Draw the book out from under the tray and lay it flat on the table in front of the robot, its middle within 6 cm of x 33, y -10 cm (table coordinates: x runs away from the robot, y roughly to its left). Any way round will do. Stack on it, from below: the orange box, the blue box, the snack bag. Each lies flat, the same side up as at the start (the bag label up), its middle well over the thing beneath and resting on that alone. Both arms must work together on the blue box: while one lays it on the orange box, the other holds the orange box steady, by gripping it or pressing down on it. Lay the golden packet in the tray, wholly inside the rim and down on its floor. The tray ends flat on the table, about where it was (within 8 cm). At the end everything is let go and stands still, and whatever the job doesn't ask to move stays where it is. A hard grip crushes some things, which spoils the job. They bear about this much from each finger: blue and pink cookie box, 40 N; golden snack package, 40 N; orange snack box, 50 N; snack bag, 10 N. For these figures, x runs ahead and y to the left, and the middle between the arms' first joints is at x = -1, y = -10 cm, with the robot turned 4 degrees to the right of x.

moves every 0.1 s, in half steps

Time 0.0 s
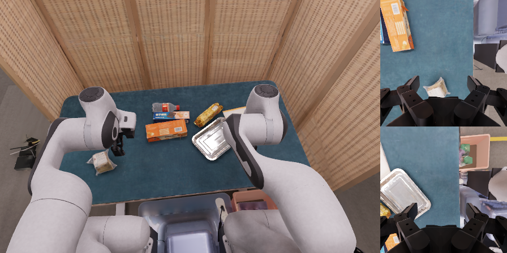C559 R558711352502600497504497400085e560624237 L432708352502600503503503400085e435625231

R494512517500496500490
R488522535500492500490
R475544568500484500494
R469554589500480502500
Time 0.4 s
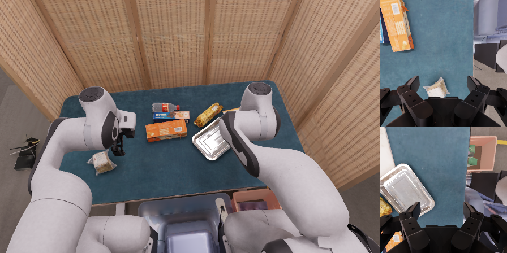C559 R555718362502600498513497401075e560621248 L432708352502600503503503400085e435625231

R463562605500478502500
R463564609500476502500
R461562609502476502500
R461564607500476502500
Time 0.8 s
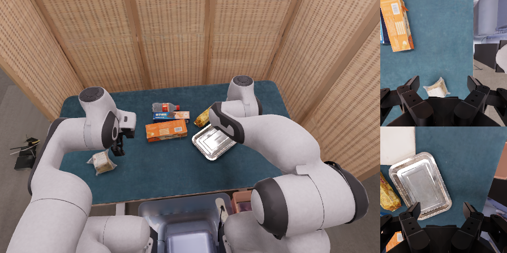C559 R546732384502600498531498405075e558618277 L432708352502600503503503400085e435625231

R463564609500476500500
R462564611500476500500
R462564611502476500500
R465564607500476502500
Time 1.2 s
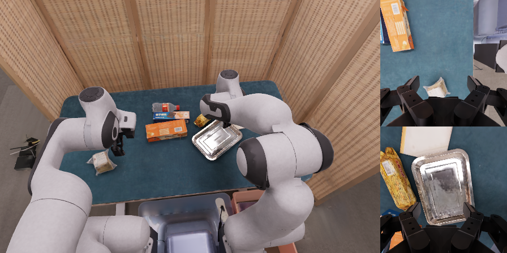C559 R539744403501600499545499411075e555623301 L432708352502600503503503400085e435625231

R465564609500474502500
R462566611500474502500
R463560603502478500500
R466556595500480500500
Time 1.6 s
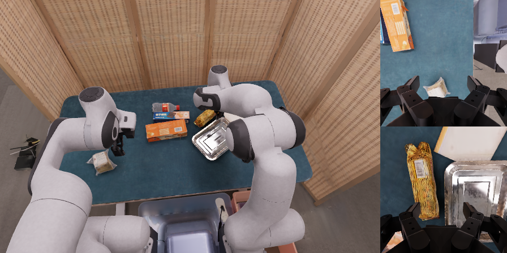C559 R531758425500600500561500421075e552637324 L432708352502600503503503400085e435625231

R477538568500484500500
R485526549498490500500
R496508520
R497502506
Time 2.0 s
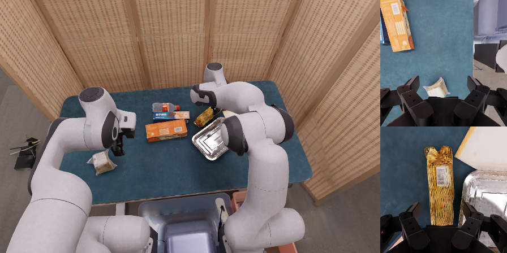C559 R528764436500600500567500426075e551646333 L432708352502600503503503400085e435625231

hold
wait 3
R500516500500496500500
R498530502500492500500
R495550506
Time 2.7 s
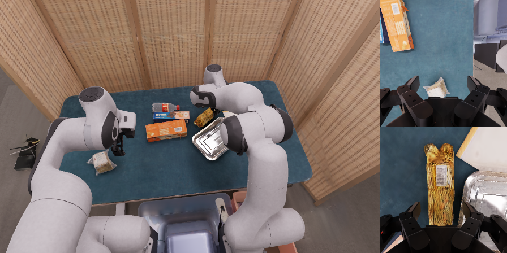C559 R528766435500600499570499428075e550647334 L432708352502600503503503400085e435625231

R497556506
R500546504
R502534504
R502516504502500500468
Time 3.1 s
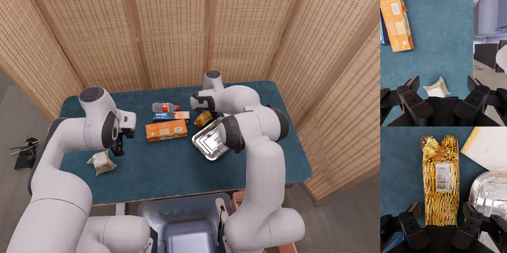C559 R527777436500600500570500429073e550652337 L432708352502600503503503400085e435625231

R500506504502500500468
R500500502500500500473
R500500500500500500482
R500500500500500500491
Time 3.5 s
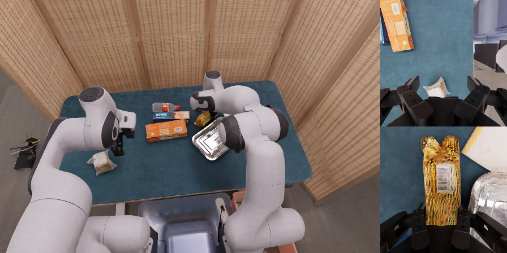C559 R527777436500600500570500429044e550652337 L432708352502600503503503400085e435625231

hold
R500488502
R500474502
R500452500
R500442498
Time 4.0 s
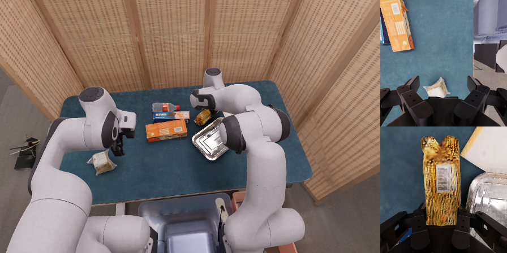C559 R527770437500600500570500429044e550650336 L432708352502600503503503400085e435625231

R500452498
R500466498
R500488498
R498496498
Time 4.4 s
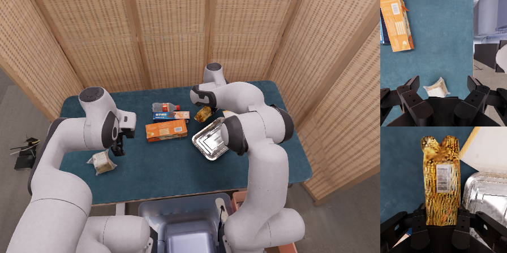C559 R527764436500600500570500429044e551646333 L432708352502600503503503400085e435625231

hold
hold
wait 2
R506498481500502500500
R512500457
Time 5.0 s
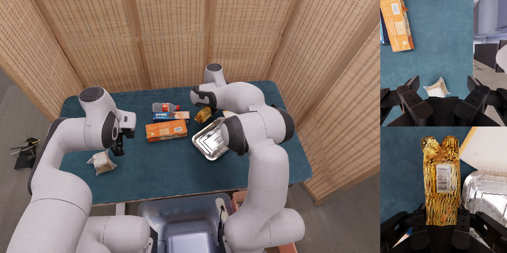C559 R527765435500600500570500428044e551646333 L432708352502600503503503400085e435625231

R524502424500506500500
R528502406500510500500
R531502397502510500500
R529502396502508500500
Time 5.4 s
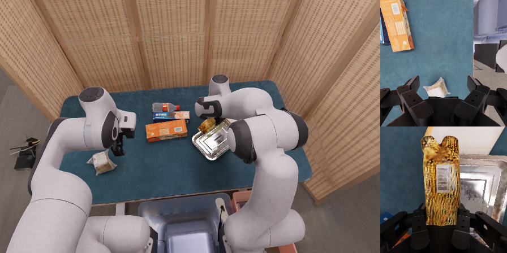C559 R533765418500600499566500425044e553636322 L432708352502600503503503400085e435625231

R528504408502508500500
R524504420500508500500
R515518447
R510536465
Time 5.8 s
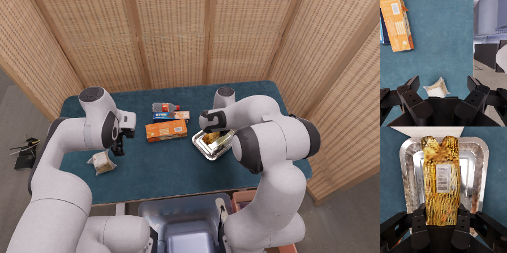C559 R538768400500600499562500422044e554629313 L432708352502600503503503400085e435625231

R505546488
R504544498
R501528506
R500518504
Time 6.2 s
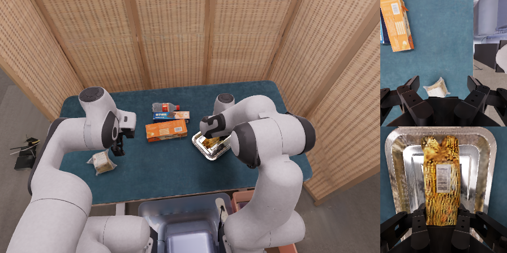C559 R538775399500600499562500422044e554632317 L432708352502600503503503400085e435625231

R500508502
hold
R502500502500502500540
R502500502500502500540
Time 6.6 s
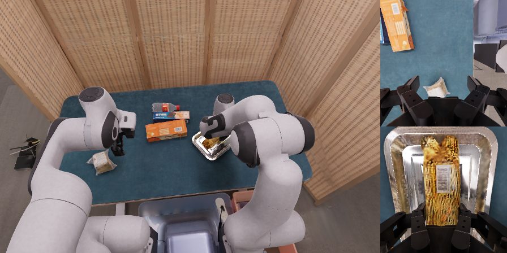C559 R538776399500600500562500421052e554632318 L432708352502600503503503400085e435625231

R500500500500500500537
R500502500500500500529
R500480500500500500520
R502456500500500500512
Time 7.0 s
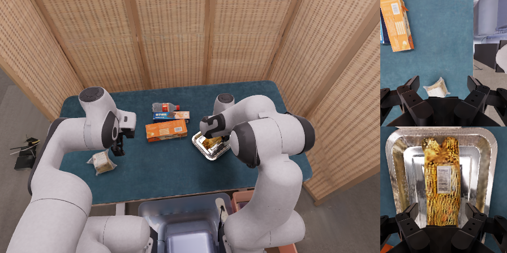C559 R538774400500600500562500421083e554631317 L432708352502600503503503400085e435625231

R502428500500504500500
R502420502500506500500
R512448521500526500500
R522476542498546500500
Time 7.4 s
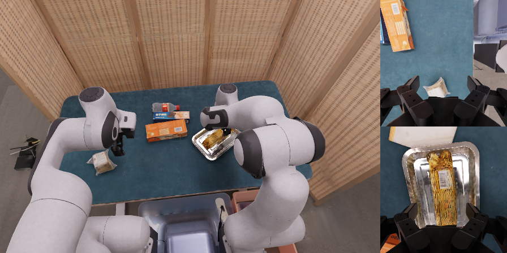C559 R539760401500600501554501416085e555626309 L432708352502600503503503400085e435625231

R534502564498558500500
R533506570498566500500
R531504570500568500500
R531504570500566500500
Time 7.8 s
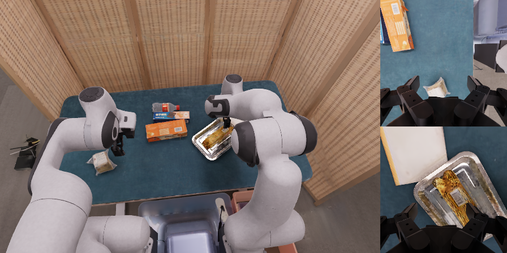C559 R548761417500600501501501400085e555633319 L432708352502600503503503400085e435625231

R533506570500566500500
R533506572498568500500
R531504572498568500500
R531504572498566500500
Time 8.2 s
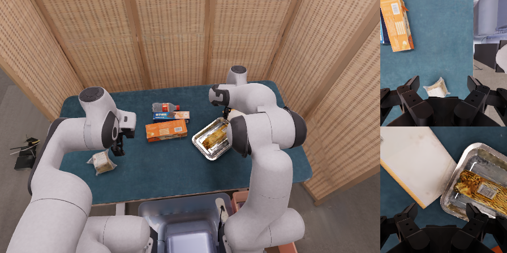C559 R556763432500600500451500413085e554641328 L432708352502600503503503400085e435625231

R531508570500566500500
R531510570500566500500
R512536560500548502500
R495560552498530502500
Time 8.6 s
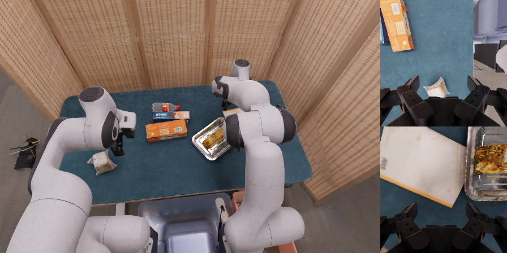C559 R560768445500600500420500440085e553651337 L432708352502600503503503400085e435625231

R485566533500514500500
R484548522
R489514507
hold
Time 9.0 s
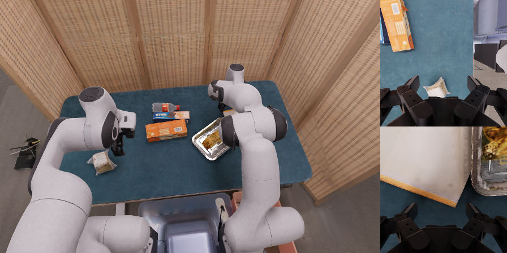C559 R558777448501600500418501442085e551659342 L432708352502600503503503400085e435625231

R502496500
hold
hold
hold
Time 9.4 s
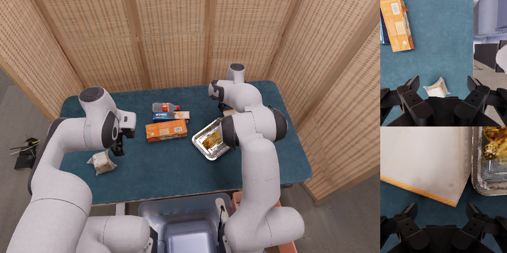C559 R558776448501600500418501443085e552660342 L432708352502600503503503400085e435625231

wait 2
R500514502500502500500
R500526502
R500532504
R499526506
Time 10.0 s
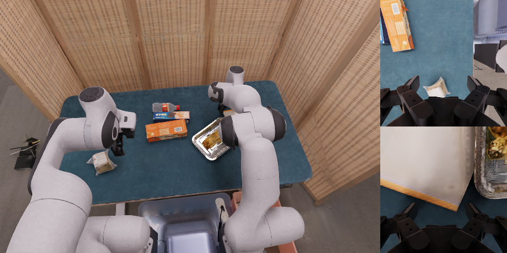C559 R558781448500600500418500443085e552662343 L432708352502600503503503400085e435625231

R500512504
R500508504
R500508502
R500510502
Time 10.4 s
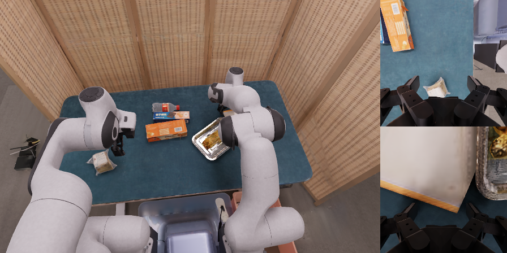C559 R558782448500600500418500443085e552663344 L432708352502600503503503400085e435625231

R502510504
R502508504
R500504504
R500504504
R500504502
R500504502
R500504502
R500504504
R500504504
R500504504
R500504502
R500504502
R500504502
R500504502
R500504502
R500500502
R500496502
R504496498500494500500
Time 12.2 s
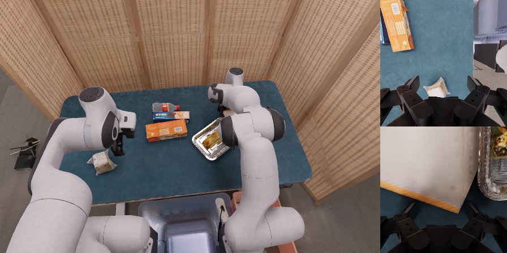C559 R558783449500600500418500442085e552663344 L432708352502600503503503400085e435625231

R509498493500488500500
R516498486498480500500
R520498480498472500500
R522498478500472500500
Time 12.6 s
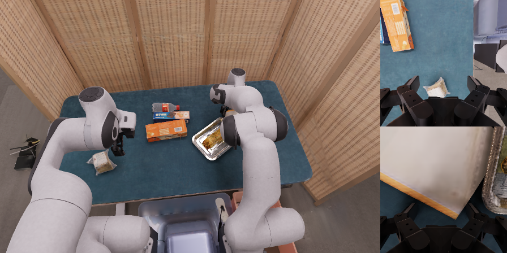C559 R560783447500600500429500430085e554662344 L432708352502600503503503400085e435625231

R522498478500472500500
R523498476500470500500
R520498478498470500500
R522498478500472500500
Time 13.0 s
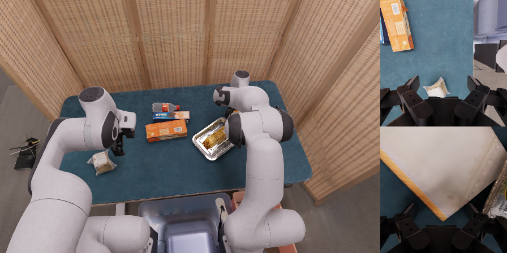C559 R564783443500600500446500416085e557659342 L432708352502600503503503400085e435625231

R522498478500470500500
R525498474500468500500
R527498475498466498500
R525498476500470498500
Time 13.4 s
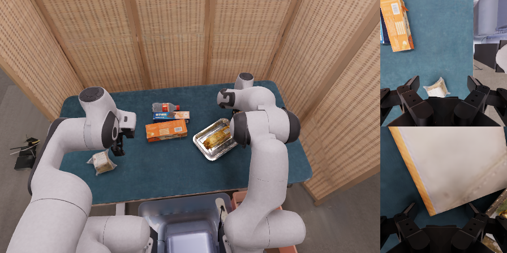C559 R568783440500600500465500406085e560656341 L432708352502600503503503400085e435625231

R518498480500474500500
R518498478498484500500
R522498478
R523496476500510500500
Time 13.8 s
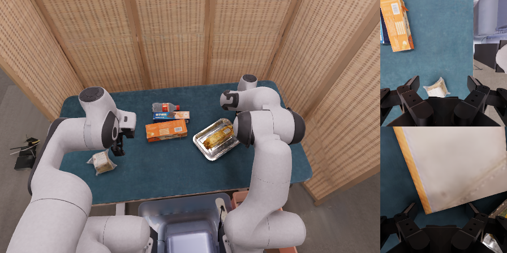C559 R572783436500600500475500403085e563654339 L432708352502600503503503400085e435625231

R523498476500522500500
R525498474500528500500
R523496476500530498500
R525498472498532498500
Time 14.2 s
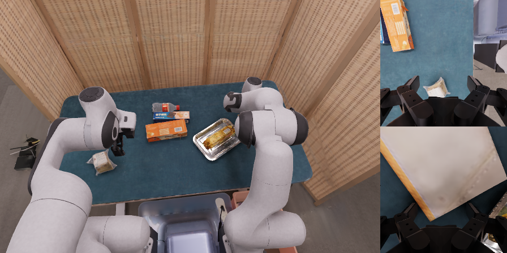C559 R578783432500600500455500411085e563651337 L432708352502600503503503400085e435625231

R525498470498532500500
R523498474500530500500
R527498473500530500500
R523498472498528500500
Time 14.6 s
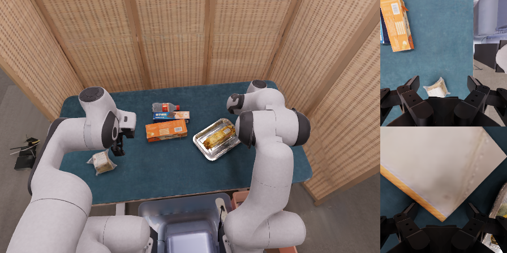C559 R583783427500600500435500424085e563649336 L432708352502600503503503400085e435625231

R521496476498526500500
R516498480498522498500
R512498483500516498500
R503498490500508500500
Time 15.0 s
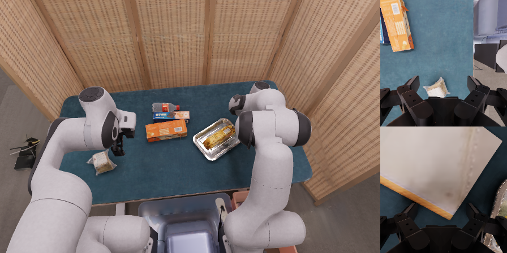C559 R586783425500600500425500433085e563648335 L432708352502600503503503400085e435625231

R501496492
R500496496
R500496496
R500496496
R500496496
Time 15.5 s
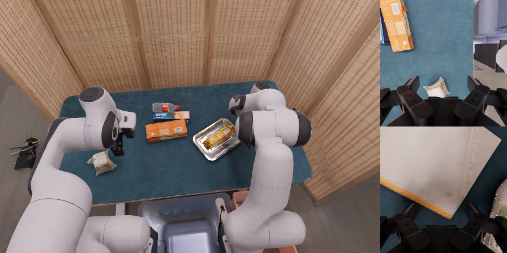C559 R586783424500600500425500434085e563648335 L432708352502600503503503400085e435625231

R500498496
hold
hold
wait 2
R497500510500508500500
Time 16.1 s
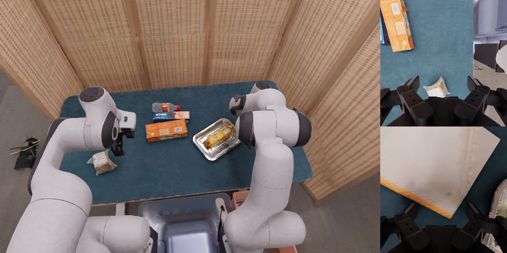C559 R586783424500600500424500435085e563648335 L432708352502600503503503400085e435625231

R494500517500514500500
R489500533500524498500
R486502541498532500500
R490502541498530500500
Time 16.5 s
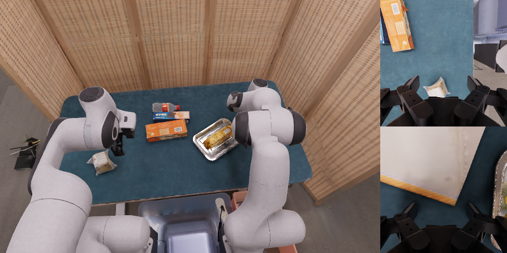C559 R583783430500600500413500450085e561651337 L432708352502600503503503400085e435625231

R496500536500528500500
R514500522500522498500
R523502512498516500500
R539502510498516500500
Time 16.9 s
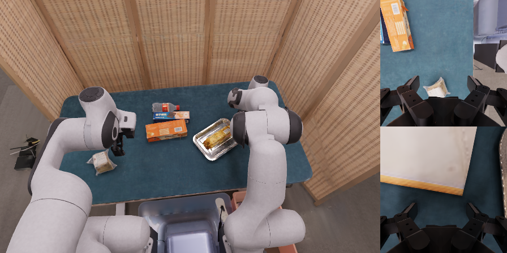C559 R587783434500600500406500465085e560654339 L432708352502600503503503400085e435625231

R547502509500516500500
R550502507500518500500
R548502507500518500500
R547502509500518500500
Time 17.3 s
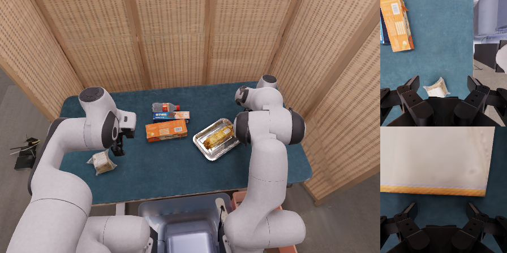C559 R597783435500600500403500478085e564656341 L432708352502600503503503400085e435625231

R547502509500518500500
R541502508500514500500
R535502508498512500500
R522504498498508500500
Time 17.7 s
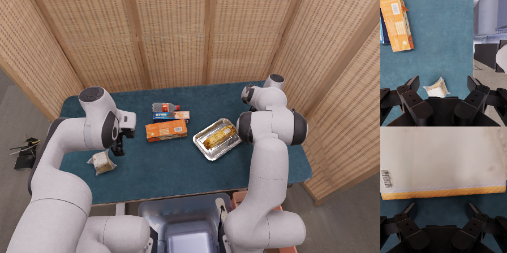C559 R606783436500600500401500488085e567658342 L432708352502600503503503400085e435625231

R513504489500504500500
R506502479
R505500474
R503500470
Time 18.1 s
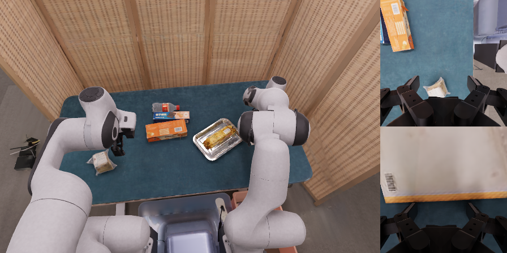C559 R607783432500600500401500489085e567656340 L432708352502600503503503400085e435625231

R503502468
R503502466
R503500466
R503500468
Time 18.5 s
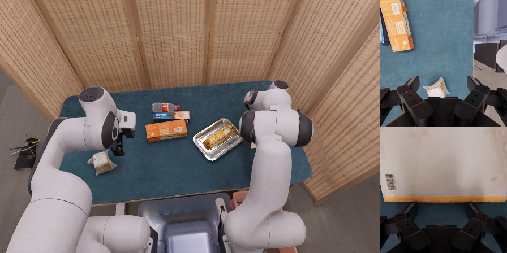C559 R608783426500600500401500489085e567653338 L432708352502600503503503400085e435625231

R503500466
R503500466
R503500468
R503500468
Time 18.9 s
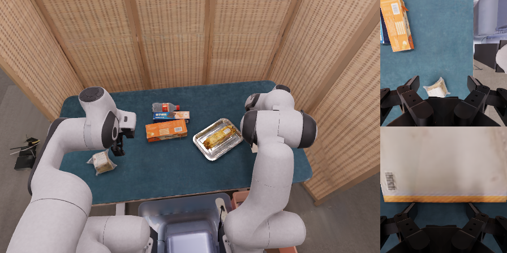C559 R609783418500600500401500489085e567648335 L432708352502600503503503400085e435625231

R503500468
R503500466
R503502468
R503502468
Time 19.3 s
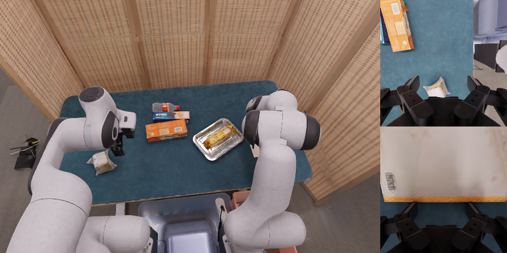C559 R609783412500600500401500489085e567646333 L432708352502600503503503400085e435625231

R503500468
R503500466
R503500468
R503500468
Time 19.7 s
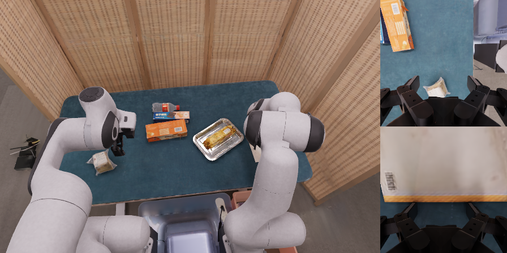C559 R610783404500600500401500489085e568642329 L432708352502600503503503400085e435625231

R503500468
R503500466
R503500466
R503500468
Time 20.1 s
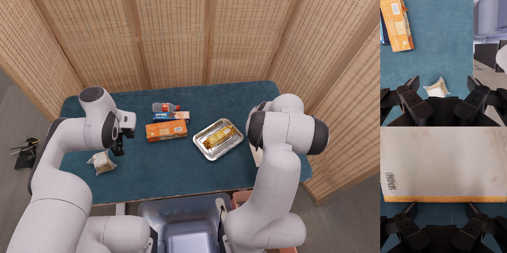C559 R611783397500600500401500489085e568639326 L432708352502600503503503400085e435625231

R503500470
R503500468
R503500468
R503500468
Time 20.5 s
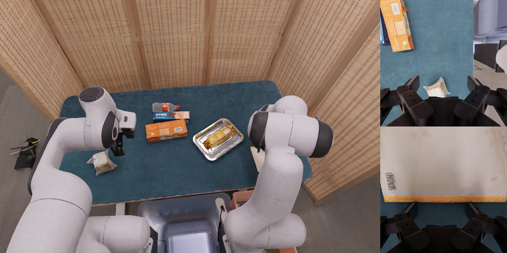C559 R612783390500600500401500489085e569637324 L432708352502600503503503400085e435625231

R503500468
R503500468
R503500468
R503500468
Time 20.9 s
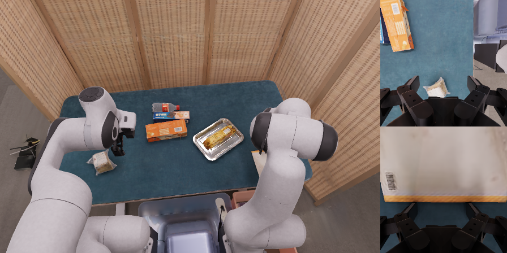C559 R612783384500600500401500489085e570635321 L432708352502600503503503400085e435625231

R503500468
R503500468
R503500468
R503500470
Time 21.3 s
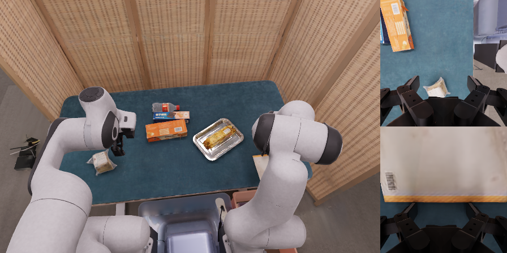C559 R613783377500600500401500489085e570633318 L432708352502600503503503400085e435625231

R503500472
R501502486
R502506498
R502506504
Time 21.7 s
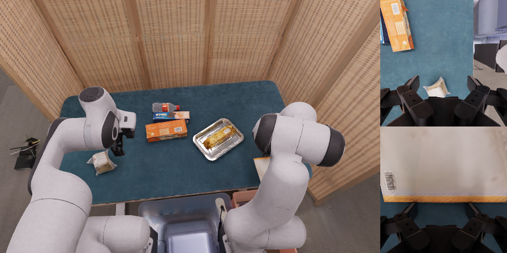C559 R613784374500600500401500489085e571632317 L432708352502600503503503400085e435625231

R502504504
hold
hold
hold
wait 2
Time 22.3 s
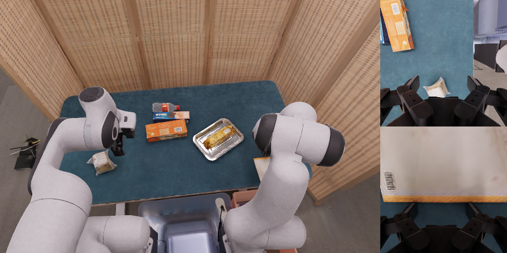C559 R613784374500600500401500489085e571632317 L432708352502600503503503400085e435625231

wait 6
R506482501
R510462499
R519454490498488500460
R522462482498476502460
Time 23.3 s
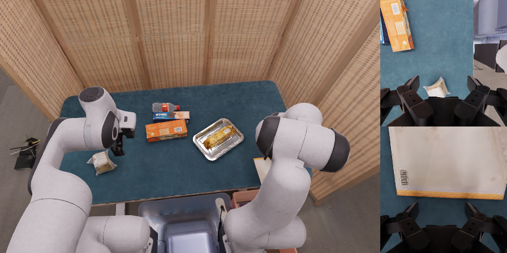C559 R617777374500600500402500482076e571629312 L432708352502600503503503400085e435625231

R535484475498458500460
R543496472500442500467
R545498472500434502476
R547498475500432502485
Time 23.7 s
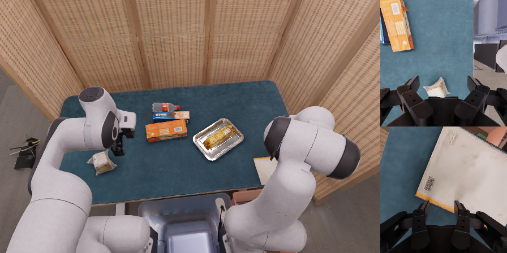C559 R626776369500600500419500442041e576629309 L432708352502600503503503400085e435625231

R547496477500432500494
R547496475500432500500
R547498473500434502500
R549498475500432502500
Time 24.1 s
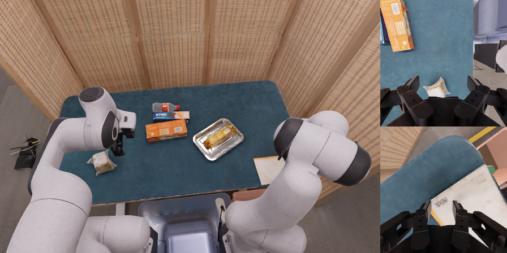C559 R636776364500600500459501409038e581629307 L432708352502600503503503400085e435625231

R549498477498432500500
R547500477498434500500
R538500480500444502500
R534498481500456502500
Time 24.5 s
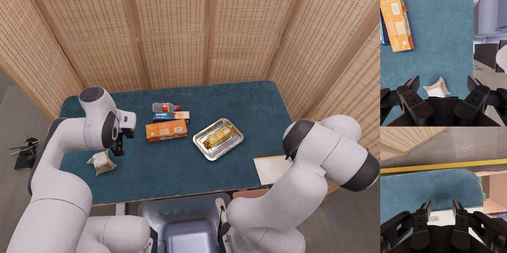C559 R646775359500600500504500400038e587630306 L432708352502600503503503400085e435625231

R517512490500474500500
R502526496500488500500
R498528502
R500518500
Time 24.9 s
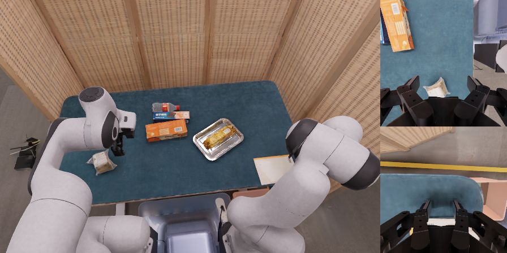C559 R647780358500600500512500401038e589632307 L432708352502600503503503400085e435625231

R490504499
R476500498
R468500495
R469496493
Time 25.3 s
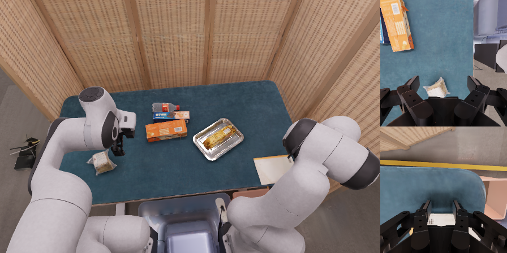C559 R643781358500600501513500401038e588631307 L432708352502600503503503400085e435625231

R465496490500504500500
R459498488498508500500
R449498489
R447498491
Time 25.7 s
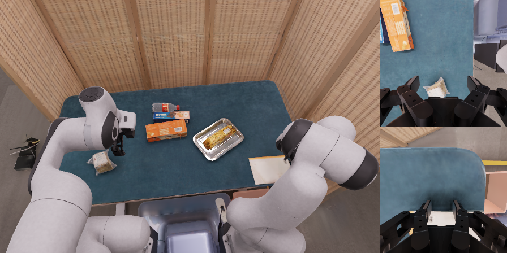C559 R634781357500600500509500400038e585629306 L432708352502600503503503400085e435625231

R447498491
R449498491
R448498495
R446498494
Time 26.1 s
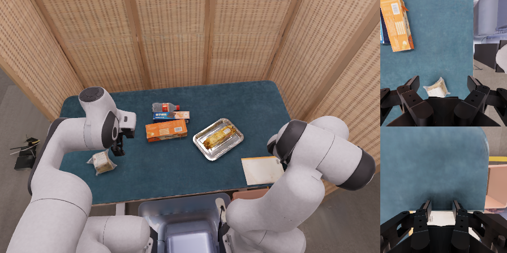C559 R624781356500600500509500400038e581627304 L432708352502600503503503400085e435625231

R446498492
R447496491
R448496493
R446498492
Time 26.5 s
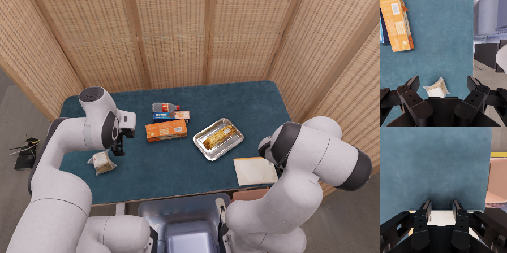C559 R613780355500600500509500400038e577625302 L432708352502600503503503400085e435625231

R448500493
R446498492
R448496493500498500500
R446498492
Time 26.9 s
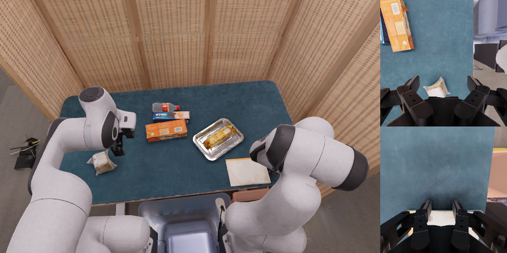C559 R603780354500600500510500401038e573624301 L432708352502600503503503400085e435625231

R447500491
R446498492
R448496493
R448498493
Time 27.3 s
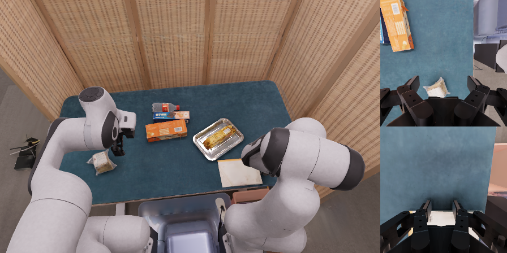C559 R592780353500600500510500401038e569623299 L432708352502600503503503400085e435625231

R449500491
R447500491
R449498491
R448498493
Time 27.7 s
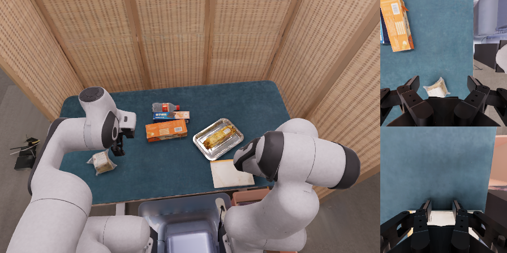C559 R582781352500600500510500401038e566622298 L432708352502600503503503400085e435625231

R456498494
R464498494
R484498494
R494498495
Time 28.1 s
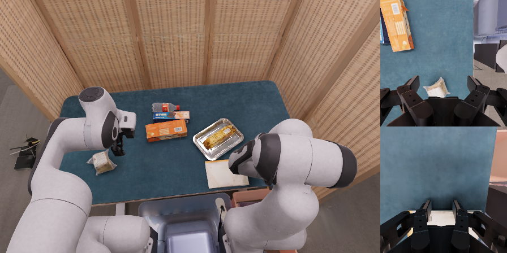C559 R576781351500600500510500401038e564622298 L432708352502600503503503400085e435625231

R500502496
R500504496
R500504496
R500502496
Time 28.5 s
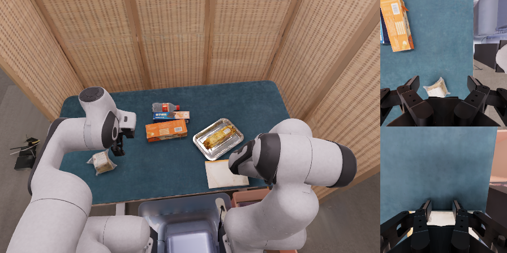C559 R576781351500600500510500401038e565622298 L432708352502600503503503400085e435625231

R500502496
R500502496
R500502496
R500502496
R500502496
R500502496
R500502496
R500502496
R500502496
R500502496
R500502496
R500498496
R500496496
R484496496
R470496497
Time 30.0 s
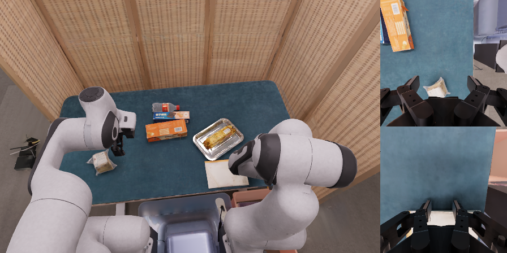C559 R575781351500600500510500400038e564622297 L432708352502600503503503400085e435625231

R452496499
R444498498500502500500
R446498498
R446498494
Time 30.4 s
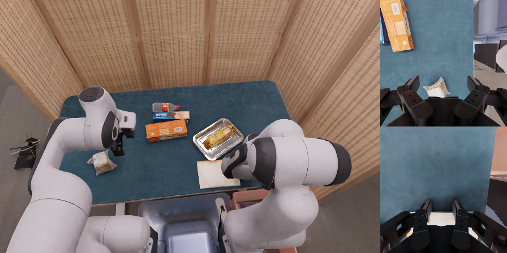C559 R565781350500600500509500400038e561621297 L432708352502600503503503400085e435625231

R446496496
R444498494
R444500494
R448498497
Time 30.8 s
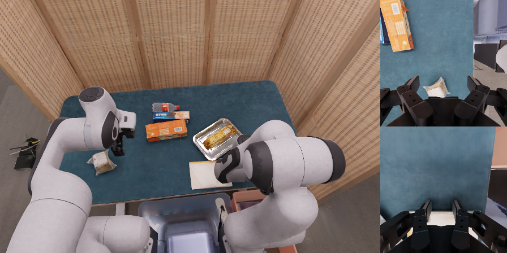C559 R554781349500600500509500400038e558621296 L432708352502600503503503400085e435625231

R446498494
R444498494500502500500
R448498493500506500500
R451498491500508500500
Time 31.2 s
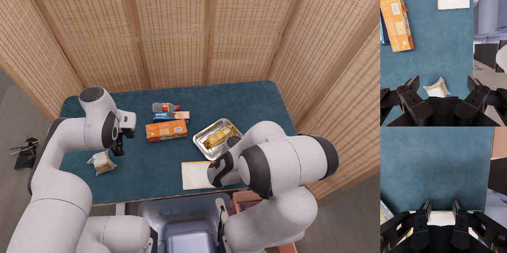C559 R543781348500600500506500400038e555621296 L432708352502600503503503400085e435625231

R449498489500510500500
R447498487500510500500
R447500489500510500500
R449500491500512500500
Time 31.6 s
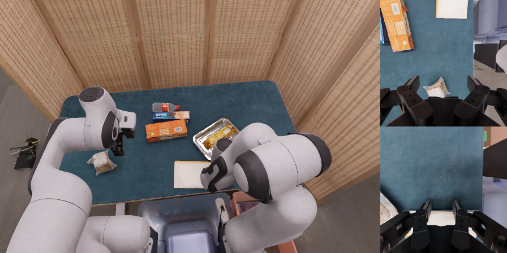C559 R534781345500600500500500400038e552621295 L432708352502600503503503400085e435625231

R448500495500510500500
R444500496500506500500
R444500498
R444500500
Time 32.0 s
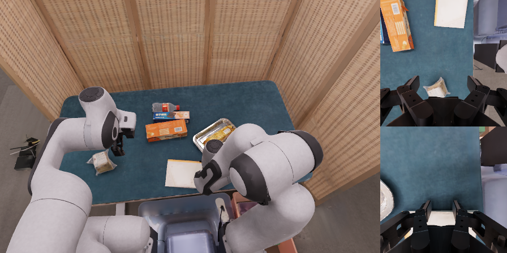C559 R523781344500600500494500400038e549622296 L432708352502600503503503400085e435625231

R453500503
R461500504
R481480506 L501516514500498500460
R493460509 L501532530500498500460
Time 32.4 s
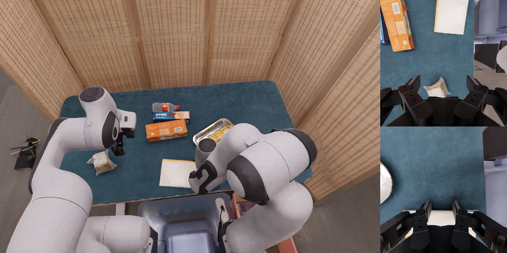C559 R516779345500600500494500400038e547622295 L432709354502600503503503400078e435624235

R495432528 L502562559498496500460
R492420541 L504578575498494500460
R482426562500498500482 L505590589498492502460
R480434574498496500482 L505592593500492502464
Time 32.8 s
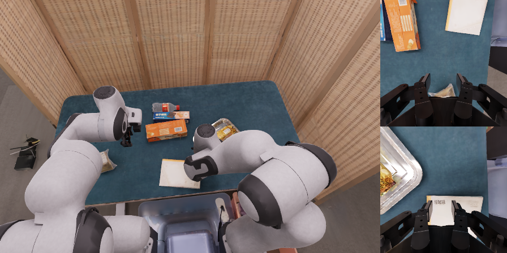C559 R514764356499600501495501400030e551619285 L433727369502600502508502400043e435618257

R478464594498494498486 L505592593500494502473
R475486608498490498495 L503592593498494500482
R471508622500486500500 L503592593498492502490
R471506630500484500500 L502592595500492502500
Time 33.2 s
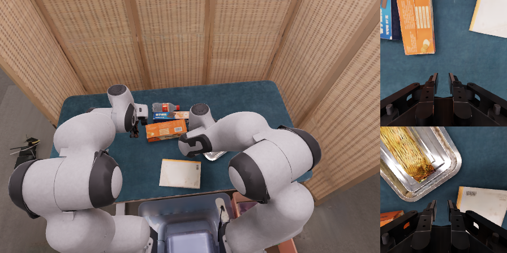C559 R509762379499600501503501400020e548623299 L434747388501600501513501401020e434620287

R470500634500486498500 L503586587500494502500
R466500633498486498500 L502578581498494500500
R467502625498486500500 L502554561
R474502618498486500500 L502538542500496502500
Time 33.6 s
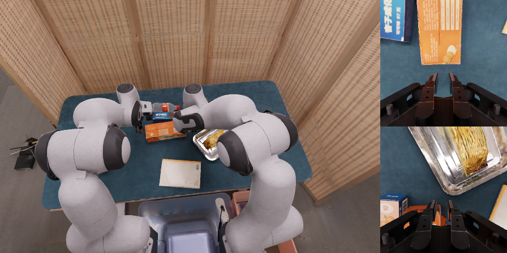C559 R502763406499600500514500401020e544633316 L434762402501600500517500401020e434628308

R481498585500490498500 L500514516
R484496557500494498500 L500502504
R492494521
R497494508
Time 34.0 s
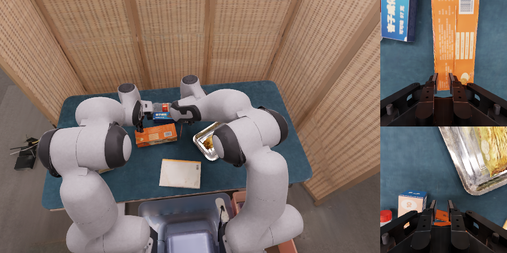C559 R500763416500600500518500402020e542639324 L434763404500600500518500402020e434629310

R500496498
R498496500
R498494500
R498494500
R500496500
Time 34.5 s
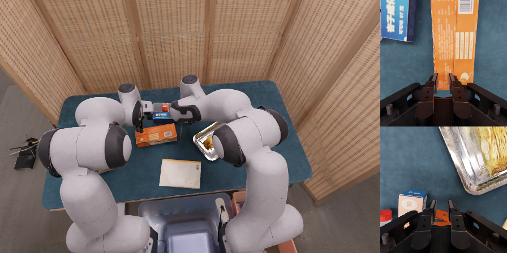C559 R500763416500600500518500402020e542639323 L434763404500600500518500402020e434629310

hold
hold
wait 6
R483500490500500500530 L485500490500500500531
R468500483500498500530 L468500481500500500531
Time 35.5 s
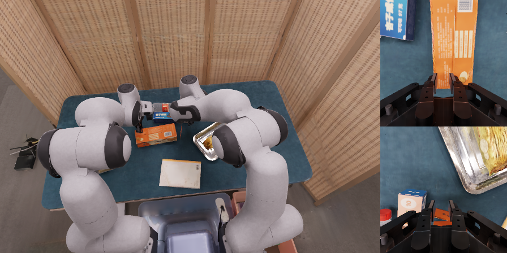C559 R498763415500600500518500402028e542638323 L432763402500600500518500402027e434629309

R445500472500498500527 L447500468500498498528
R437500469500498500518 L437500465502498498520
R450502475500498500509 L451504471502498498512
R467506485 L470506481
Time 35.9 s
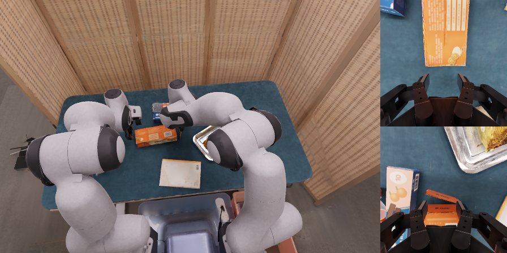C559 R487763409500600500520500402051e538639322 L421763396500600500520500402051e431627306

R490524497 L493524493
R496542502 L498540500
R496556502 L500556502
R498554504 L500556504
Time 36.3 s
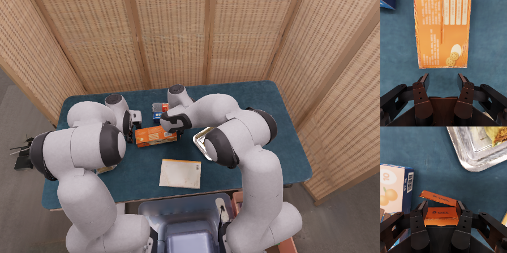C559 R486771408500600500520500402051e536642325 L420772394500600500520500402051e430629310

R488534503 L509534507
R480520502 L519518510
R472506499 L527506511
R474502497 L527504509
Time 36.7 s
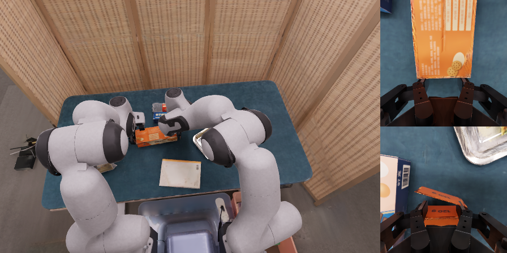C559 R483775408501600500520500402051e534644326 L423775396500600500520500402051e431631313

R484500500 L516504506
R486500501 L512504505
R488500501 L512504503
R488500501 L512504503
R488490501 L512494503
R490480499 L512482503
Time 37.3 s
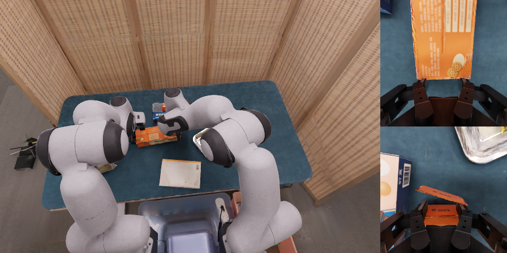C559 R482774408501600500520500402051e534644326 L424774396500600500520500402051e431631312

R490464499 L512466503
R490454497 L512456501
R490456497 L512458501
R490460495 L512462499
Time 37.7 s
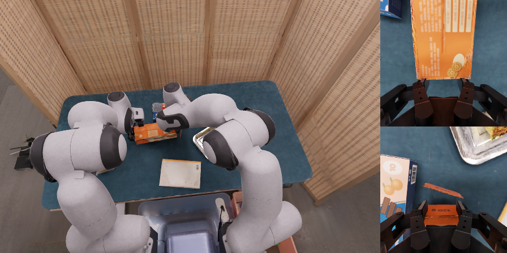C559 R482766408501600500519500402051e535641323 L423766396500600500520500402051e431628308

R490480497 L512480499
R490494497 L512494501
R490504497 L514504501
R490500499 L514502503
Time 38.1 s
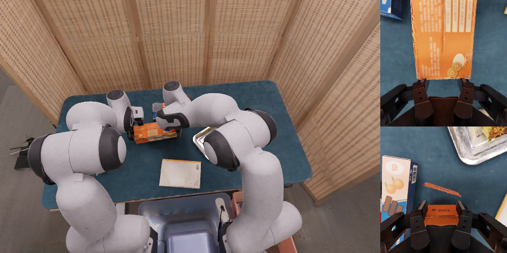C559 R482764408502600500520500402051e536640322 L423764396500600500520500402051e431627306

R490498499 L512500503
R490498499 L512500503
R490498499 L512500503
R490498499 L512500503
R490498499 L512500503
R490498499 L512500503
R490498499 L512500503
R490498499 L512500503
R490498499 L512500503
R502498478500502504500 L523502488500504500500
R514500457500504504500 L535502473500506500500
R534500423500508502500 L554502445500510498500
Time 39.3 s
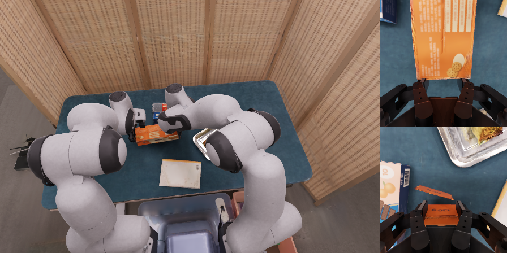C559 R486764402501600499517499401051e538636318 L427764391499600499517499401051e433625303

R544498404502512502500 L561500430502512498500
R549498390502514504500 L568500421502512498500
R551498391502514504500 L570500421502512498500
R549500394502512502500 L570502421500514498500
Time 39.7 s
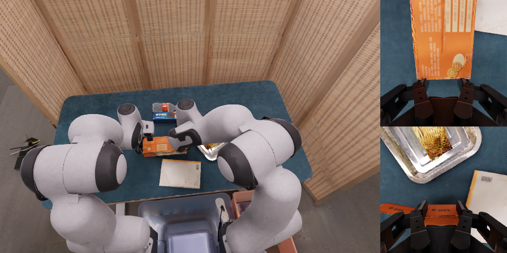C559 R498765380501600499507499400051e544626304 L439765375500600499508499400051e435621292

R547500394502512502500 L570502423502514498500
R547500394502512502500 L572502421502512498500
R549498394504514504500 L572500421502512498500
R542498406504512502500 L566500428500512500500
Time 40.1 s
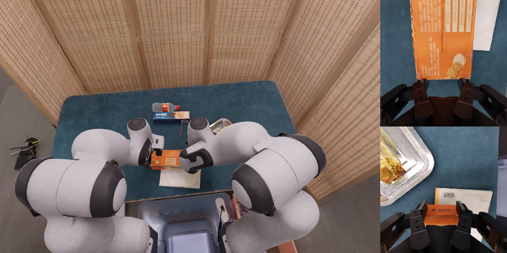C559 R509765360501600499499499400051e549620290 L449765360500600500499500400051e437618282

R535496417504510502500 L561500436500510500500
R520510446502506502500 L547512457500506498500
R510522465502504504500 L535524471502504498500
R495536487 L521538488
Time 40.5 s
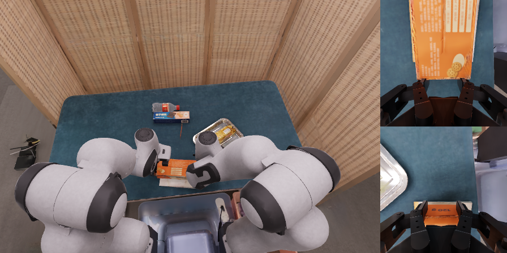C559 R517768346501600499494499400051e552618281 L457767350500600500494500400051e439618278

R490538499 L516542500
R487528509 L512532505
R487518509 L514520505
R489504507 L514506505
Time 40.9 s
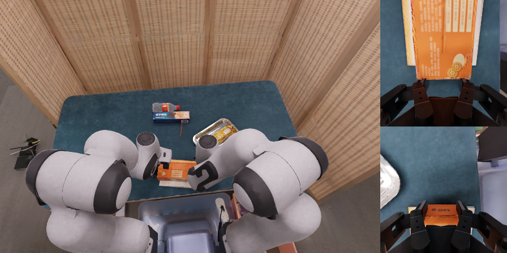C559 R517774345500600499493499400051e549620289 L457774349500600500494500400051e440619286

R489500507 L514504503
R497498506 L504504504
R508498505 L493504505
R516500504 L487502505
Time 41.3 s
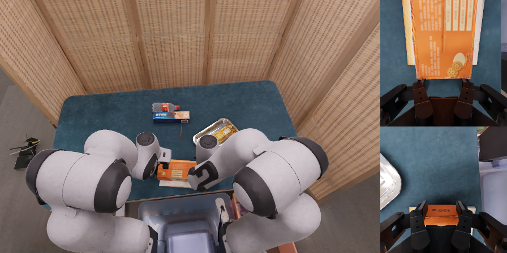C559 R518774346500600500493500400051e550619288 L457774349500600500494500400051e440619286

R522500500 L481502504
R518478498 L488478503
R508454501 L494454501
R497428508 L502436498500502496500
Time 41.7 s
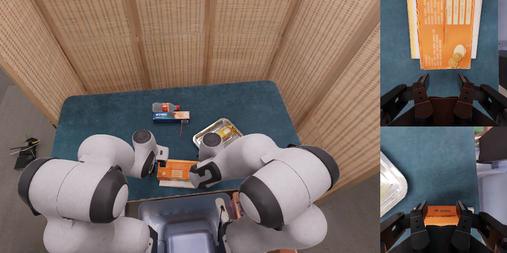C559 R520768346500600500493500400051e552618282 L454768350500600501493501400051e438618280

R493422513 L506438497499502494500
R480446540498500500514 L516470498496500476500
R471472563498498500514 L528492499496500459500
R458504592498498498510 L538510498496502443500
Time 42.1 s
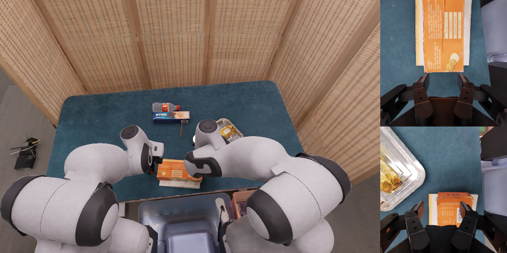C559 R516758354499600500494500400063e555617275 L458762349516599499493500400051e436617271

R455512606498496498500 L542510500496502439500
R446510615 L536506506497502449500
R446508619500498500500 L521506506500502464500
R447508621500496500500 L512504503500500484500
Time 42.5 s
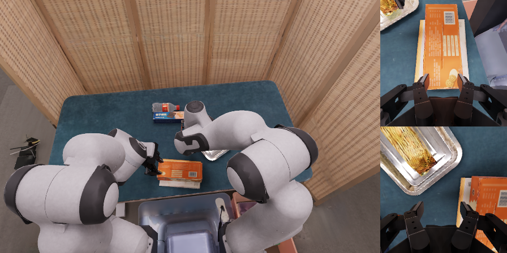C559 R503760380499600501496501400064e547624299 L464764349549587495492499400051e434618279

R448512619 L506500505
R445512621498496498500 L502500504
R445510623
R445510621
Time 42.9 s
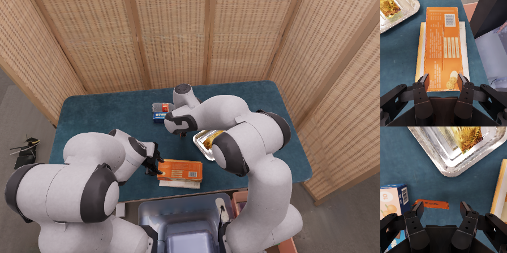C559 R491762405500600501499501400064e540635318 L465764349550586496492500400051e434618280

R447510623498496500500
R450508615
R453508608
R466506577500498498500
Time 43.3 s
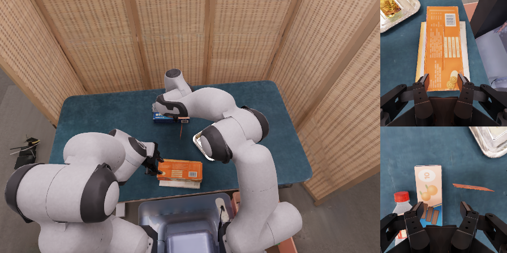C559 R480764428499600500500500400064e534650332 L465764349550586496492500400051e434618280

R478504554
R494502523
R501500510
R506502501
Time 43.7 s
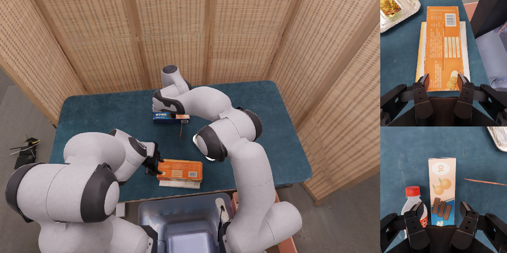C559 R478764432500600500501500400064e532656335 L465764349550587496492500400051e434618280

R506502501
R506502501
R504500500
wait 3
R516500500500498500500
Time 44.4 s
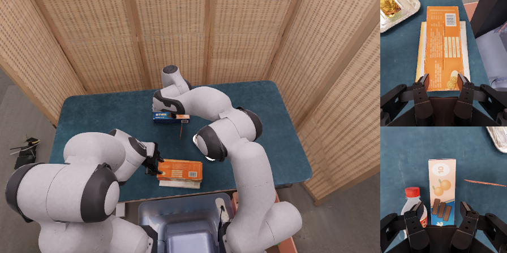C559 R479764432500600500501500400064e532656335 L465764349550587496492500400051e434618280

R528502501
R530514501500498500500
R518528500
R504544498
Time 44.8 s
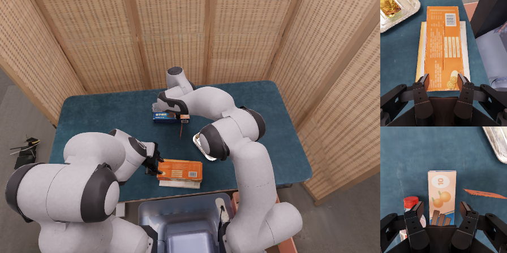C559 R484768432500600500503500400064e534656335 L465764349550587496492500400051e434618280

R500552502
R500546504
R498538504
R498516504500500500481
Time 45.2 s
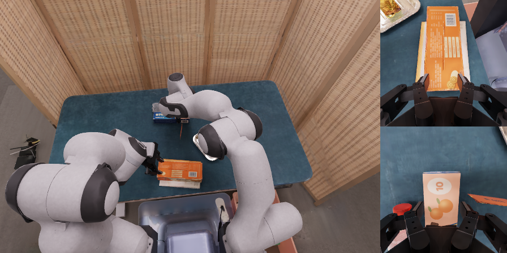C559 R484777432500600500503500400062e533660338 L465764349550587496492500400051e434618280

R498504504500500500481
R498496504500500500485 L498510498500498500500
R500500500500500500495 L498520498500494500500
L498520498
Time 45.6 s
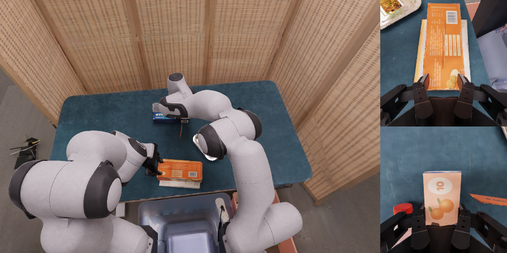C559 R484777432500600500503500400046e533660338 L464765349550586497494500400051e435618282

L500512500
R500480500 L502506502
R500460500 L500510500
R500428500 L500508500
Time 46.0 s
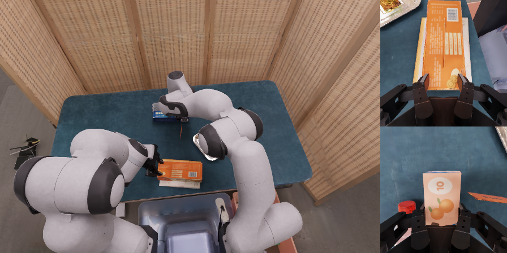C559 R484771433500600500503500400046e533658336 L464768349550586497495500400051e436619284

R498414498 L500504500
R498430496 L500504500
R500450496 L500504500
R500482498
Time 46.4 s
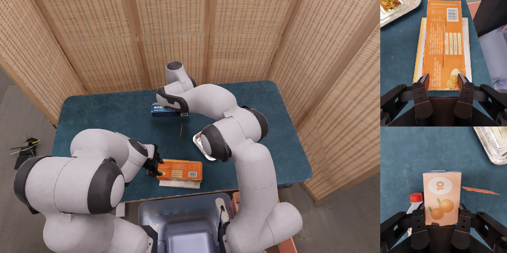C559 R484758432500600500503500400046e535652333 L464768349550586497495500400051e436619284

R500494500 L500504500
L500504500
L500504500
L500504500
L500504500
L500504500
L500504500
L500504500
L500504500
L500504500
L500504500
L500504500
R510500481 L500504500
R520500462 L500504498
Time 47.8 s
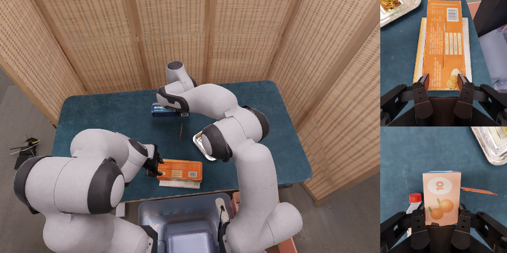C559 R485758430500600500503500400046e536649331 L464768349551586497495500400051e436619284

R540496428500504500500 L500504498
R550492407502508500500 L500504500
R557492391502508500500 L500504498
R558494389502506500500 L500504498
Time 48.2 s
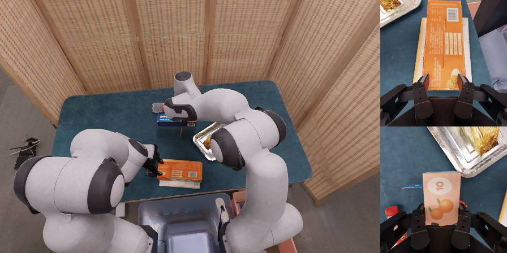C559 R495757411501600499498499400046e541636319 L464768349551586497495500400051e436619284

R560496390502506500500 L500504498
R559496392502508500500 L500504498
R556494387502508502500 L500504498
R552494389502506502500 L500504498
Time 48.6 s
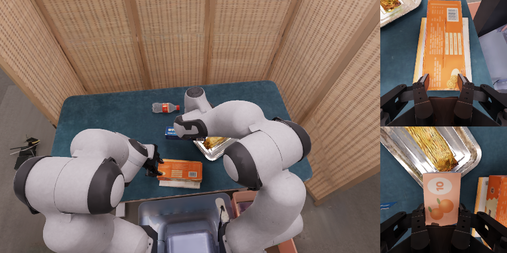C559 R505756391500600499494499400046e547625305 L464767349551586497495500400051e436619284

R534494387502504500500 L500504498
R516496385502504500500 L500504498
R490498384 L500504498
R480500385 L500504498
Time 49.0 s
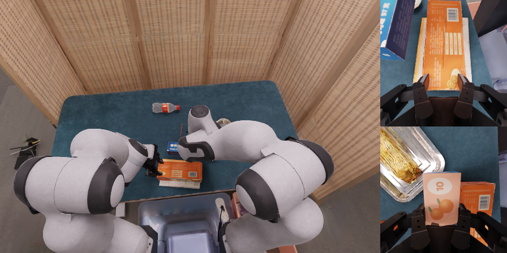C559 R509755365500600500491500400046e551619285 L464767349551586497495500400051e436619284

R476500399 L500504498
R479498411 L500504498
R488508440 L500504498
R492520459 L500504498
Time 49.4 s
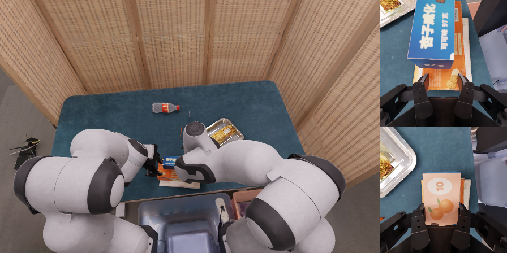C559 R505756348500600500491500400046e553617275 L464767349551586497495500400051e436619284

R498532484 L500504498
R498536496 L500504498
R500530502 L500504498
R502522502 L500504498
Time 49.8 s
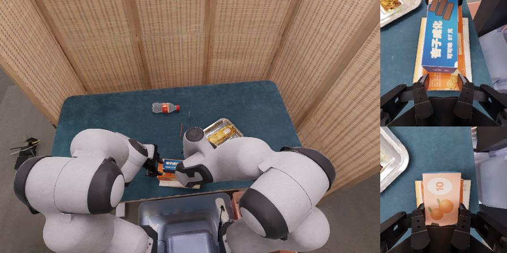C559 R504763347500600500491500400046e550618279 L464767349551586497495500400051e436619284

R502508500 L500504498
L500504498
R500500500500500500523 L500504498
R502500500500500500523 L500504498
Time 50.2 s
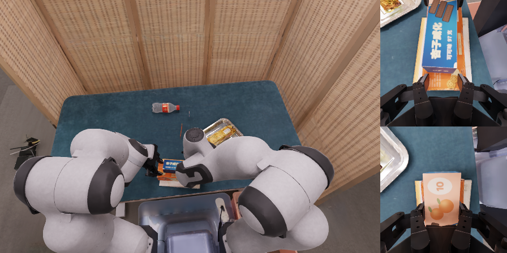C559 R504763347500600500491500400054e550618280 L464767349551586497495500400051e436619284

R502500500500500500520 L500504498
R502502498500500500511 L500504498
R502480498 L500504498
R500458500 L500504498
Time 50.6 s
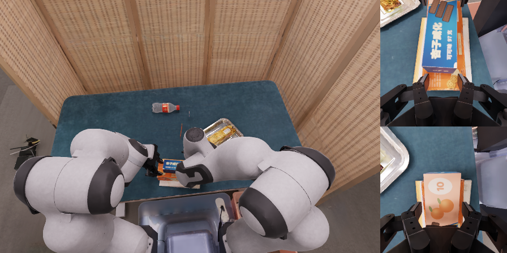C559 R504761347500600500491500400070e551618278 L464767349551586497495500400051e436619283

R502430498 L494482497
R500418498 L488462499
R519430506 L464450500504510504534
R539444512 L444454500505518507534
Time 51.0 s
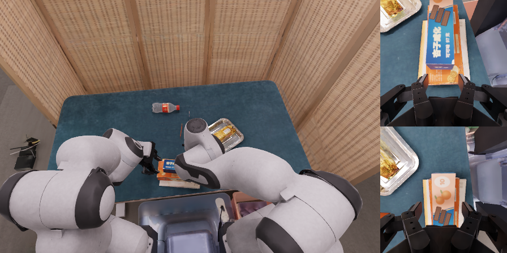C559 R507746348500600501491501400070e557617264 L460760350548587497490502401058e432618276

R566470523 L417480508505526513531
R579482530 L406496514508534517523
R601490536 L383506522510542521515
R612488542 L371506523512548521507
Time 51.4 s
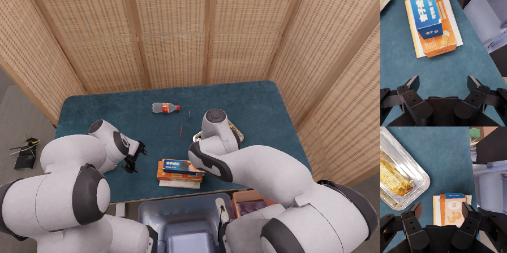C559 R525742355500600500491500400070e561618260 L438760353535593493462507408085e430618276

R620482545 L363504524512550523500
R616482544 L365504522514548524500
R604484541 L369506525514548524500
R596488540 L365506524514548524500
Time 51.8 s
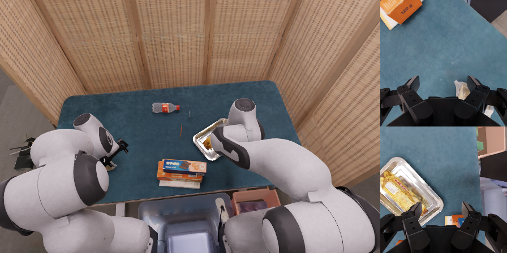C559 R549738364500600501491501400070e562618261 L409761359516599494430507429085e427619281

R567492529 L371506523512546521500
R548494521 L383504522512544521500
R517498508 L416502515511532515500
R506500503 L443502510507520511500
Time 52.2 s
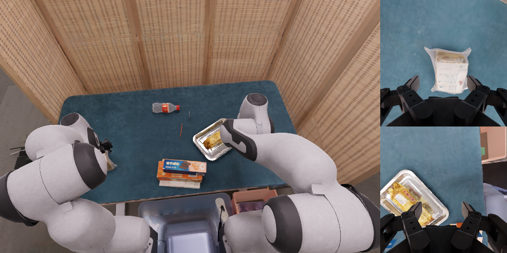C559 R558737368500600500491500400070e563617263 L388761363502600499412501452085e425620287

L478502504504510504500
L492500503
hold
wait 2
L494516499500498500500
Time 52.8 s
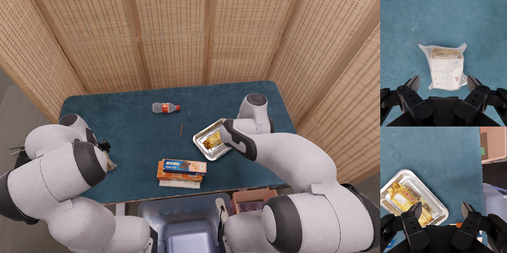C559 R557738368500600500491500400070e563617263 L386762363500600500411500454085e425621289

L486534497500496500500
L486556497
L494560501
L502552504
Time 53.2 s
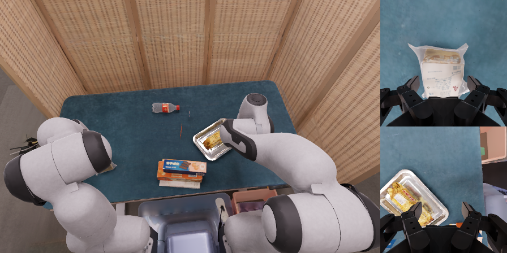C559 R557738368500600500491500400070e563617263 L384773362500600500412500453085e425624298

L500542504
L498520502500498500480
L498504502500498500480
L500496502500500500483
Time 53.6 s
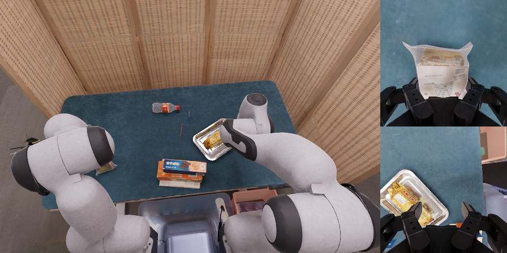C559 R557738368500600500491500400070e563617264 L384777363500600500412500452073e425626303

L502498498500500500491
hold
hold
L500480498
L500460498
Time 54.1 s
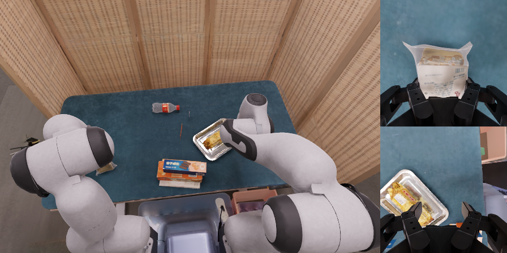C559 R557738368500600500491500400070e563617264 L384774363500600500412500452065e425625300

L500434500
L500424500
L500436498
L500450498
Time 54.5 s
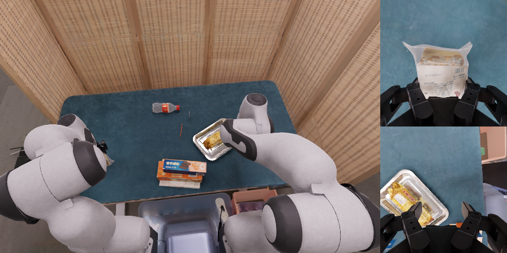C559 R557738368500600500491500400070e563617264 L384761363500600500412500452065e425620287

L498478500
L500494502
L498500502
hold
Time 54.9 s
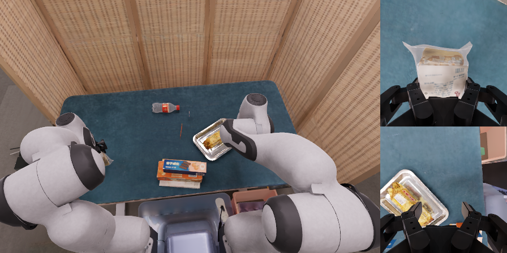C559 R557738368500600500491500400070e563617264 L384759362500600499412500452065e425620285

L498498504
hold
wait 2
L520492498
L543484494
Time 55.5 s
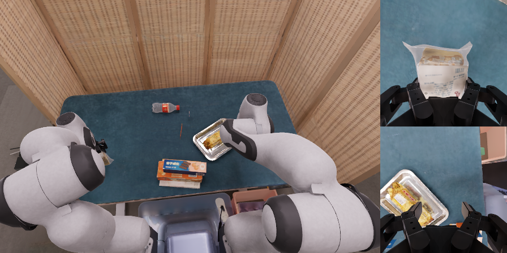C559 R557738368500600500491500400070e563617264 L386758363500600500412500452065e425619283

L578468488
L594460484
L605458481
L607460481
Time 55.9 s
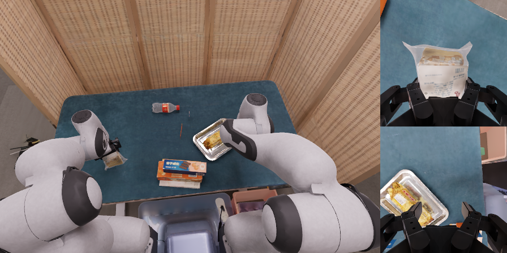C559 R557738368500600500491500400070e563617264 L406750360501600500412500452065e427618268

L604462483500498500500
L606462483500494500500
L608470483500484500500
L611476481500476500500
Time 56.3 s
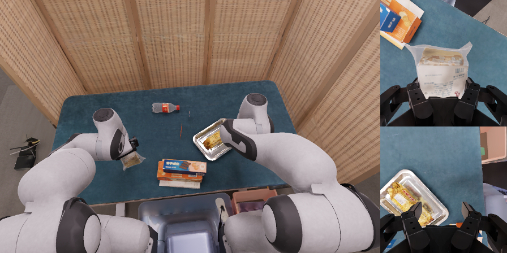C559 R557738368500600500491500400070e563617264 L426744357501600500415501447065e428618257

L611488481498466502500
L612494481498458502500
L614498484500454500500
L612500483500452500500
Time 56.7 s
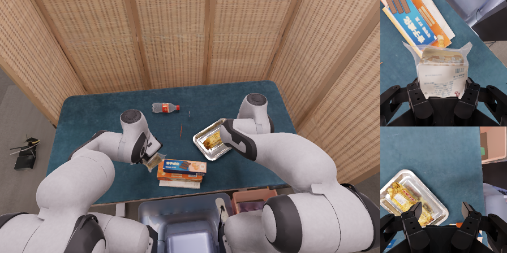C559 R557738368500600500491500400070e563617264 L453742353501600500439500421065e432618254

L610500483500452500500
L612500485500452502500
L614500488500452500500
L612500487500452500500
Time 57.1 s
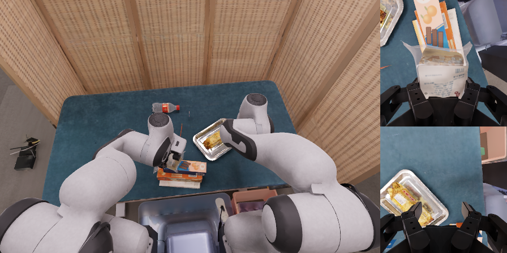C559 R557738368500600500491500400070e563617264 L477742350501600500471500404065e436618257

L594502488500460500500
L579502490500466502500
L549516495500478502500
L530532499500488500500
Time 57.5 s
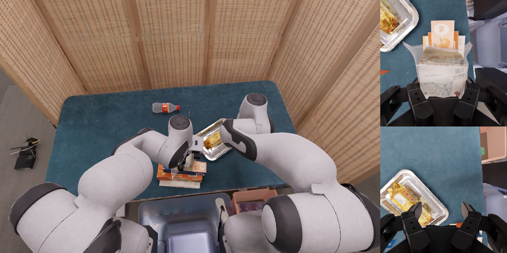C559 R557738368500600500491500400070e563617264 L491743348500600500491500400065e440618261

L508540501500494500500
L500534502
L498520502
L500516502
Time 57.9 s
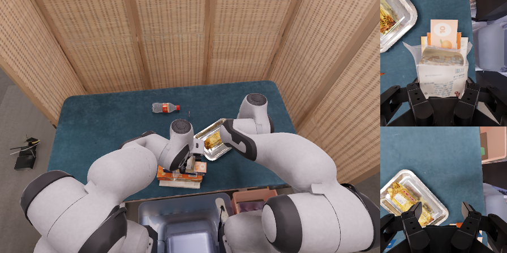C559 R557738368500600500491500400070e563617264 L493750347501600499494500400065e442617267

L498508502
L498504502
L498500500502500500521
L498500500502500500521
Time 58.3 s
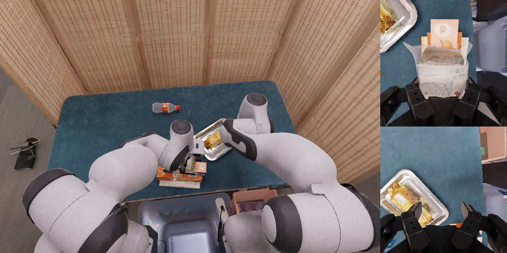C559 R557738368500600500491500400070e563617264 L493751348501600500494500400071e443617268

L498500500502500502518
L498500500500500502510
L498478500
L498458500
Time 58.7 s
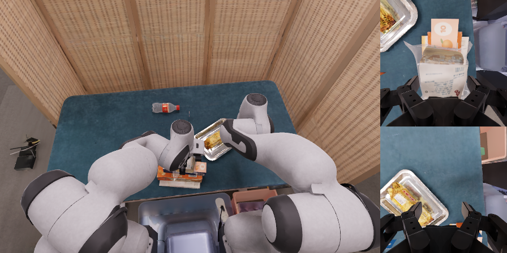C559 R557738368500600500491500400070e563617264 L492748348500600500494500400085e442618266

L500428498
L500418496
L482426496
L462442494
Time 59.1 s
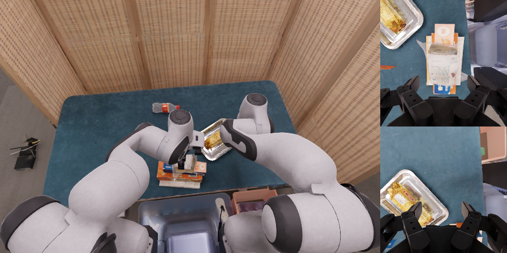C559 R557738368500600500491500400070e563617264 L490733348500600500494500400085e438619253

L433464491
L417472487
L401474486
L397470487
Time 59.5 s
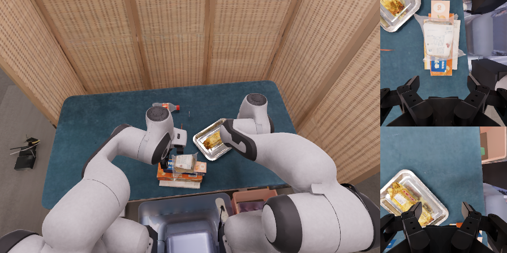C559 R557738368500600500491500400070e563617264 L472726346500600500494500400085e433622241

L421476490
L446484492
L480496496
L494500499
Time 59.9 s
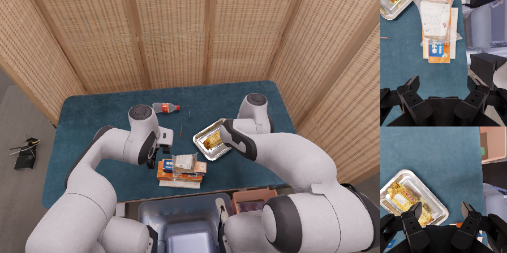C559 R557738368500600500491500400070e563617264 L463723345500600500494500400085e432624234

hold
hold
hold
hold
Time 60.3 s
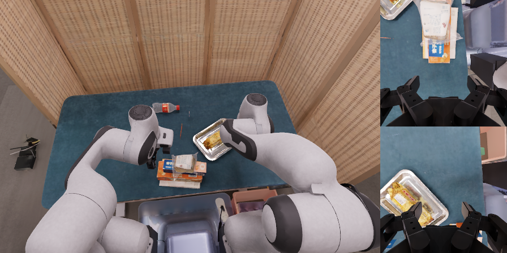C559 R557738368500600500491500400070e563617264 L463723344500600500494500400085e432624234

hold
hold
hold
hold
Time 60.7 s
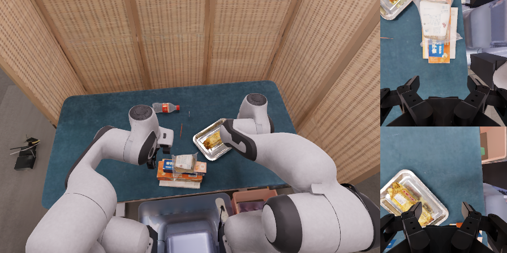C559 R557738368500600500491500400070e563617264 L463723344500600500494500400085e432624234

hold
hold
hold
hold
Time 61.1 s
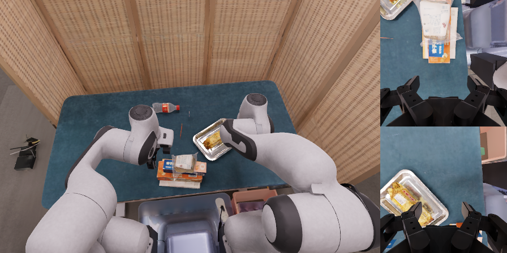C559 R557738368500600500491500400070e563617264 L463723344500600500494500400085e432624234

done
